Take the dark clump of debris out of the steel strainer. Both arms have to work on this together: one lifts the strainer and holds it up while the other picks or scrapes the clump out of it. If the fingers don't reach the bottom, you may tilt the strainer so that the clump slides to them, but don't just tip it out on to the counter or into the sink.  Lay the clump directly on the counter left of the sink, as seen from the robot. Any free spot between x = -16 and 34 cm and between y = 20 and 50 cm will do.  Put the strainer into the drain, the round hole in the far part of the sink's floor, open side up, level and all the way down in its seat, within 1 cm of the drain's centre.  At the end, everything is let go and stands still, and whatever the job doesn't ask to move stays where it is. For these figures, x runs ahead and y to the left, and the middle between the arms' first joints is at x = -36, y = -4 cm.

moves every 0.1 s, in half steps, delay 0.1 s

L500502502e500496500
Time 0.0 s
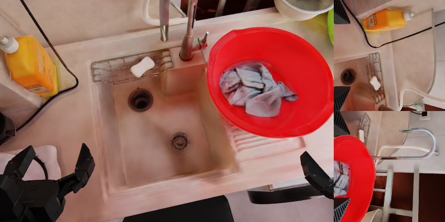C572 R582629280454525585588498548108e620668174 L441634277496558582600502504108e384632175

L499508510496500500500e498484502
L499518520492500501500e495464508
L496530530488498501500e495450512
L497542538484498503500e497436520
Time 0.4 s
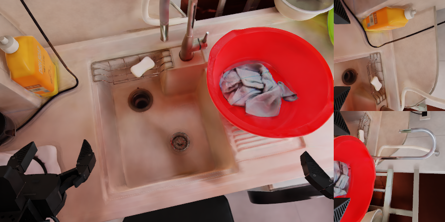C572 R582629280454525585588498548108e620668174 L441637281495561579600503504108e384625177

L501552546482500503500e498426530
L504562554482502505500e503422542
L508574561481504507500e510418557
L516586563481508507500e517420571
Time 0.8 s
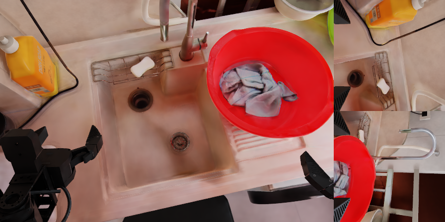C572 R582629280454525585588498548108e620668174 L442646291494569573600506502108e384612184

L528598564481512509500e526426588
L540608563483514509500e537436605
L554618560485520509500e548450616
L569630551485526509500e558468622
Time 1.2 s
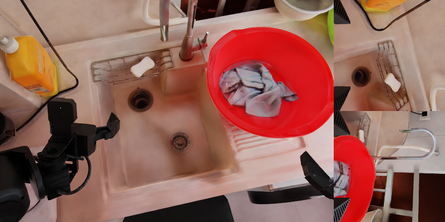C572 R582629280454525585588498548108e620668174 L451668306498576565599512489108e392597206

L586636538485530507500e567486627
L603638523486534505500e576504623
L616638506486538503500e582520618
L625636489488540499500e585534606
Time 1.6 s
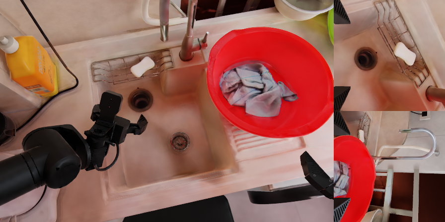C572 R582629280454525585588498548108e620668174 L473695312512582557592513463108e407595230

L628628471488542497500e586542592
L627618455488540495500e583548578
L620600448488536493500e576550563
L606584441490534493500e567546549
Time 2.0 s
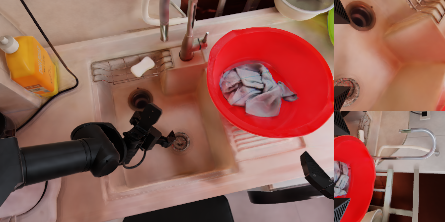C572 R582629280454525585588498548108e620668174 L500718305530585544577506437108e423603247

L588564448492528493500e556540536
L565548456492520495500e542532525
L538528475496510498500e525520514
L515510491e510508505
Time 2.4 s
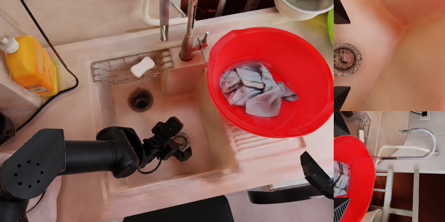C572 R582629280454525585588498548108e620668174 L515728296539585535567500426108e432609253

L502502498
hold
hold
hold
R493500510500496504489 L502512500
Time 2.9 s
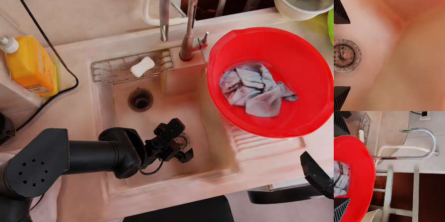C572 R582629280454525585588498548108e621668175 L515728296539585535567500425108e433610254

R489500519499492508489 L504524502
R484498525499490510470 L504530500500500500491
R482496525501488512475 L504530500500500500491e488544501
R484498525501488512483 L504530502500500500493e484548499
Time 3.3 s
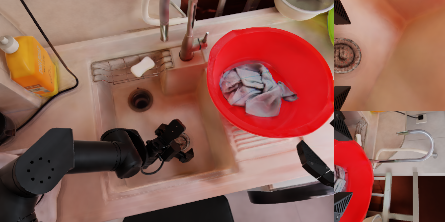C572 R580629284448522582585504553082e622669179 L515733296539585535566501425103e434614254

R485498521499490510494e507502517 L506524502
R483496521499492508483e511496513 L506520502500500500494
R485498521500492506484 L504520502500500500495
R484496523501490508488 L504520502e492534497
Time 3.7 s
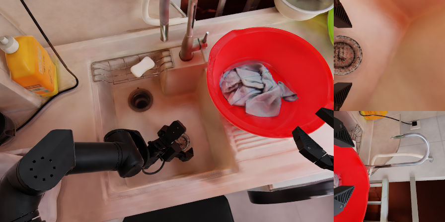C572 R577628289442519579581509558065e623670183 L516737297539585535566500425096e432621254

R482492525501490510495 L504522500e488538495
R485494517502494506500 L504514502
R487494515502494504500 L504510500
R485490519502492506500 L502508502
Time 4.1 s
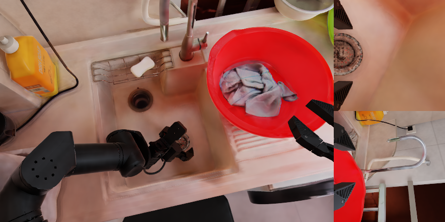C572 R574627293437515576578512562061e624671188 L517741297540585535566500425094e431626254

R482490523501492508500 L502510502
R482492523501492508500 L502510502e490524495
R482492523502492506500 L502512500e488526493
R487494513502494504500 L502506502
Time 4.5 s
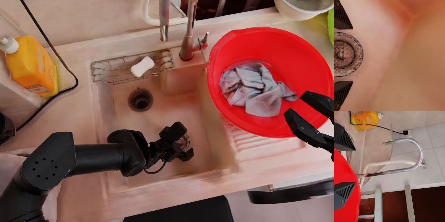C572 R571625298432511573573515566061e626671192 L517743297540585535566500425094e431628254

R487492513502496504500 L502502502500500500466
R487488519504496504500 L500500502500500500466
R482488523504494504500 L500500500500500500473
R481488521502492506500 L500502498500500500484e488514493
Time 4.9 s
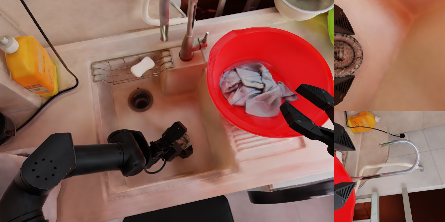C572 R568624301430508571571516569061e626671196 L517743297540585535566500425077e430630253

R483490521502492506500 L500500498500500500484e488516493
R489494515 L500500500500498500484
R485492513502496502494
R483488517504496502494
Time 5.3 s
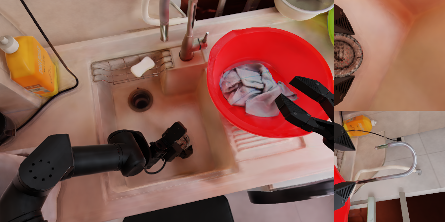C572 R565622304427505568568518571060e627670200 L517743297539585535567500425077e429631253

R483486521504496502495
R481486521
R481486519502496502500 Le488514493
R485490511e498502522 Le488514493
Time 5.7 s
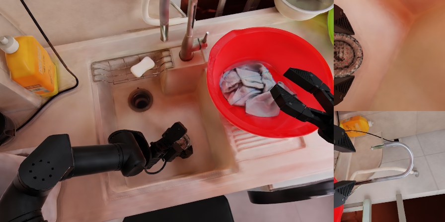C572 R562620308425503567566517573055e629669205 L517743297539585535566501425077e429631252

R487492513502498500487
R483486515504500498487
R479484517504498498490
R479484517504498500500
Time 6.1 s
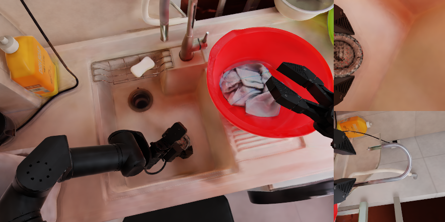C572 R558617311424501565565515575043e630668210 L517743297539585535566500425077e428633252

R481486517504498500500
R487490511
R487490511502500498486 L500494500
R483486515504500498487 L498486500e488500495
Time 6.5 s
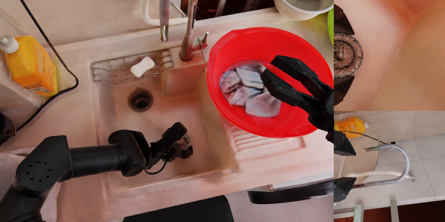C572 R555615314424500565565514575039e631666214 L517743297539585535566501425077e428633252

R477484514504498496490 L500480500e486498495
R479484517 L504480500
R479484515504500498500 L504482498
R485490509 L502484502
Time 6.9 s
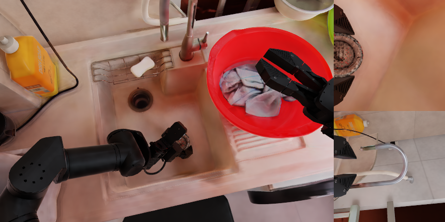C572 R551612317424500565564511576029e633663219 L517740296539585535566500425077e426632251

R485490509504500496493 L500478502
R481486513504500494493 L500472498
R479486513504500496495 L502468500
R481488511504500496500 L502470500
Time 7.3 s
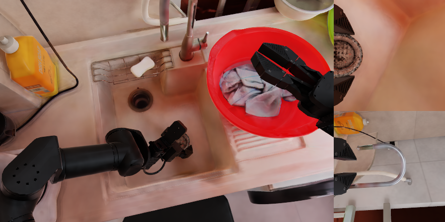C572 R548610319424500565565507576024e634660222 L516736296539585535567500425077e425630251

R483488511 L500474502
R485488509504502496500 L500476500
R487492507 L500480500
R488494505502500496500 L502482502
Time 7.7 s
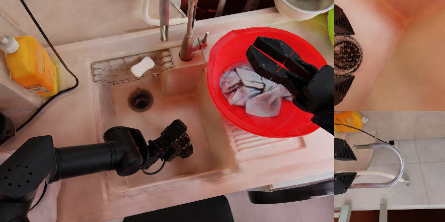C572 R545608321425500566566504575023e635657226 L516731296539585535566500425077e423627250

R490492505 L500482502
R492492503502502496500 L502482500
R492494503 L502484500
R490494501504500496500 L502486500
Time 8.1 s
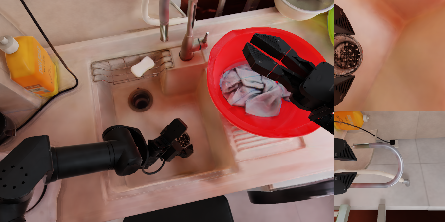C572 R543607323425501566566502575023e636654228 L516729296539585535566500425077e423625250

R492494501 L500486502
R492494501 L500486500
R492494503502502498500 L500486500
R492496503 L502486500
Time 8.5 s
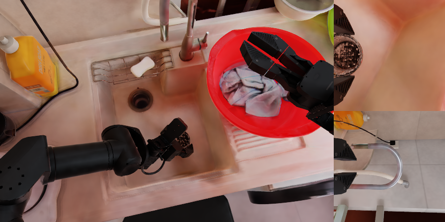C572 R542606323426501567567499574023e637652229 L516727296539585535566500425077e422624250

R492496501502500496500 L502486502
R492494501 L500488502
R494494504502502498500 L500488500
R494494504 L500488498
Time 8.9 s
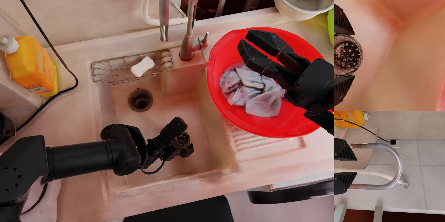C572 R540605324426502568568497574023e637650231 L516725296539585535566500425077e422622249

R492494501502500496500 L502486500
R492494501 L502486502
R496496502 L502490502
L500494500
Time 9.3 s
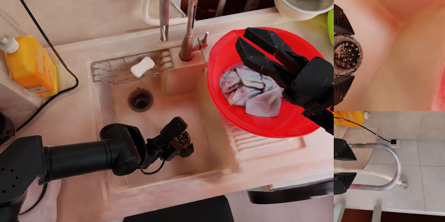C572 R539604324426503568568495574023e638648232 L516723296539585535566501425077e421621249

L500496500
hold
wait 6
L502496502500502498490e500498500
L503488508504506498490e500492500
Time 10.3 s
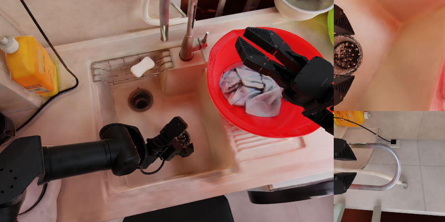C572 R539604324426502568568495574023e638648232 L516723296540585535566500425077e421621249

L503478520510512501490e500484500
L504466528516518501490e502476500
L506456534520524503490e502468500
L506448536522530505490e504460498
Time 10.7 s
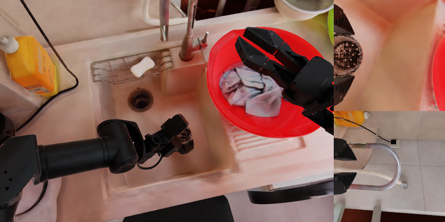C572 R539604324426502568568495574023e638648232 L517717300543582538557507418077e421617249

L501442540524534508490e506454496
L495438542527536512490e506448494
L489434539529538518490e507444492
L479432537526542524490e507440488
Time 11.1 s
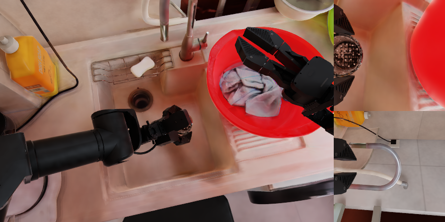C572 R539604324426502568568495574023e638648232 L517705307548578540533526409077e422607248

L467432538526542528490e507438484
L455432541528540534490e507436480
L445430542527538540490e509436479
L433426546527534546490e512436475
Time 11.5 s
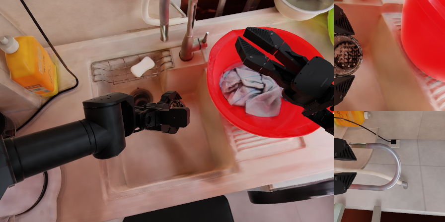C572 R539604324426502568568495574023e638648232 L508690315541582541490548413077e423593244

L420422549527530550490e512436471
L410414550527524552490e512438469
L404406552526518554490e510442465
L400396551524514554490e512444465
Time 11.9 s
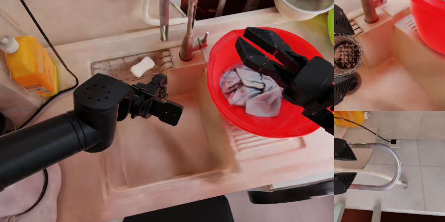C572 R539604324426502568568495574023e638648232 L489672325517585551454552428077e425581237

L401390547522508554490e512448465
L401382543525502552490e512454465
L411382536523500546490e510458465
L418384528521496542490e510462467
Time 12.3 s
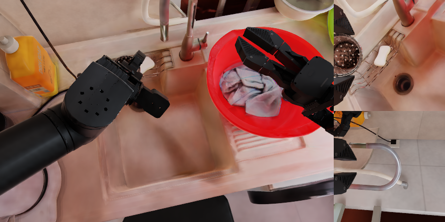C572 R539604324426502568568495574023e638648232 L469649334488576564433542438077e427572230

L426390521519494537490e510468471
L441402514518494531490e510474475
L453418509514494525490e507480478
L468440504511494519490e507486486
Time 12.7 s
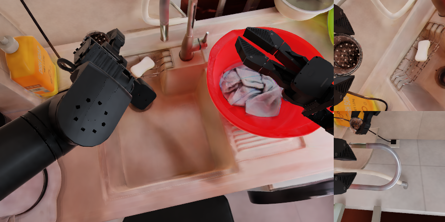C572 R539604324426502568568495574023e638648232 L457631336471564571427533440077e429566225

L482466503507496511490e505492492
L494488502e504496498
hold
hold
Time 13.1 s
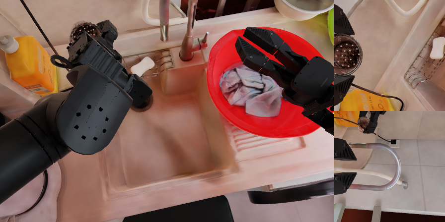C572 R539604324426502568568495574023e639646233 L454624337465559573427531440077e429565223

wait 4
R486496503507504492500
R472492504511508487500
R450488503516508477500
R440484504520510471500
R450492503518508475500
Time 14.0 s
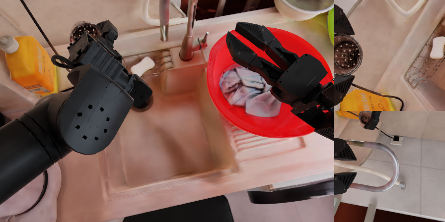C572 R532601326431504573571482568023e640637236 L454624337465559573427531440077e429565224

R464504500511506479500
R456494499518508477500e444552592
R436480492526506476500e422558611
R429482485526502476500
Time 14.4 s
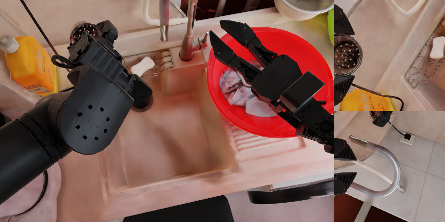C572 R523602327439507579570458557023e634629250 L454624337465559573427531440077e429565224

R431494485526502474500
R433504485526504474500
R431514483526502474500
R431520481526500474500
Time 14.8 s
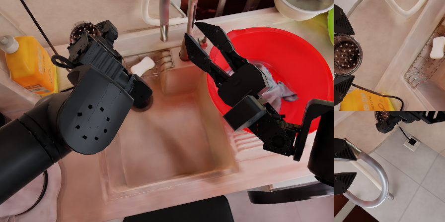C572 R512603326444504583564438546023e621632264 L454624337465559573427531440077e429565224

R435530482526498472500
R435534480526498472500
R435542480526498472500
R433546479526494474500
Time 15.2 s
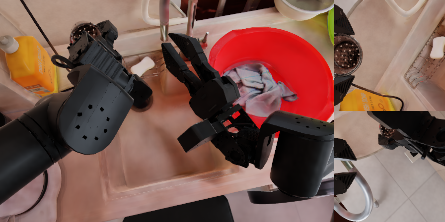C572 R499609324445497583548417528023e609631272 L454624337465559573427531440077e429565224

R459534485513496483500
R461538485513496483500
R451538485523494480500e477476514
R461542485515494483500
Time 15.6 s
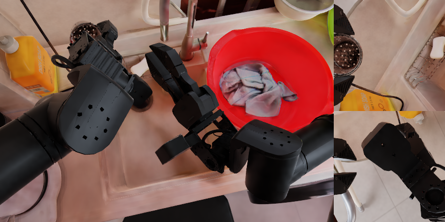C572 R490616321442493581535408517023e604628275 L454624337465559573427531440077e429565224

R463538489515494483500
R453542489521494481500
R461544487515494483500
R461544485515494483492
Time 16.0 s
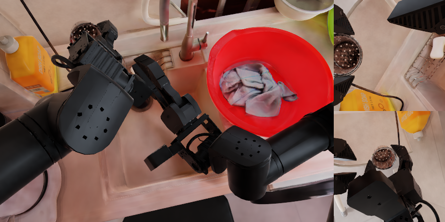C572 R482624319438490578524403507023e599625277 L454624337465559573427531440077e429565224

R453544485521492479492
R459544485515492483494
R454526503511496487490
R445512514511496489491
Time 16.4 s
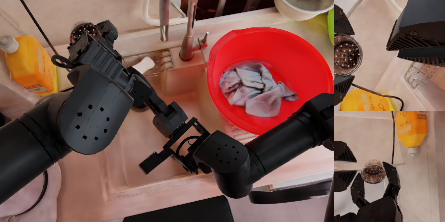C572 R474631318434489574513401496013e593621280 L454624337465559573427531440077e429565224

R447506514511496491494
R463498517506498494500
R471492518
R477488516
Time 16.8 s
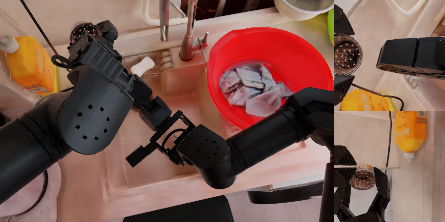C572 R466631322432488572509401492004e586618281 L454624337465559573427531440077e429565224

R481492513
R483492509
R487492507
R488492505
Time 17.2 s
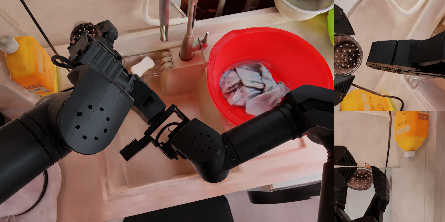C572 R463630324432488573509401492003e584617282 L454624337465559573427531440077e429565224

R488494503
R488494503
R488494503
R492494503
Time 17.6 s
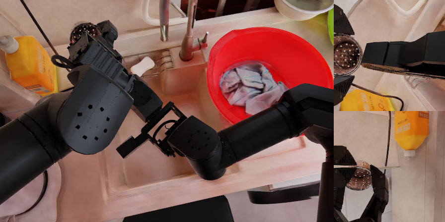C572 R461629326432488573509401492003e582617282 L454624337465559573427531440077e429565224

R494496500
R496498498
R496498496
R496498496
hold
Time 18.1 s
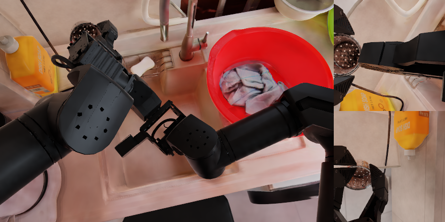C572 R461629326432488572509401492003e582616282 L454624337465559573427531440077e429565224

hold
hold
hold
R489498507500500500496
R479494515
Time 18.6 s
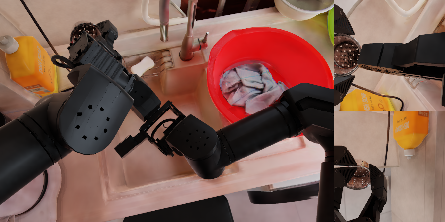C572 R460629326432488572509401492002e582616282 L454624337465559573427531440077e429565224

R481494517
R487498515
R493502514
R495506514 L504502498
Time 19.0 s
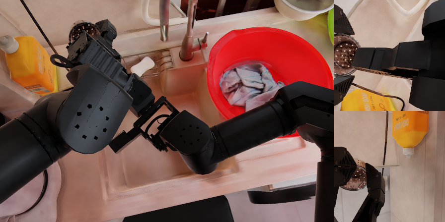C572 R457628328432487572509401492000e579616282 L453624337464558573427531439077e429565224

R495508514 L506504496
R495508514 L508504497
R497506512 L508504497
R497506512 L508506495
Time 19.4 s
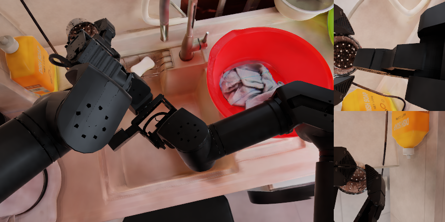C572 R455628330432487572509401491000e578616282 L452624338464558573427532439077e429565224

R497506512 L508506495
R499506510 L508506495
R501506508 L510506495
R502504506 L510506495
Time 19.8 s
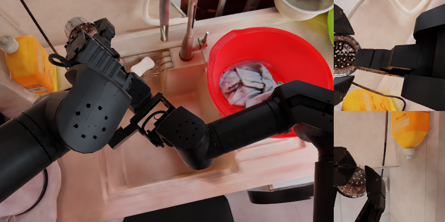C572 R455628331432487572509401492000e577616282 L452623338464558573427532439077e429565223

R506504500500502500514 L508506495
R508504497500500500508 L508506497
R510502495498500500506 L506504496
R508504497 L506502498
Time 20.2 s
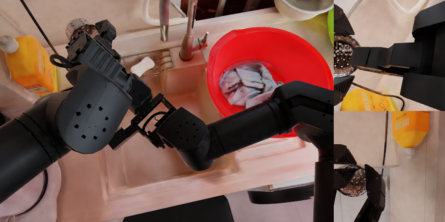C572 R456628330432487572509401491007e578616282 L453624337465559573427531439077e429565223

R506502494500500500516
R508502495500500500516
R510502495500502500511 L496500502
R508502499 L496500502
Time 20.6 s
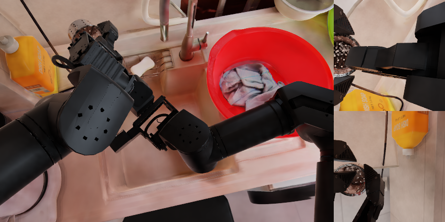C572 R457628329432487572509401491021e579616282 L454624337465559573427531440077e429565223

R504502500
R502504502
R502504502
R502502502
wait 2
R497500508500500500487
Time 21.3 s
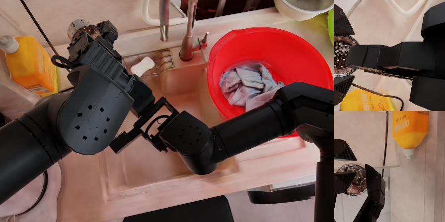C572 R457628328432488572509401492021e579617282 L453624337465559573427531440077e429565223

R493500514500500500487
R489502513500500500483
R487502509500498500490
R487502507
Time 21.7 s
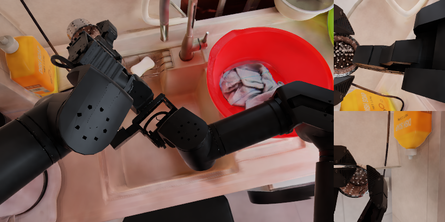C572 R456629331432488572510401492000e578617282 L453624337464558573427531439077e429565223

R489500507 L506502498
R493500508 L508502497
R496502506 L510504497
R496502504 L510504497
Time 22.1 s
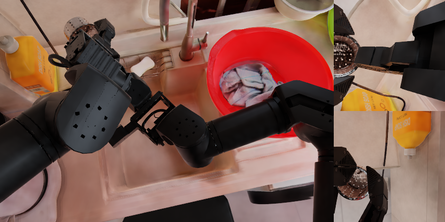C572 R455629332432487572510401492000e578617282 L452624338464558573427532439077e429565223

L510504497
R502500496500500498514 L510504495
R507500490500500498508 L510504495
R507498488500500500506 L508504497
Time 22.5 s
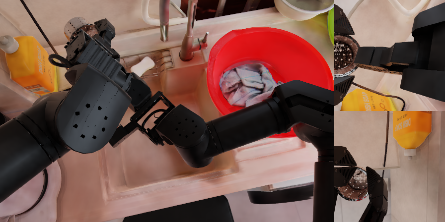C572 R455629332432488572509401492004e578617282 L453624337464558573427532439077e429565223

R505494490
R505496492500500500515
R507498490500500500515
R507498490500500500511
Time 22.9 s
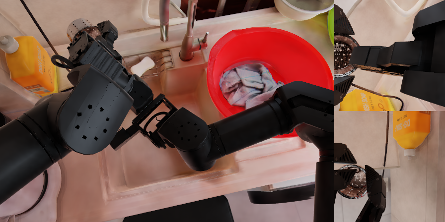C572 R456629330432488572509401492018e579617282 L454624337465559573427531440077e429565223

R505498492500500500505
R502498496
hold
hold
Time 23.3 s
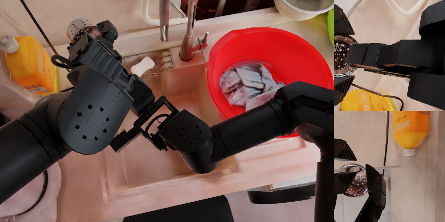C572 R457628329432488572509401492022e579617282 L453624337465559573427531440077e429565223

hold
R496500504 L500500500498500500490
R491500511 L500500500496502498490
R485498517 L500500500
R481498519
R485496515506500502500 L502500498504500502490
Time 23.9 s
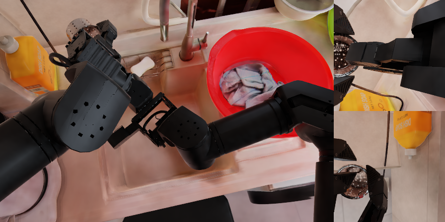C572 R455628333432488573509401492022e578617282 L453624337466560572427531440077e429565223

R489496509510500507500 L502500498508500507490
R494504502515498511491 L504500494513502513490
R496506498519498515491 L504496494519502517490
R498510496519500513493 L507502492519502517490e512500507
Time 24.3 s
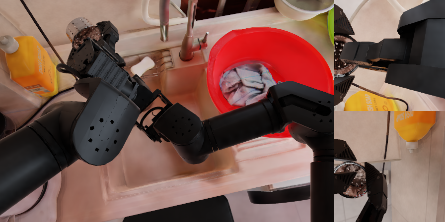C572 R454626334434473570518404481016e575621282 L454623337461548578424532443077e431564224

R496508496517500513500 L505504492517500515490e509504511
R496508496517500513500 L505508490515500513490
R498506498517500513500 L505508492515502515490
R496506498517498513500 L502508494515502515490
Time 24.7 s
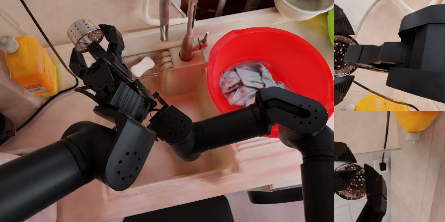C572 R454626333438457565528410467014e572628282 L455622336457532584421532448077e435564226

R496506498517498513500 L502506494515500515490
R496508498510500507500 L502508494505500510490e509508517
R496508498 L500510496e491510509
R498502498 L496506500
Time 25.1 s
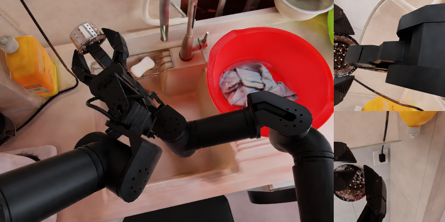C572 R454627333440449562533414461014e569633281 L455623335455523586419529450077e438564228

hold
R498502500491500491500 L496502504489500491490
R496504500479500483500 L496504506479500485490
R498494498477500482500 L495494510477500480490
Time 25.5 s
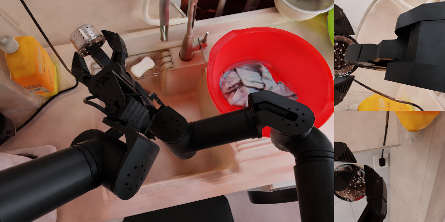C572 R454628333438455565529410466014e570631281 L455624335456530584420529448077e435565227

R500492500477500482500e526464504 L497494510477500480490
R500490500477498482500e526464504 L497492510479500479490
R502492500477498484500 L497496508477500478490e468518500
R502492500479500485500 L495498508477498480490
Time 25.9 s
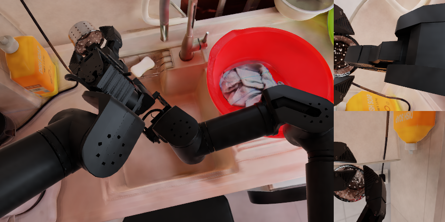C572 R453629334433477571516403484014e575623282 L454625336462551577424530443077e428566225

R502492500479500483500 L495498508479498483490
R502492498489500491540 L496496506489500489490
R502492498500500500540 L496494506
R500502500500500500535
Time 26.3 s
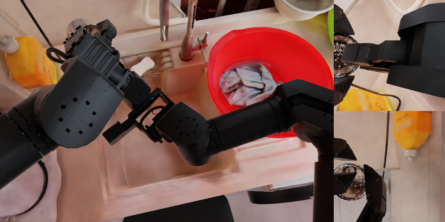C572 R454628333432491572508400494042e577617282 L453625337467563570427530438077e425569226

R498502502500500498517
R496500506500500500507
R494498506
R492500505
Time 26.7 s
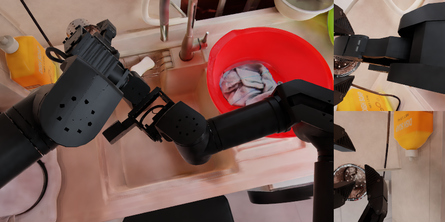C572 R454628335432491573507400495058e577617282 L453625337467563570427530438077e425569226

R490500505
R492500505
R494500504
R494500504
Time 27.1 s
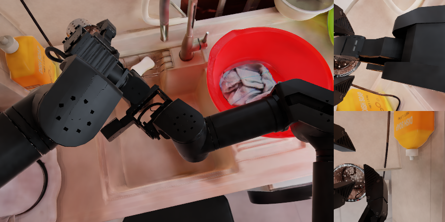C572 R452628336432491573508400494058e576617282 L453625337467563570427531439077e425569226

R492500503
R492500503
R492500505
R492500505
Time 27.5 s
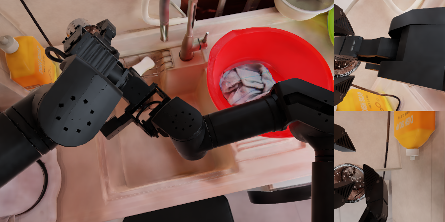C572 R452628337432491573508400495058e575617282 L453625337467563570427531439077e425569226

R492500503
R494500500
R496500498
hold
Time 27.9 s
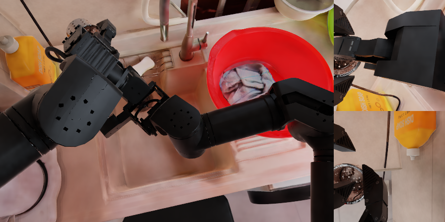C572 R451628338432491573508400495058e575617282 L453625337467563570427531439077e425569226

hold
hold
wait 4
R507500490500500500464
R515500481500500500464
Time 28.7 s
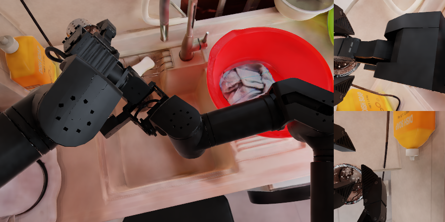C572 R450628337432491572507400494054e575617282 L453625337467563570427531439077e425569226

R519502479500500500473
R517506485498500498490
R509500493509500509487 L500482500515500511490
R504488496523500518487 L498470498529498520490
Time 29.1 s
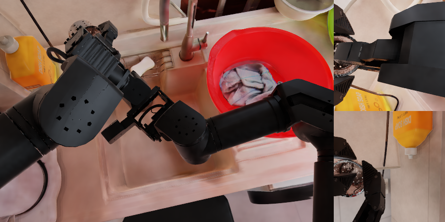C572 R454625334432485572511401490025e576618282 L454624337466559573426531440077e426568225

R502492496525500518489 L503476492527500522490
R500492496521500517490 L503476492523500522490
R500490496521500517490 L501476492523500520490
R500490498521500517490 L501476492523500520490
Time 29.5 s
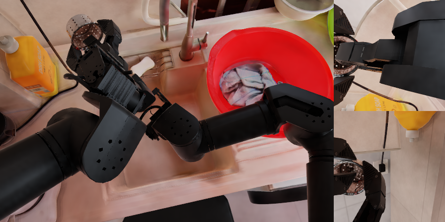C572 R454620333436462567525408471024e574625282 L455618336459539582422531446077e430565224

R500490498521500517490 L503476492523498520490
R500488498521500517490 L503476492525498520490
R500496498521500517490 L503484490523500520490e529498514
R500502498521500517490 L503490490523500520490e531504520
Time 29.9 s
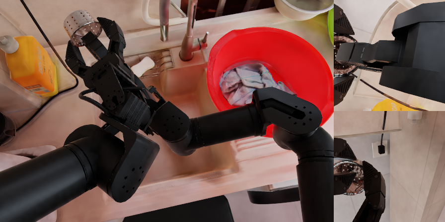C572 R454615332443442558538419455024e570630281 L455612335454517587418529451077e436563225

R500512502509500509490 L500502496511500511490
R498516504 L500506498
R500510504
R502508504
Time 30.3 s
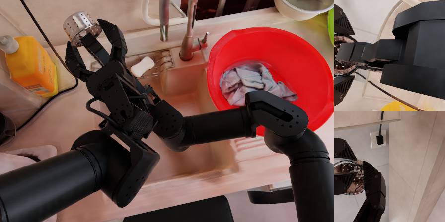C572 R454615332445436554541423451023e568633281 L455612334453510588417528453077e437563226

R502514506487502489490 L500504502490500493490
R500518506477502480490 L498510504479500485490
R503520508475502480490e534478506 L501510508475502478490
R503526508473502480490e532482504 L501516508475502478490
R504528506473502480490 L502520506477500478490
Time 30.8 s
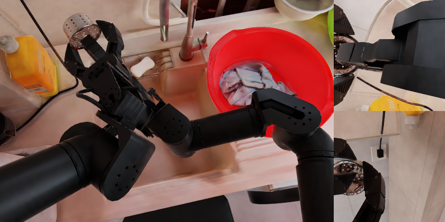C572 R453619332438453563531412464023e571630281 L454616335455529585420529448077e431565225

R504526506475500480490 L502518506479500481490e468522506
R506518506485500487490 L504508506487502487490e478516504
R506518506485502489490 L502508506489500489490
R504524504483502487490 L500514506485500487490
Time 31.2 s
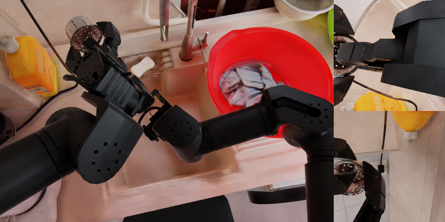C572 R453623333434469569520405477023e575625282 L454621336460546579423530444077e425568225

R502522504483500487490 L500512506485500487490
R504514504489500491490 L500502504493500491490
R504512502489502491490 L500502504493500491490
R504518502483502487490 L498508504487500489490
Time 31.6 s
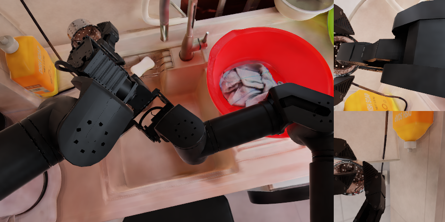C572 R453626333432483571512402488023e577621282 L454624336464557574425530440077e424570226

R504516502485500489490 L498506506489500489490
R504510500492500495536 L500498504494500494490
R504510498496500498536 L498496502
R502506500498500498528 L498496502
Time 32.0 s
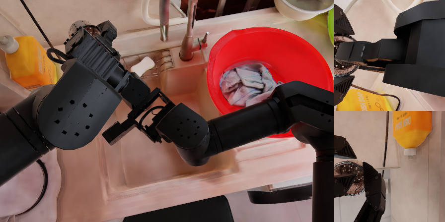C572 R453628333431491572507400495048e578619282 L454625337467563571427530439077e423571227

R500500504500500500511
R497496508
R497496508
R495496508
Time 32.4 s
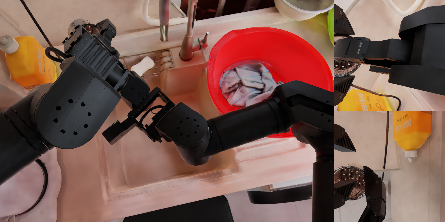C572 R453629334432492572507400495058e578619282 L453625337467563571427530439077e423571227

R493496508
R494496506
R494496504
R496496506
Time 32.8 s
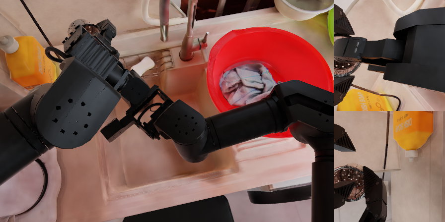C572 R452629336432492572507400495058e577619282 L453625337467563570427530439077e423571227

R496496506
R494494506
R494494506
R493494508
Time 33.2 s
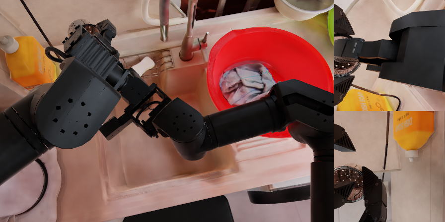C572 R451629337431492572507400495058e576619282 L453625337467563570427530439077e423571227

R496494506
R498496502
R498496500
R498496500
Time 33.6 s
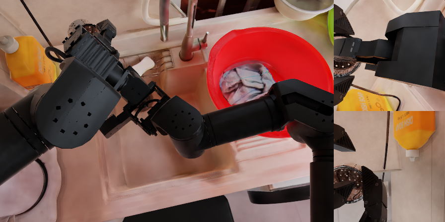C572 R450628338431492572507400495058e575618282 L453625337467563570427530439077e423571227

R498496498
R500496498
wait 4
R506494496500502500494
R511488491500502500494
R507490492500500500488
R504494500500500500488
R502496504500500500488
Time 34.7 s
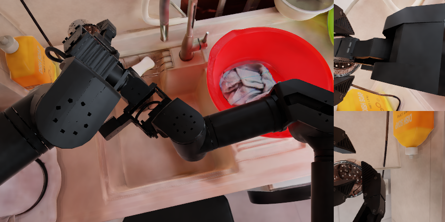C572 R451626336432491573507400494046e576617282 L453625337467563570427530439077e423571227

R498496504500500500490
R498496506500500500494
R496496504
R494496504
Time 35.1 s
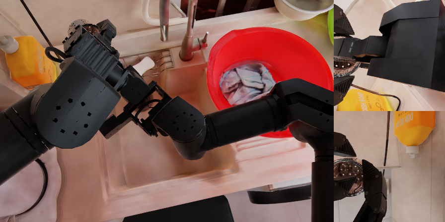C572 R451626337432491573507400494038e576617282 L453625337467563570427530439077e423571227

R494496504
R494494504
R494494502
R496494500
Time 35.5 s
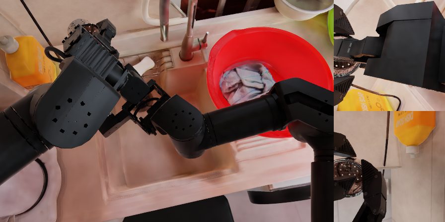C572 R450625338432491573507400495037e575617282 L453625337467563570427531439077e423571227

R498494500
R498494500
R498494500
R498494500
R498494500
R498494500
R498496500
R498496498
R500496498
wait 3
R498496500
R496494502
R494494504
R494494504
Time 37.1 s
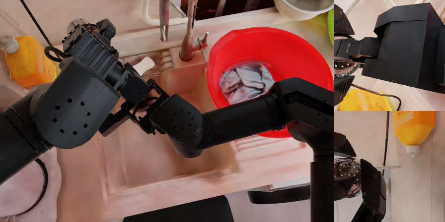C572 R450625338432491573507400495038e575617282 L453624337467563570427531439077e423571227

R494494504
R494494504
R496494502
hold
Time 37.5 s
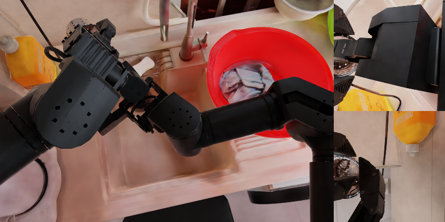C572 R449624339432491573507400495038e574616282 L453624337467563570427531439077e423571227

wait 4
R500504500
R500508498
R502510496
R504514494
R504514494
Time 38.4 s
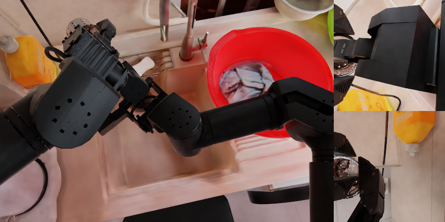C572 R449624338432491573507400494038e574616282 L454625337468563570427530439077e423571227

R507510492
R507510488
R507510490 L496498502
R504510496 L496498502
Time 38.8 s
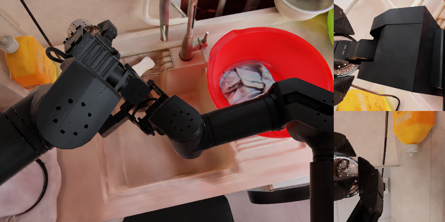C572 R450625337432491572507400494038e574617282 L454625337468563570427530439077e423571227

R504510498 L496498504
R504510498 L496498504
R504510498 L496498502
R502510500 L496498502
R502510502 L496498502
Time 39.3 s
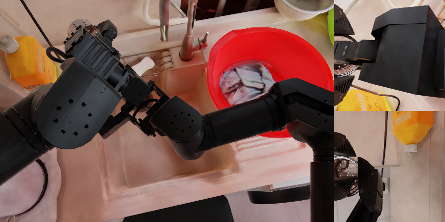C572 R450625337432490572508400494038e575617282 L454625337468563570427530439077e423571227

R502508502 L496498502
R502508502
R502506502
R502506502
R502506502
R502506502
R502504502
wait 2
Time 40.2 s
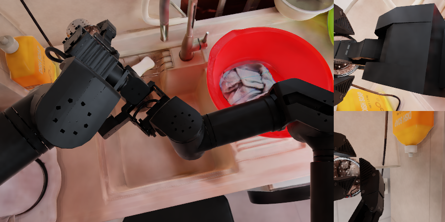C572 R450625337432491572507400494037e575617282 L453625337467563570427530439077e423571227

hold
R500506500
R500510500
R500510498500500500494
R500506498500500500494
R500504498500500500494
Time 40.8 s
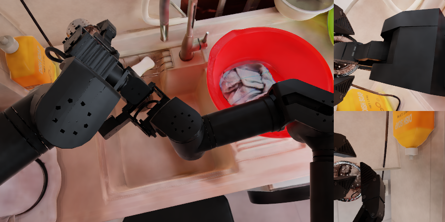C572 R450627337432491573507400494035e575618282 L453625337467563570427530439077e423571227

R500506498
R500506496
R502506494
R505506490
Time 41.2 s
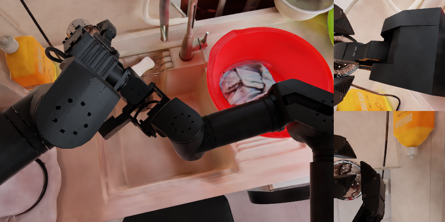C572 R451626336432490573507400494031e575618282 L453625337467563570427530439077e423571227

R505506490
R505506490
R505502490
R505500492
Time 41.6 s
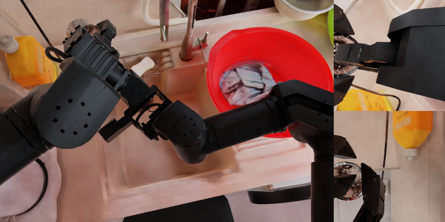C572 R452627335432491573507400495030e576618282 L453625337467563570427530439077e423571227

R505498490
R507498490
R507498490
R507498492
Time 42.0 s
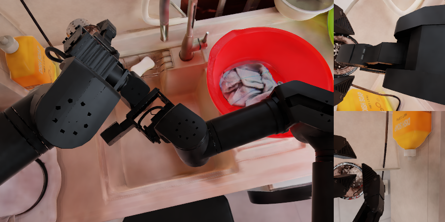C572 R453628333432492573507400495030e577618282 L453625337467563570427530439077e423571227

R505498492
R502498494
hold
hold
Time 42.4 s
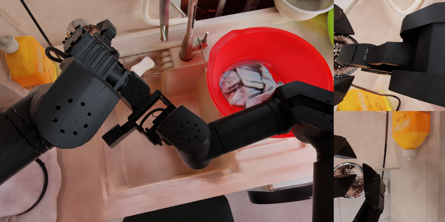C572 R454628332432492573507400495030e578618282 L453625337467563570427530439077e423571227

hold
R495496508
R489498513
R483498517
R479496515
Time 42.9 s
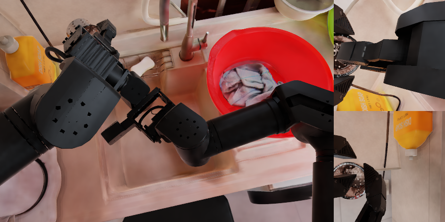C572 R452627334432491573507400495030e577618282 L453625337467563570427530439077e423571227

R483496513
R485496509
R487496507
R487498507
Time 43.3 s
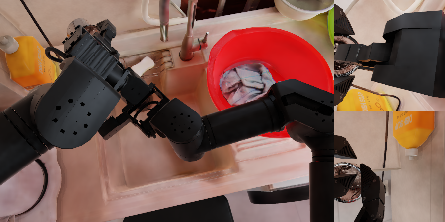C572 R450627337432492573507400495030e574618282 L453625337467563570427530439077e423571227

R490498505
R494500500
R498502496
R501504492
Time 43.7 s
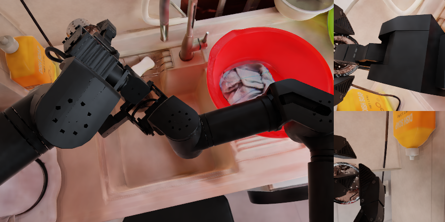C572 R449627338432491573507400495030e574618282 L453625337467563570427530439077e423571227

R503506492
R502504496
hold
hold
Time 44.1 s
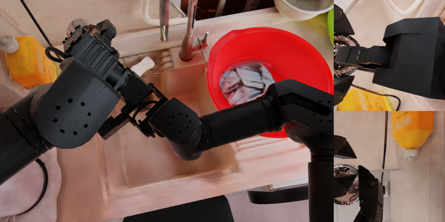C572 R450628337432491573507400495030e574618282 L453625337467563570427530439077e423571227

hold
R500500500500500500494
R502502502500500500494
R502502500500500500490
R500504500500500500493
R500502496
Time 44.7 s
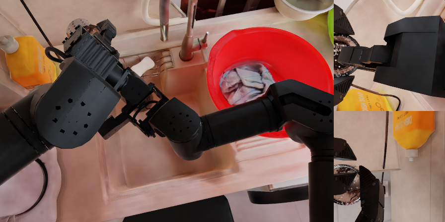C572 R450628337432491573507400494021e574619282 L453625337467563570427530439077e423571227

R504504494
R505504492
R506502494
R507502492
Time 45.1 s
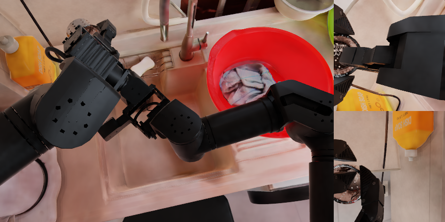C572 R451628336432491573507400494020e575619282 L453625337467563570427530439077e423571227

R507500492
R505500492
R507500492
R507498492
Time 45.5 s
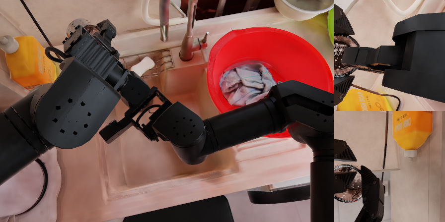C572 R452629334432491573507400494020e576619282 L453625337467563570427530439077e423571227

R507498492
R505498492
R507498492
R507498490
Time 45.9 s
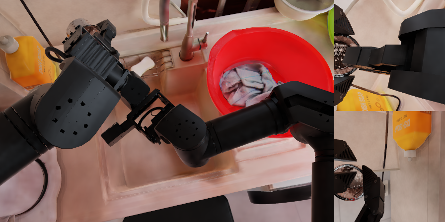C572 R453628333432491573507400494020e577619282 L453625337467563570427530439077e423571227

R507498490
R507498490
R507498490
R507498492
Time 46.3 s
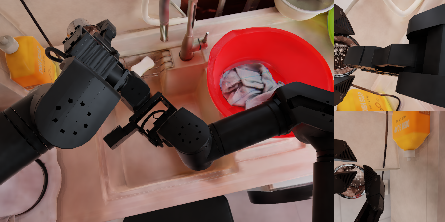C572 R455628331432491573507400494020e578619282 L453625337467563570427530439077e423571227

R505498492
R507498492
R507498492
R504500496500500500494
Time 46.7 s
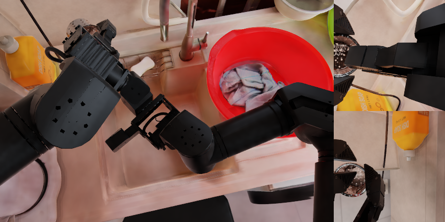C572 R456628329432491573507400494020e579619282 L453625337467563570427530439077e423571227

R500500500500500500494
R498500500500500500490
R500500500500500500491
R498500500500500500493
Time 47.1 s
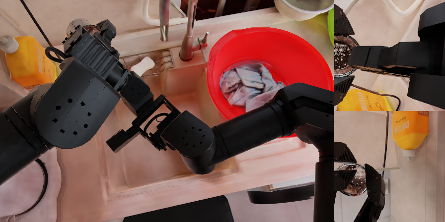C572 R456628329432491573507400494008e579619282 L453625337467563570427530439077e423571227

R498500500500500500495
hold
hold
hold
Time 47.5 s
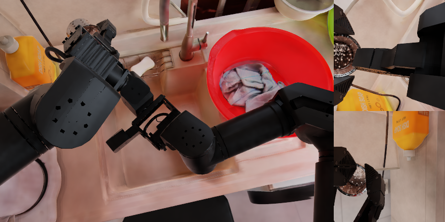C572 R456628329432491573507400494000e579619282 L453625337467563570427530439077e423571227

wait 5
R500498500500500500530
R500496500500500500530
R498494504500500500523
R495492508500500500509
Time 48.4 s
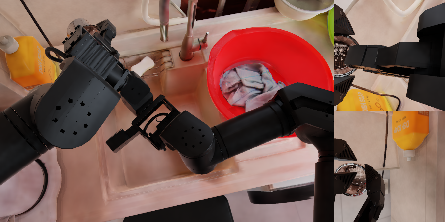C572 R456628329432491573507400494028e579619282 L453625337467563570427530439077e423571227

R496494504
R494496504
R493498508
R493498510
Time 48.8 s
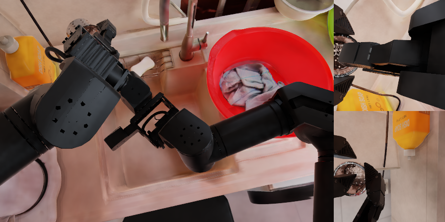C572 R455627331432491573507400495030e578618282 L453625337467563570427530439077e423571227

R494498506
R496498502
hold
hold
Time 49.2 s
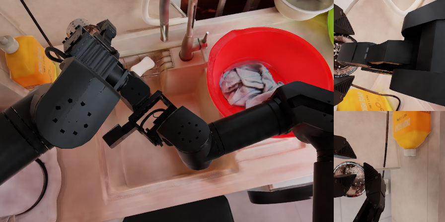C572 R454627332432491573507400495030e577618282 L453625337467563570427530439077e423571227

hold
R493498508
R487500515
R483500519
R483500517
R487500513
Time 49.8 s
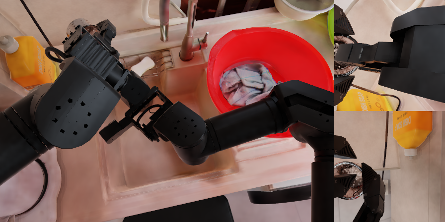C572 R451627335432491573507400495030e576618282 L453625337467563570427530439077e423571227

R493500508
R494500506
R491502507
R489502507
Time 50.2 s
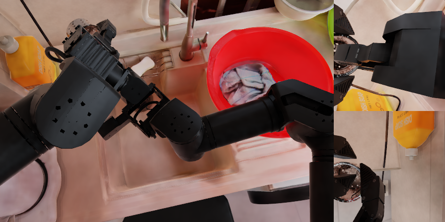C572 R450627337432491573507400494030e574618282 L453625337467563570427530439077e423571227

R494502506
R498504500
R500506498
R502508496
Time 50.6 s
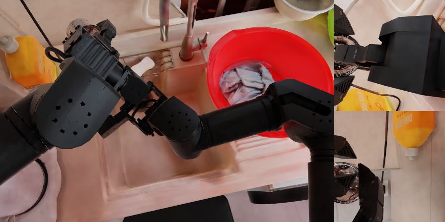C572 R449628338432491573507400494030e574618282 L453625337467563570427530439077e423571227

R504506494
R504504496
R504502500
hold
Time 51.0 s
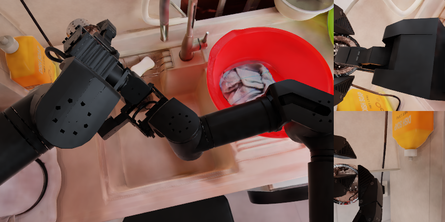C572 R449628337432491573507400494030e574618282 L453625337467563570427530439077e423571227

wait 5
R502502500500500500494
R504502502500500500494
R502502502500500500488
R500502500500498500489
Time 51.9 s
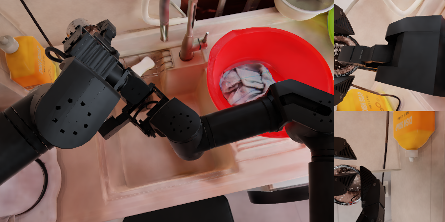C572 R450628337432491573507400494023e575619282 L453625337467563570427530439077e423571227

R500502496500498500492
R504502496
R504504494
R506504494
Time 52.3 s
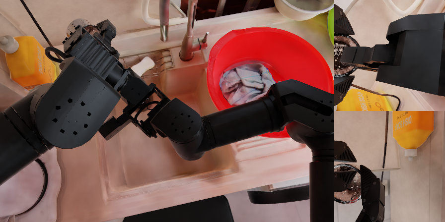C572 R451628336431490572507400494016e575619282 L453625337467563570427530439077e423571227

R506504494
R507504492
R507504492
R507504492
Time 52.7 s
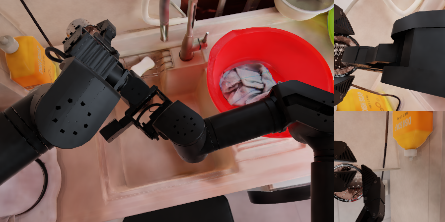C572 R452628335431491572507400494016e576619282 L453625337467563570427530439077e423571227

R507504492
R507504490
R505502490
R505502492
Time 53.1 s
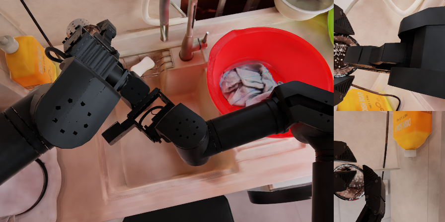C572 R453628333432491572507400494016e577619282 L453625337467563570427530439077e423571227

R505502492
R507502492
R504502494
hold
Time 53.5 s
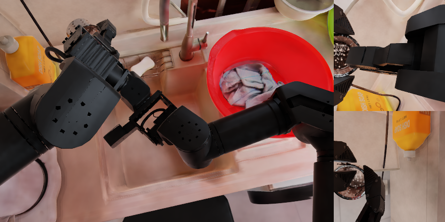C572 R454629332431491572507400494016e578619282 L453625337467563570427530439077e423571227

hold
hold
R502500496
R505500492
R504500494
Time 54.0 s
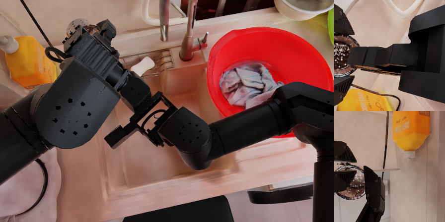C572 R455629331431491572507400494016e579619282 L453625337467563570427530439077e423571227

R504500494
R507500492
R505500492
R502500496500500500494
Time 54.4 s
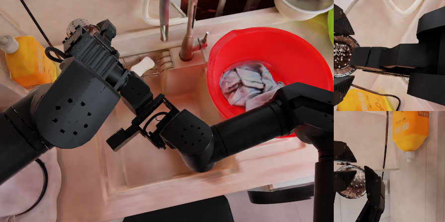C572 R456629330431491572507400494016e579619282 L453625337467563570427530439077e423571227

R500500498500500500494
R500500500500500500492
R500500500500500502494
R500500500500500502495
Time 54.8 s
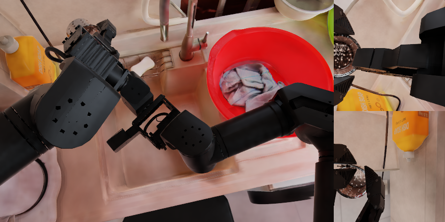C572 R456629329432491572507400494005e579619282 L453625337467563570427530439077e423571227

hold
hold
hold
R500498500500500500504
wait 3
R498504498498500500500e498498500
R492516493494498498500e496496500
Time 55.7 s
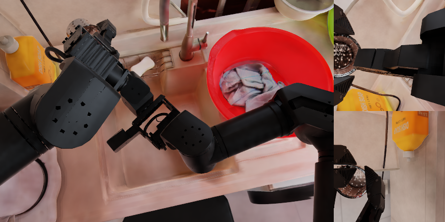C572 R456630330432492573507400495005e579619282 L453625337467563570427530439077e423571227

R481528485488494495500e494494502
R472546476482490493500e490492501
R466560468478488493500e486488501
R465572459474486492500e484486501
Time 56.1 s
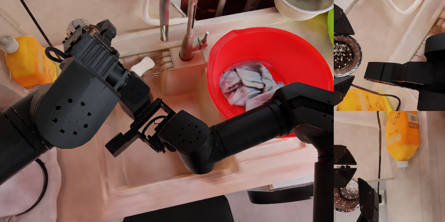C572 R451639325427504569503400509005e578618282 L453625337467563570427530439077e423571227

R463576449470486492500e482484501
R466580444464486492500e480484501
R466580436462486493500e478482500
R473578432458490495500e476480498
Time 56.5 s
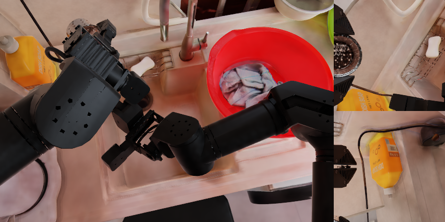C572 R444657313422525557495406535005e574614282 L453625337467563570427530439077e423571227

R475574426456492495500e474478498
R475564426456492497500e474476498
R479556426454496499500e474476496
R483546433452500499500e474476496
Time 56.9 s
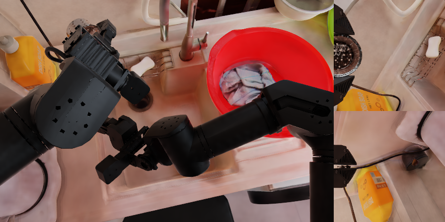C572 R440672297420544541492425565005e569610282 L453625337467563570427530439077e423571227

R482534437454502501500e474476494
R484524447456508503500e474474494
R483518455458512505500e474476494
R482508465460514505500e476476492
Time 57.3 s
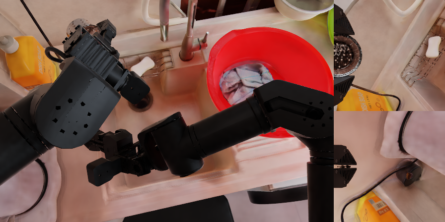C572 R437677286421554528496449586005e565606281 L453625337467563570427530439077e423571227

R483502479462516505500e478476493
R483496489466518506500e478478493
R484496499468520506500e480480493
R486494505471520508500e480480493
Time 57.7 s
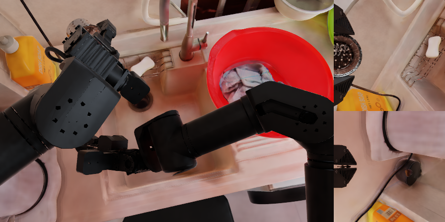C572 R433677282421558522512479597005e561601279 L453625337467563570427530439077e423571227

R487492513478520506500e482482493
R491494515482520505500e484486493
R491492517484518505500e486488493
R495496516488514503500e488490495
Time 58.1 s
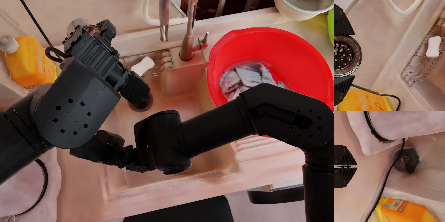C572 R431675285422558525527496596005e558598278 L453625337467563570427530439077e423571227

R495496512492510503500e492492495
R498500506496504502500e494494498
Re496498498
hold
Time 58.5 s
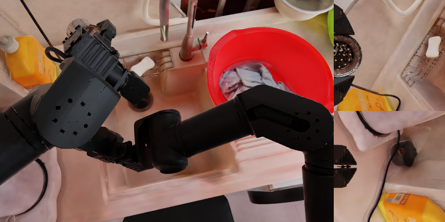C572 R430675286422557526532500595005e557597277 L453625337467563570427530439077e423571227

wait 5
R494510500 L500500500
R490522497 L498498498498500498490
R490530493 L496496496
R494524496e501544510 L496496498498498498490
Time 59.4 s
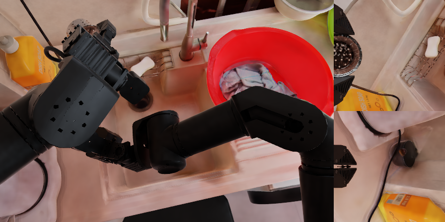C572 R429677286422557526531500595005e555599278 L453625337468564570427530439077e422571227

R494524498e505552512 L498496496496500498490
R490526497 L496494496494500496490
R490530495 L494494496494500496490
R492522495 L496494498
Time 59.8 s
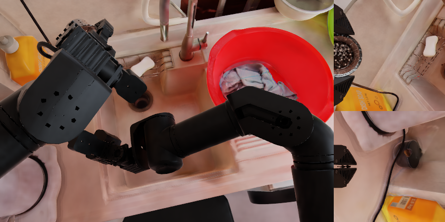C572 R427682286422557526531500595005e555607279 L452624336469567568428530438077e422571226

R498522498e506540506 L494494494494500496490
R500524500e510548507 L493490491490500493490
R502524500 L488486493493498491490
R502518500 L491488491493500491490
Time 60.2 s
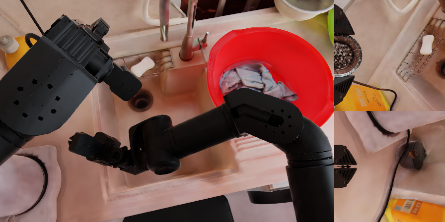C572 R427687285422557525531500595005e554613280 L451622334472572564429530436077e420572225

R502510502 L491490491490500493490
R502508500e508530503 L490488493490500493490
R500504500500502500522e510534503 L492490493492500493490
R500504502498502500522 L491490491492498493490
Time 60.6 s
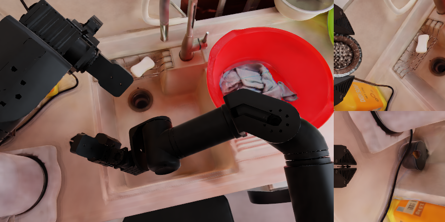C572 R427688285422557526531500595009e555616280 L449620332476577559430529434077e419572225

R500500502500500500517 L491492491491500491490
R502500502500500500506 L491492491491500491490
R506490500e516514503 L490494493492498493490
R512482503e522512505 L494494496494500496490
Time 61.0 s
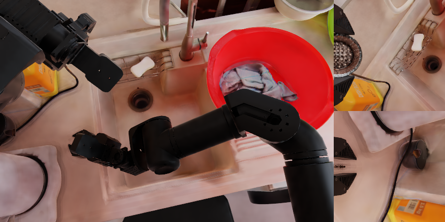C572 R427688285423558526531499595025e556618280 L447618330480582554432529432077e419573225

R510478503 L496496498
R510480503 L496498498496500498490
R506486502 L498500496
R506486504 L498500498496500498490
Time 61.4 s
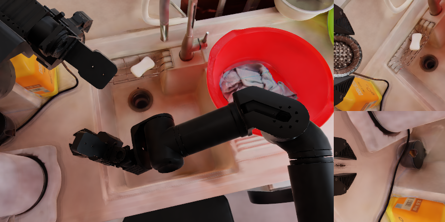C572 R429685285422558526531500595025e559619281 L447617330482583552433528432077e419573226

R508486503e514508503
R508484503e516508503 L500502500
R508488501 L502502498
R506490500 L500502498498500498490
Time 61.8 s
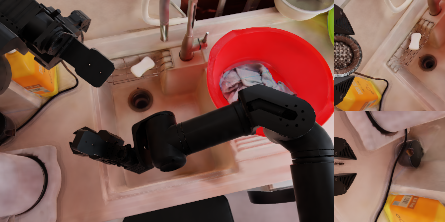C572 R430682286422557526531500595025e561619281 L446616330482584551433528431077e419574226

R506490502 L500500498
R506488502
R506490504 L498500498498500500490
R506490504
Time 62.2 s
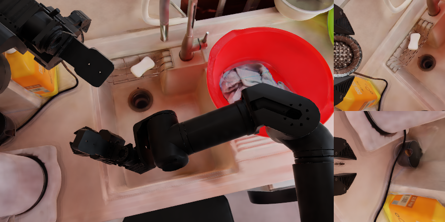C572 R431680286422558526531500595025e563618282 L446616329483585550433528431077e419574226

R506490502e510510501 L498498500
R506490502e510510501 L500498498498500498490
R504492500
R504492500
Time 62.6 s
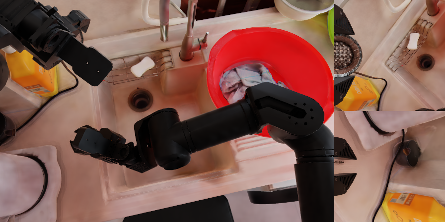C572 R432678286422557526531500595025e564618282 L446616329484585550433528431077e419574226

R506492500 L498498498
R506490502
R506492502 L498498498498500498490
R504492504
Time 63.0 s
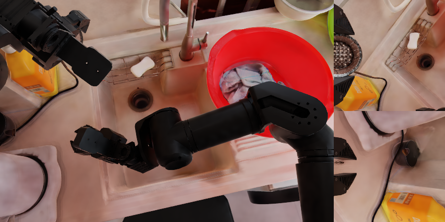C572 R432677286422558526531500595025e565618282 L446616329484585550433528431077e419574226

R502496502
R502498502
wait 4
R504494504e508500501
R517478517500498502500e526496502
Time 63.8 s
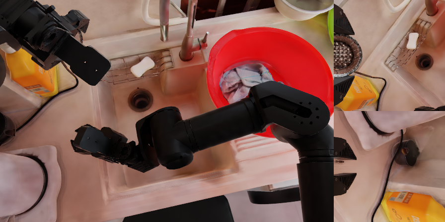C572 R433676287422558526531500595025e566617282 L446616329484586549434528431077e419574226

R536458535498494504500e554490504
R558440556500492504500e578486499
R579420570502492504500e599482495
R603410573502494502500e613482486
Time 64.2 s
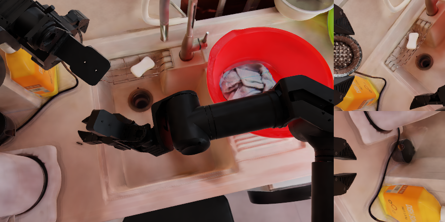C572 R444666295420557519525501597025e581615281 L446616329484586549434528431077e419574226

R627404575502494502500e624482472
R650404568504494500500e631482459
R668408562504498498500e632484445
R677416546502500496500e625486432
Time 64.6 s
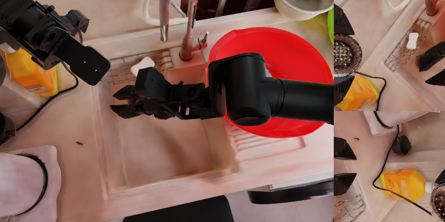C572 R470650306420557515519501598025e603612275 L446616329484586549434528431077e419574226

R680426532502504494500e613490424
R673438518503508492500e600494421
R656450505501508492500e581498423
R631462497498508494500e563500432
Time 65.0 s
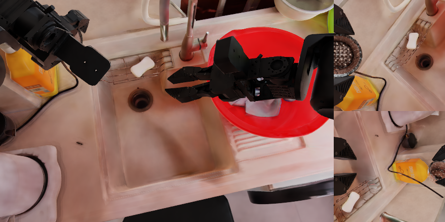C572 R506637311423562517521500598025e625610261 L446616329484586549434528431077e419574226

R599472495498508496500e546502445
R559484494e526502466
R522492498e511502485
R504500500
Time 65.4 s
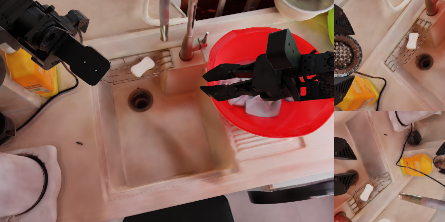C572 R524632310426564519525500597025e634610251 L446616329484586549434528431077e419574226

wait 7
L504502500e502500502
L512504499498502496490e502498500
L528510494499504490490e500496496
L541514493499506486490e499494492
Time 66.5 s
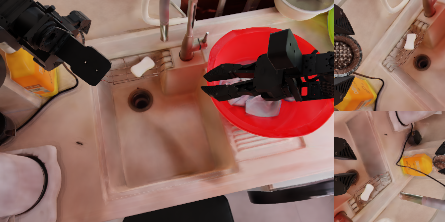C572 R524632310426564519525500597025e634610251 L449617328489587549434530431077e419574226

L551518487497506480490e497494490
L559522482498506476490e495492488
L566522478498504472490e493490483
L572522473496504470490e495490482
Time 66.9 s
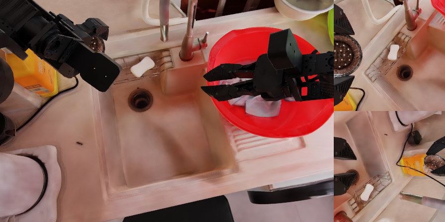C572 R524632310426564519525500597025e634610251 L462621325508588547438541433077e418573224

L574522471494500466490e495490482
L574522469493496461490e493490479
L570518467493494459490e494490478
L566516468491488457490e494488476
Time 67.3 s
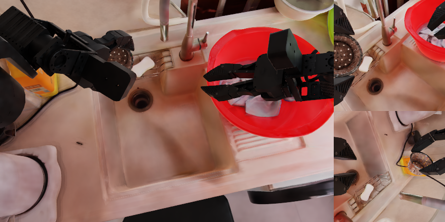C572 R524632310426564519525500597025e634610251 L477625320530585544451553431077e417571220

L560514472489482457490e494488476
L550514475489478457490e492490473
L538514479487472457490e490490471
L523516484485466459490e490490469
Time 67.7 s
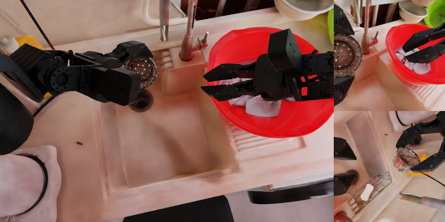C572 R524632310426564519525500597025e634610251 L491627314554572544487559420077e415569214

L509520489485462463490e492490469
L495526492482458465490e490492469
L481534491482454469490e490492469
L467544490480450473490e490492467
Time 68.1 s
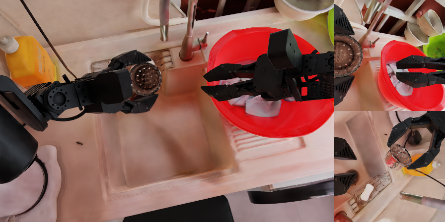C572 R524632310426564519525500597025e634610251 L491631313557562554529546416077e413567209

L455554485478450476490e492494469
L445562480475450480490e492496469
L440568472475448484490e492496471
L436574462475450488490e492496471
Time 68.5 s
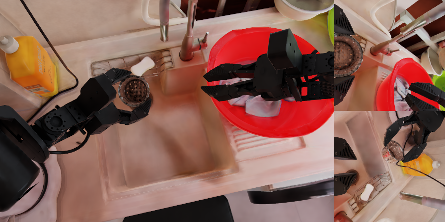C572 R524632310426564519525500597025e634610251 L481643310544563563566524429077e411566203

L437578450472454492490e494498474
L440578442472456494490e494498476
L444574436472460496490e494498476
L451570432472464498490e494500478
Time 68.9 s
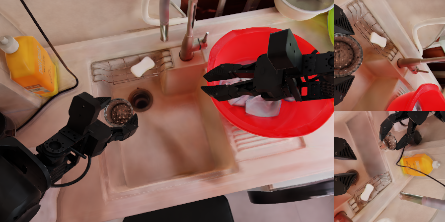C572 R524632310426564519525500597025e634610251 L468659299527574561588507452077e410566198

L456560433476468500490e495500480
L464554435478474500490e495500482
L470546440480478501490e497500486
L477536450484482501490e497500488
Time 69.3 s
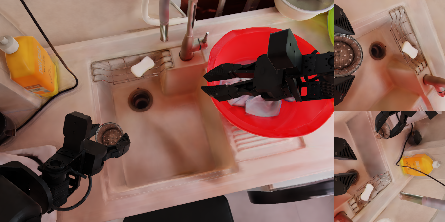C572 R524632310426564519525500597025e634610251 L460670286515584552596500471077e409566195

L485524463490488501490e499500490
L492514477494494502490e498500494
L497504490e500500498
L498500496
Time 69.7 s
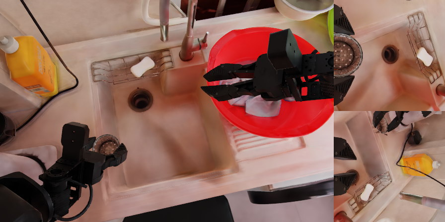C572 R524632310426564519525500597025e634610251 L458673282512587549597499477077e408566193

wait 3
L498502502e502500504
L493504518502498504490e503500516
L487508537504494506490e506502534
L484514557504492506490e508504553
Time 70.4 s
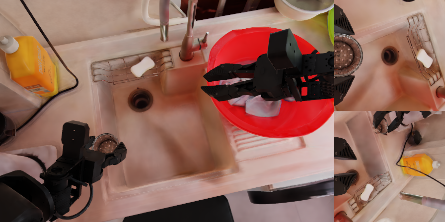C572 R524632310426564519525500597025e634610251 L457674284510586550598501478077e409566196

L483520571504490506490e511510567
L484528583506488506490e515518579
L490536590508488507490e516528589
L498546592506488506490e520538596
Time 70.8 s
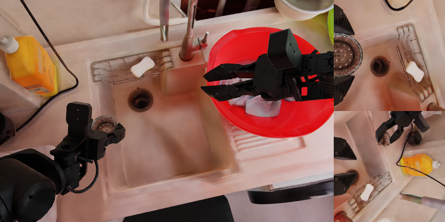C572 R524632310426564519525500597025e634610251 L454678299502584554599507486077e411569209

L508554595506486504490e521552602
L518564593508486503490e523566602
L528576586506484500490e527578600
L535586577504484498490e530590594
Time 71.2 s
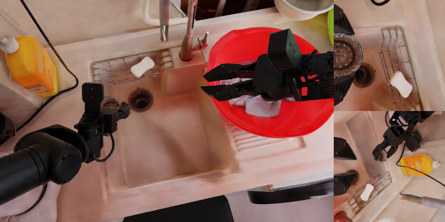C572 R524632310426564519525500597025e634610251 L455690321492580559599510500077e416583231

L544592565502482496490e532598584
L545596551502480494490e533604572
L550598537501480492490e534606560
L547600521499478490490e533606548
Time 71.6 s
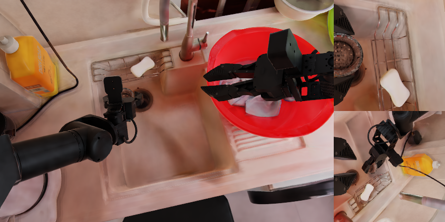C572 R524632310426564519525500597025e634610251 L463708333486579559599507514077e423602246

L543596509497478490490e534602536
L538592499495480492490e530594526
L532580494496482494490e529584516
L527566490496484494490e523568510
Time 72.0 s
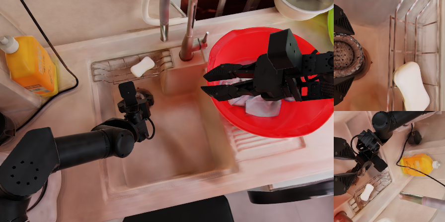C572 R524632310426564519525500597025e634610251 L470724334482581555596502528077e428619252

L519550489496488496490e518548505
L513528493498492498490e512528503
L506512496e504512500
L504502500
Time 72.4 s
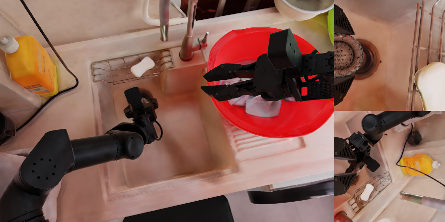C572 R524632310426564519525500597025e634610251 L473733332480583552594500535077e431628254

hold
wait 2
L499504512
L498508522
L499506518
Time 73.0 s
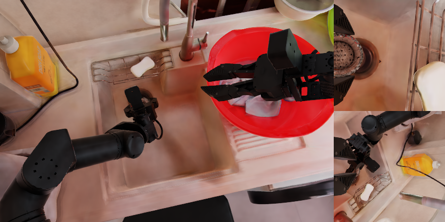C572 R524632310426564519525500597025e634610251 L472734335480583552594501535077e432629254

L499506518
L498508522e500520498
L496508528e500524498
L492510526
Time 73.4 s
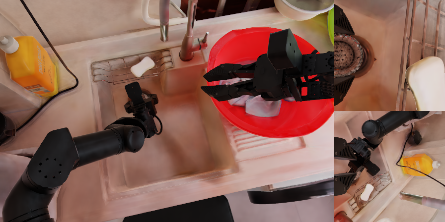C572 R524632310426564519525500597025e634610251 L472735339480583553594501535077e434631254

L494508528
L498510526
L496512526
L496510524
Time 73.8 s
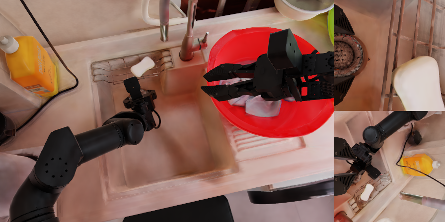C572 R524632310426564519525500597025e634610251 L470737345480583553594500535077e436635254

L499516516e506528496
L499522510e504534494
L498532500
L500528502
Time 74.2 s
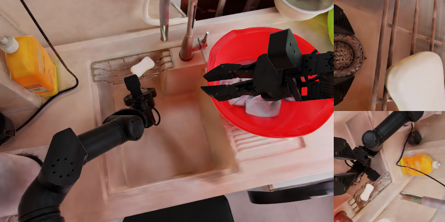C572 R524632310426564519525500597025e634610251 L470741347480583553593500536077e438640254

L504524500
L502520498
L500520498
L502520500e501526492
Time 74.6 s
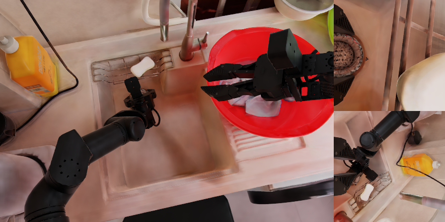C572 R524632310426564519525500597025e634610251 L470744347480583552593500536077e440643254

L500520500e499528490
L498520496
L500512498
L502504500
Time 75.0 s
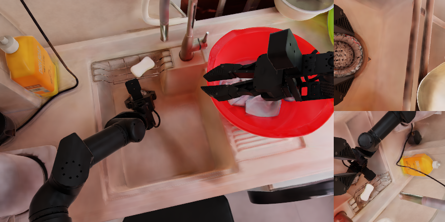C572 R524632310426564519525500597025e634610251 L470748347479583552593501536077e440647252

L504500500500502498516
L504500500500502498516
L500500500500500500513
L500500500500500500506
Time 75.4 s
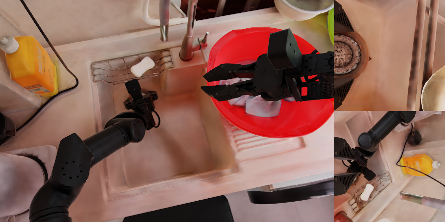C572 R524632310426564519525500597025e634610251 L470748347480583552594500535091e440647252

hold
hold
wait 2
L502488496
L505478492
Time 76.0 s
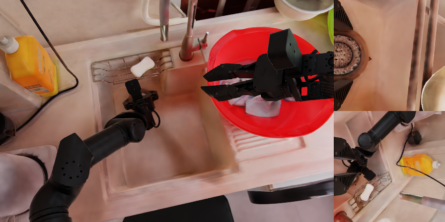C572 R524632310426564519525500597025e634610251 L470748346480583552594500535092e439646252

L503474492
L503474490
L503472490
L505470490e476496494
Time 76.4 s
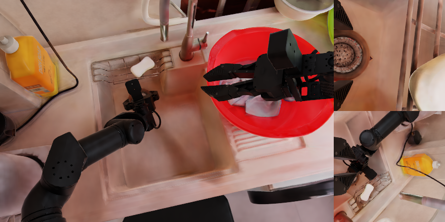C572 R524632310426564519525500597025e634610251 L471743345480583552594500535092e436643252

L505472490e476498492
L505478486
L505486490
L502480496
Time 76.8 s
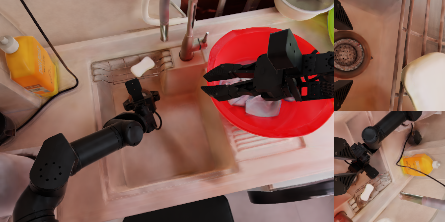C572 R524632310426564519525500597025e634610251 L472738343481583553594500535092e432642251

L501476492
L503472490
L503472490
L505472488
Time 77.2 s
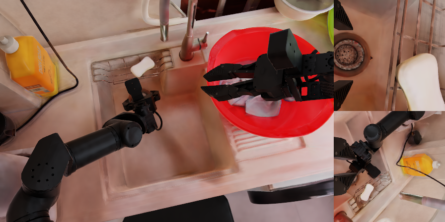C572 R524632310426564519525500597025e634610251 L473733341480583552594500535092e430639251

L500482494
L500494498
hold
hold
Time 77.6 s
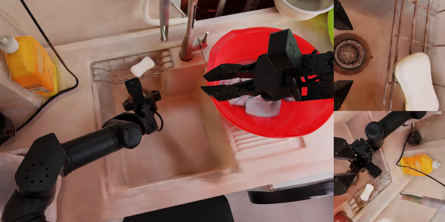C572 R524632310426564519525500597025e634610251 L473731340481583553594500535092e429638251

hold
hold
hold
hold
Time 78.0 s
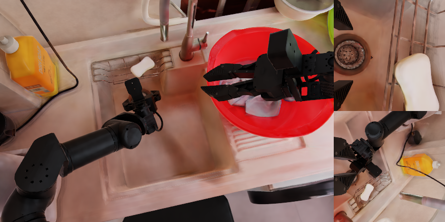C572 R524632310426564519525500597025e634610251 L473731340480583553594500535092e429638251

hold
hold
hold
hold
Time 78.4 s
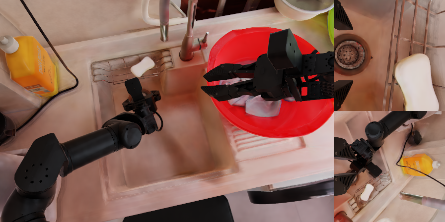C572 R524632310426564519525500597025e634610251 L473731340480583553594500535092e428638251

hold
hold
hold
hold
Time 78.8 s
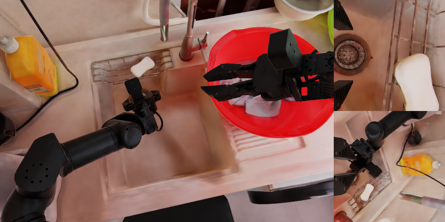C572 R524632310426564519525500597025e634610251 L473731340480583553594500535092e428638251

done
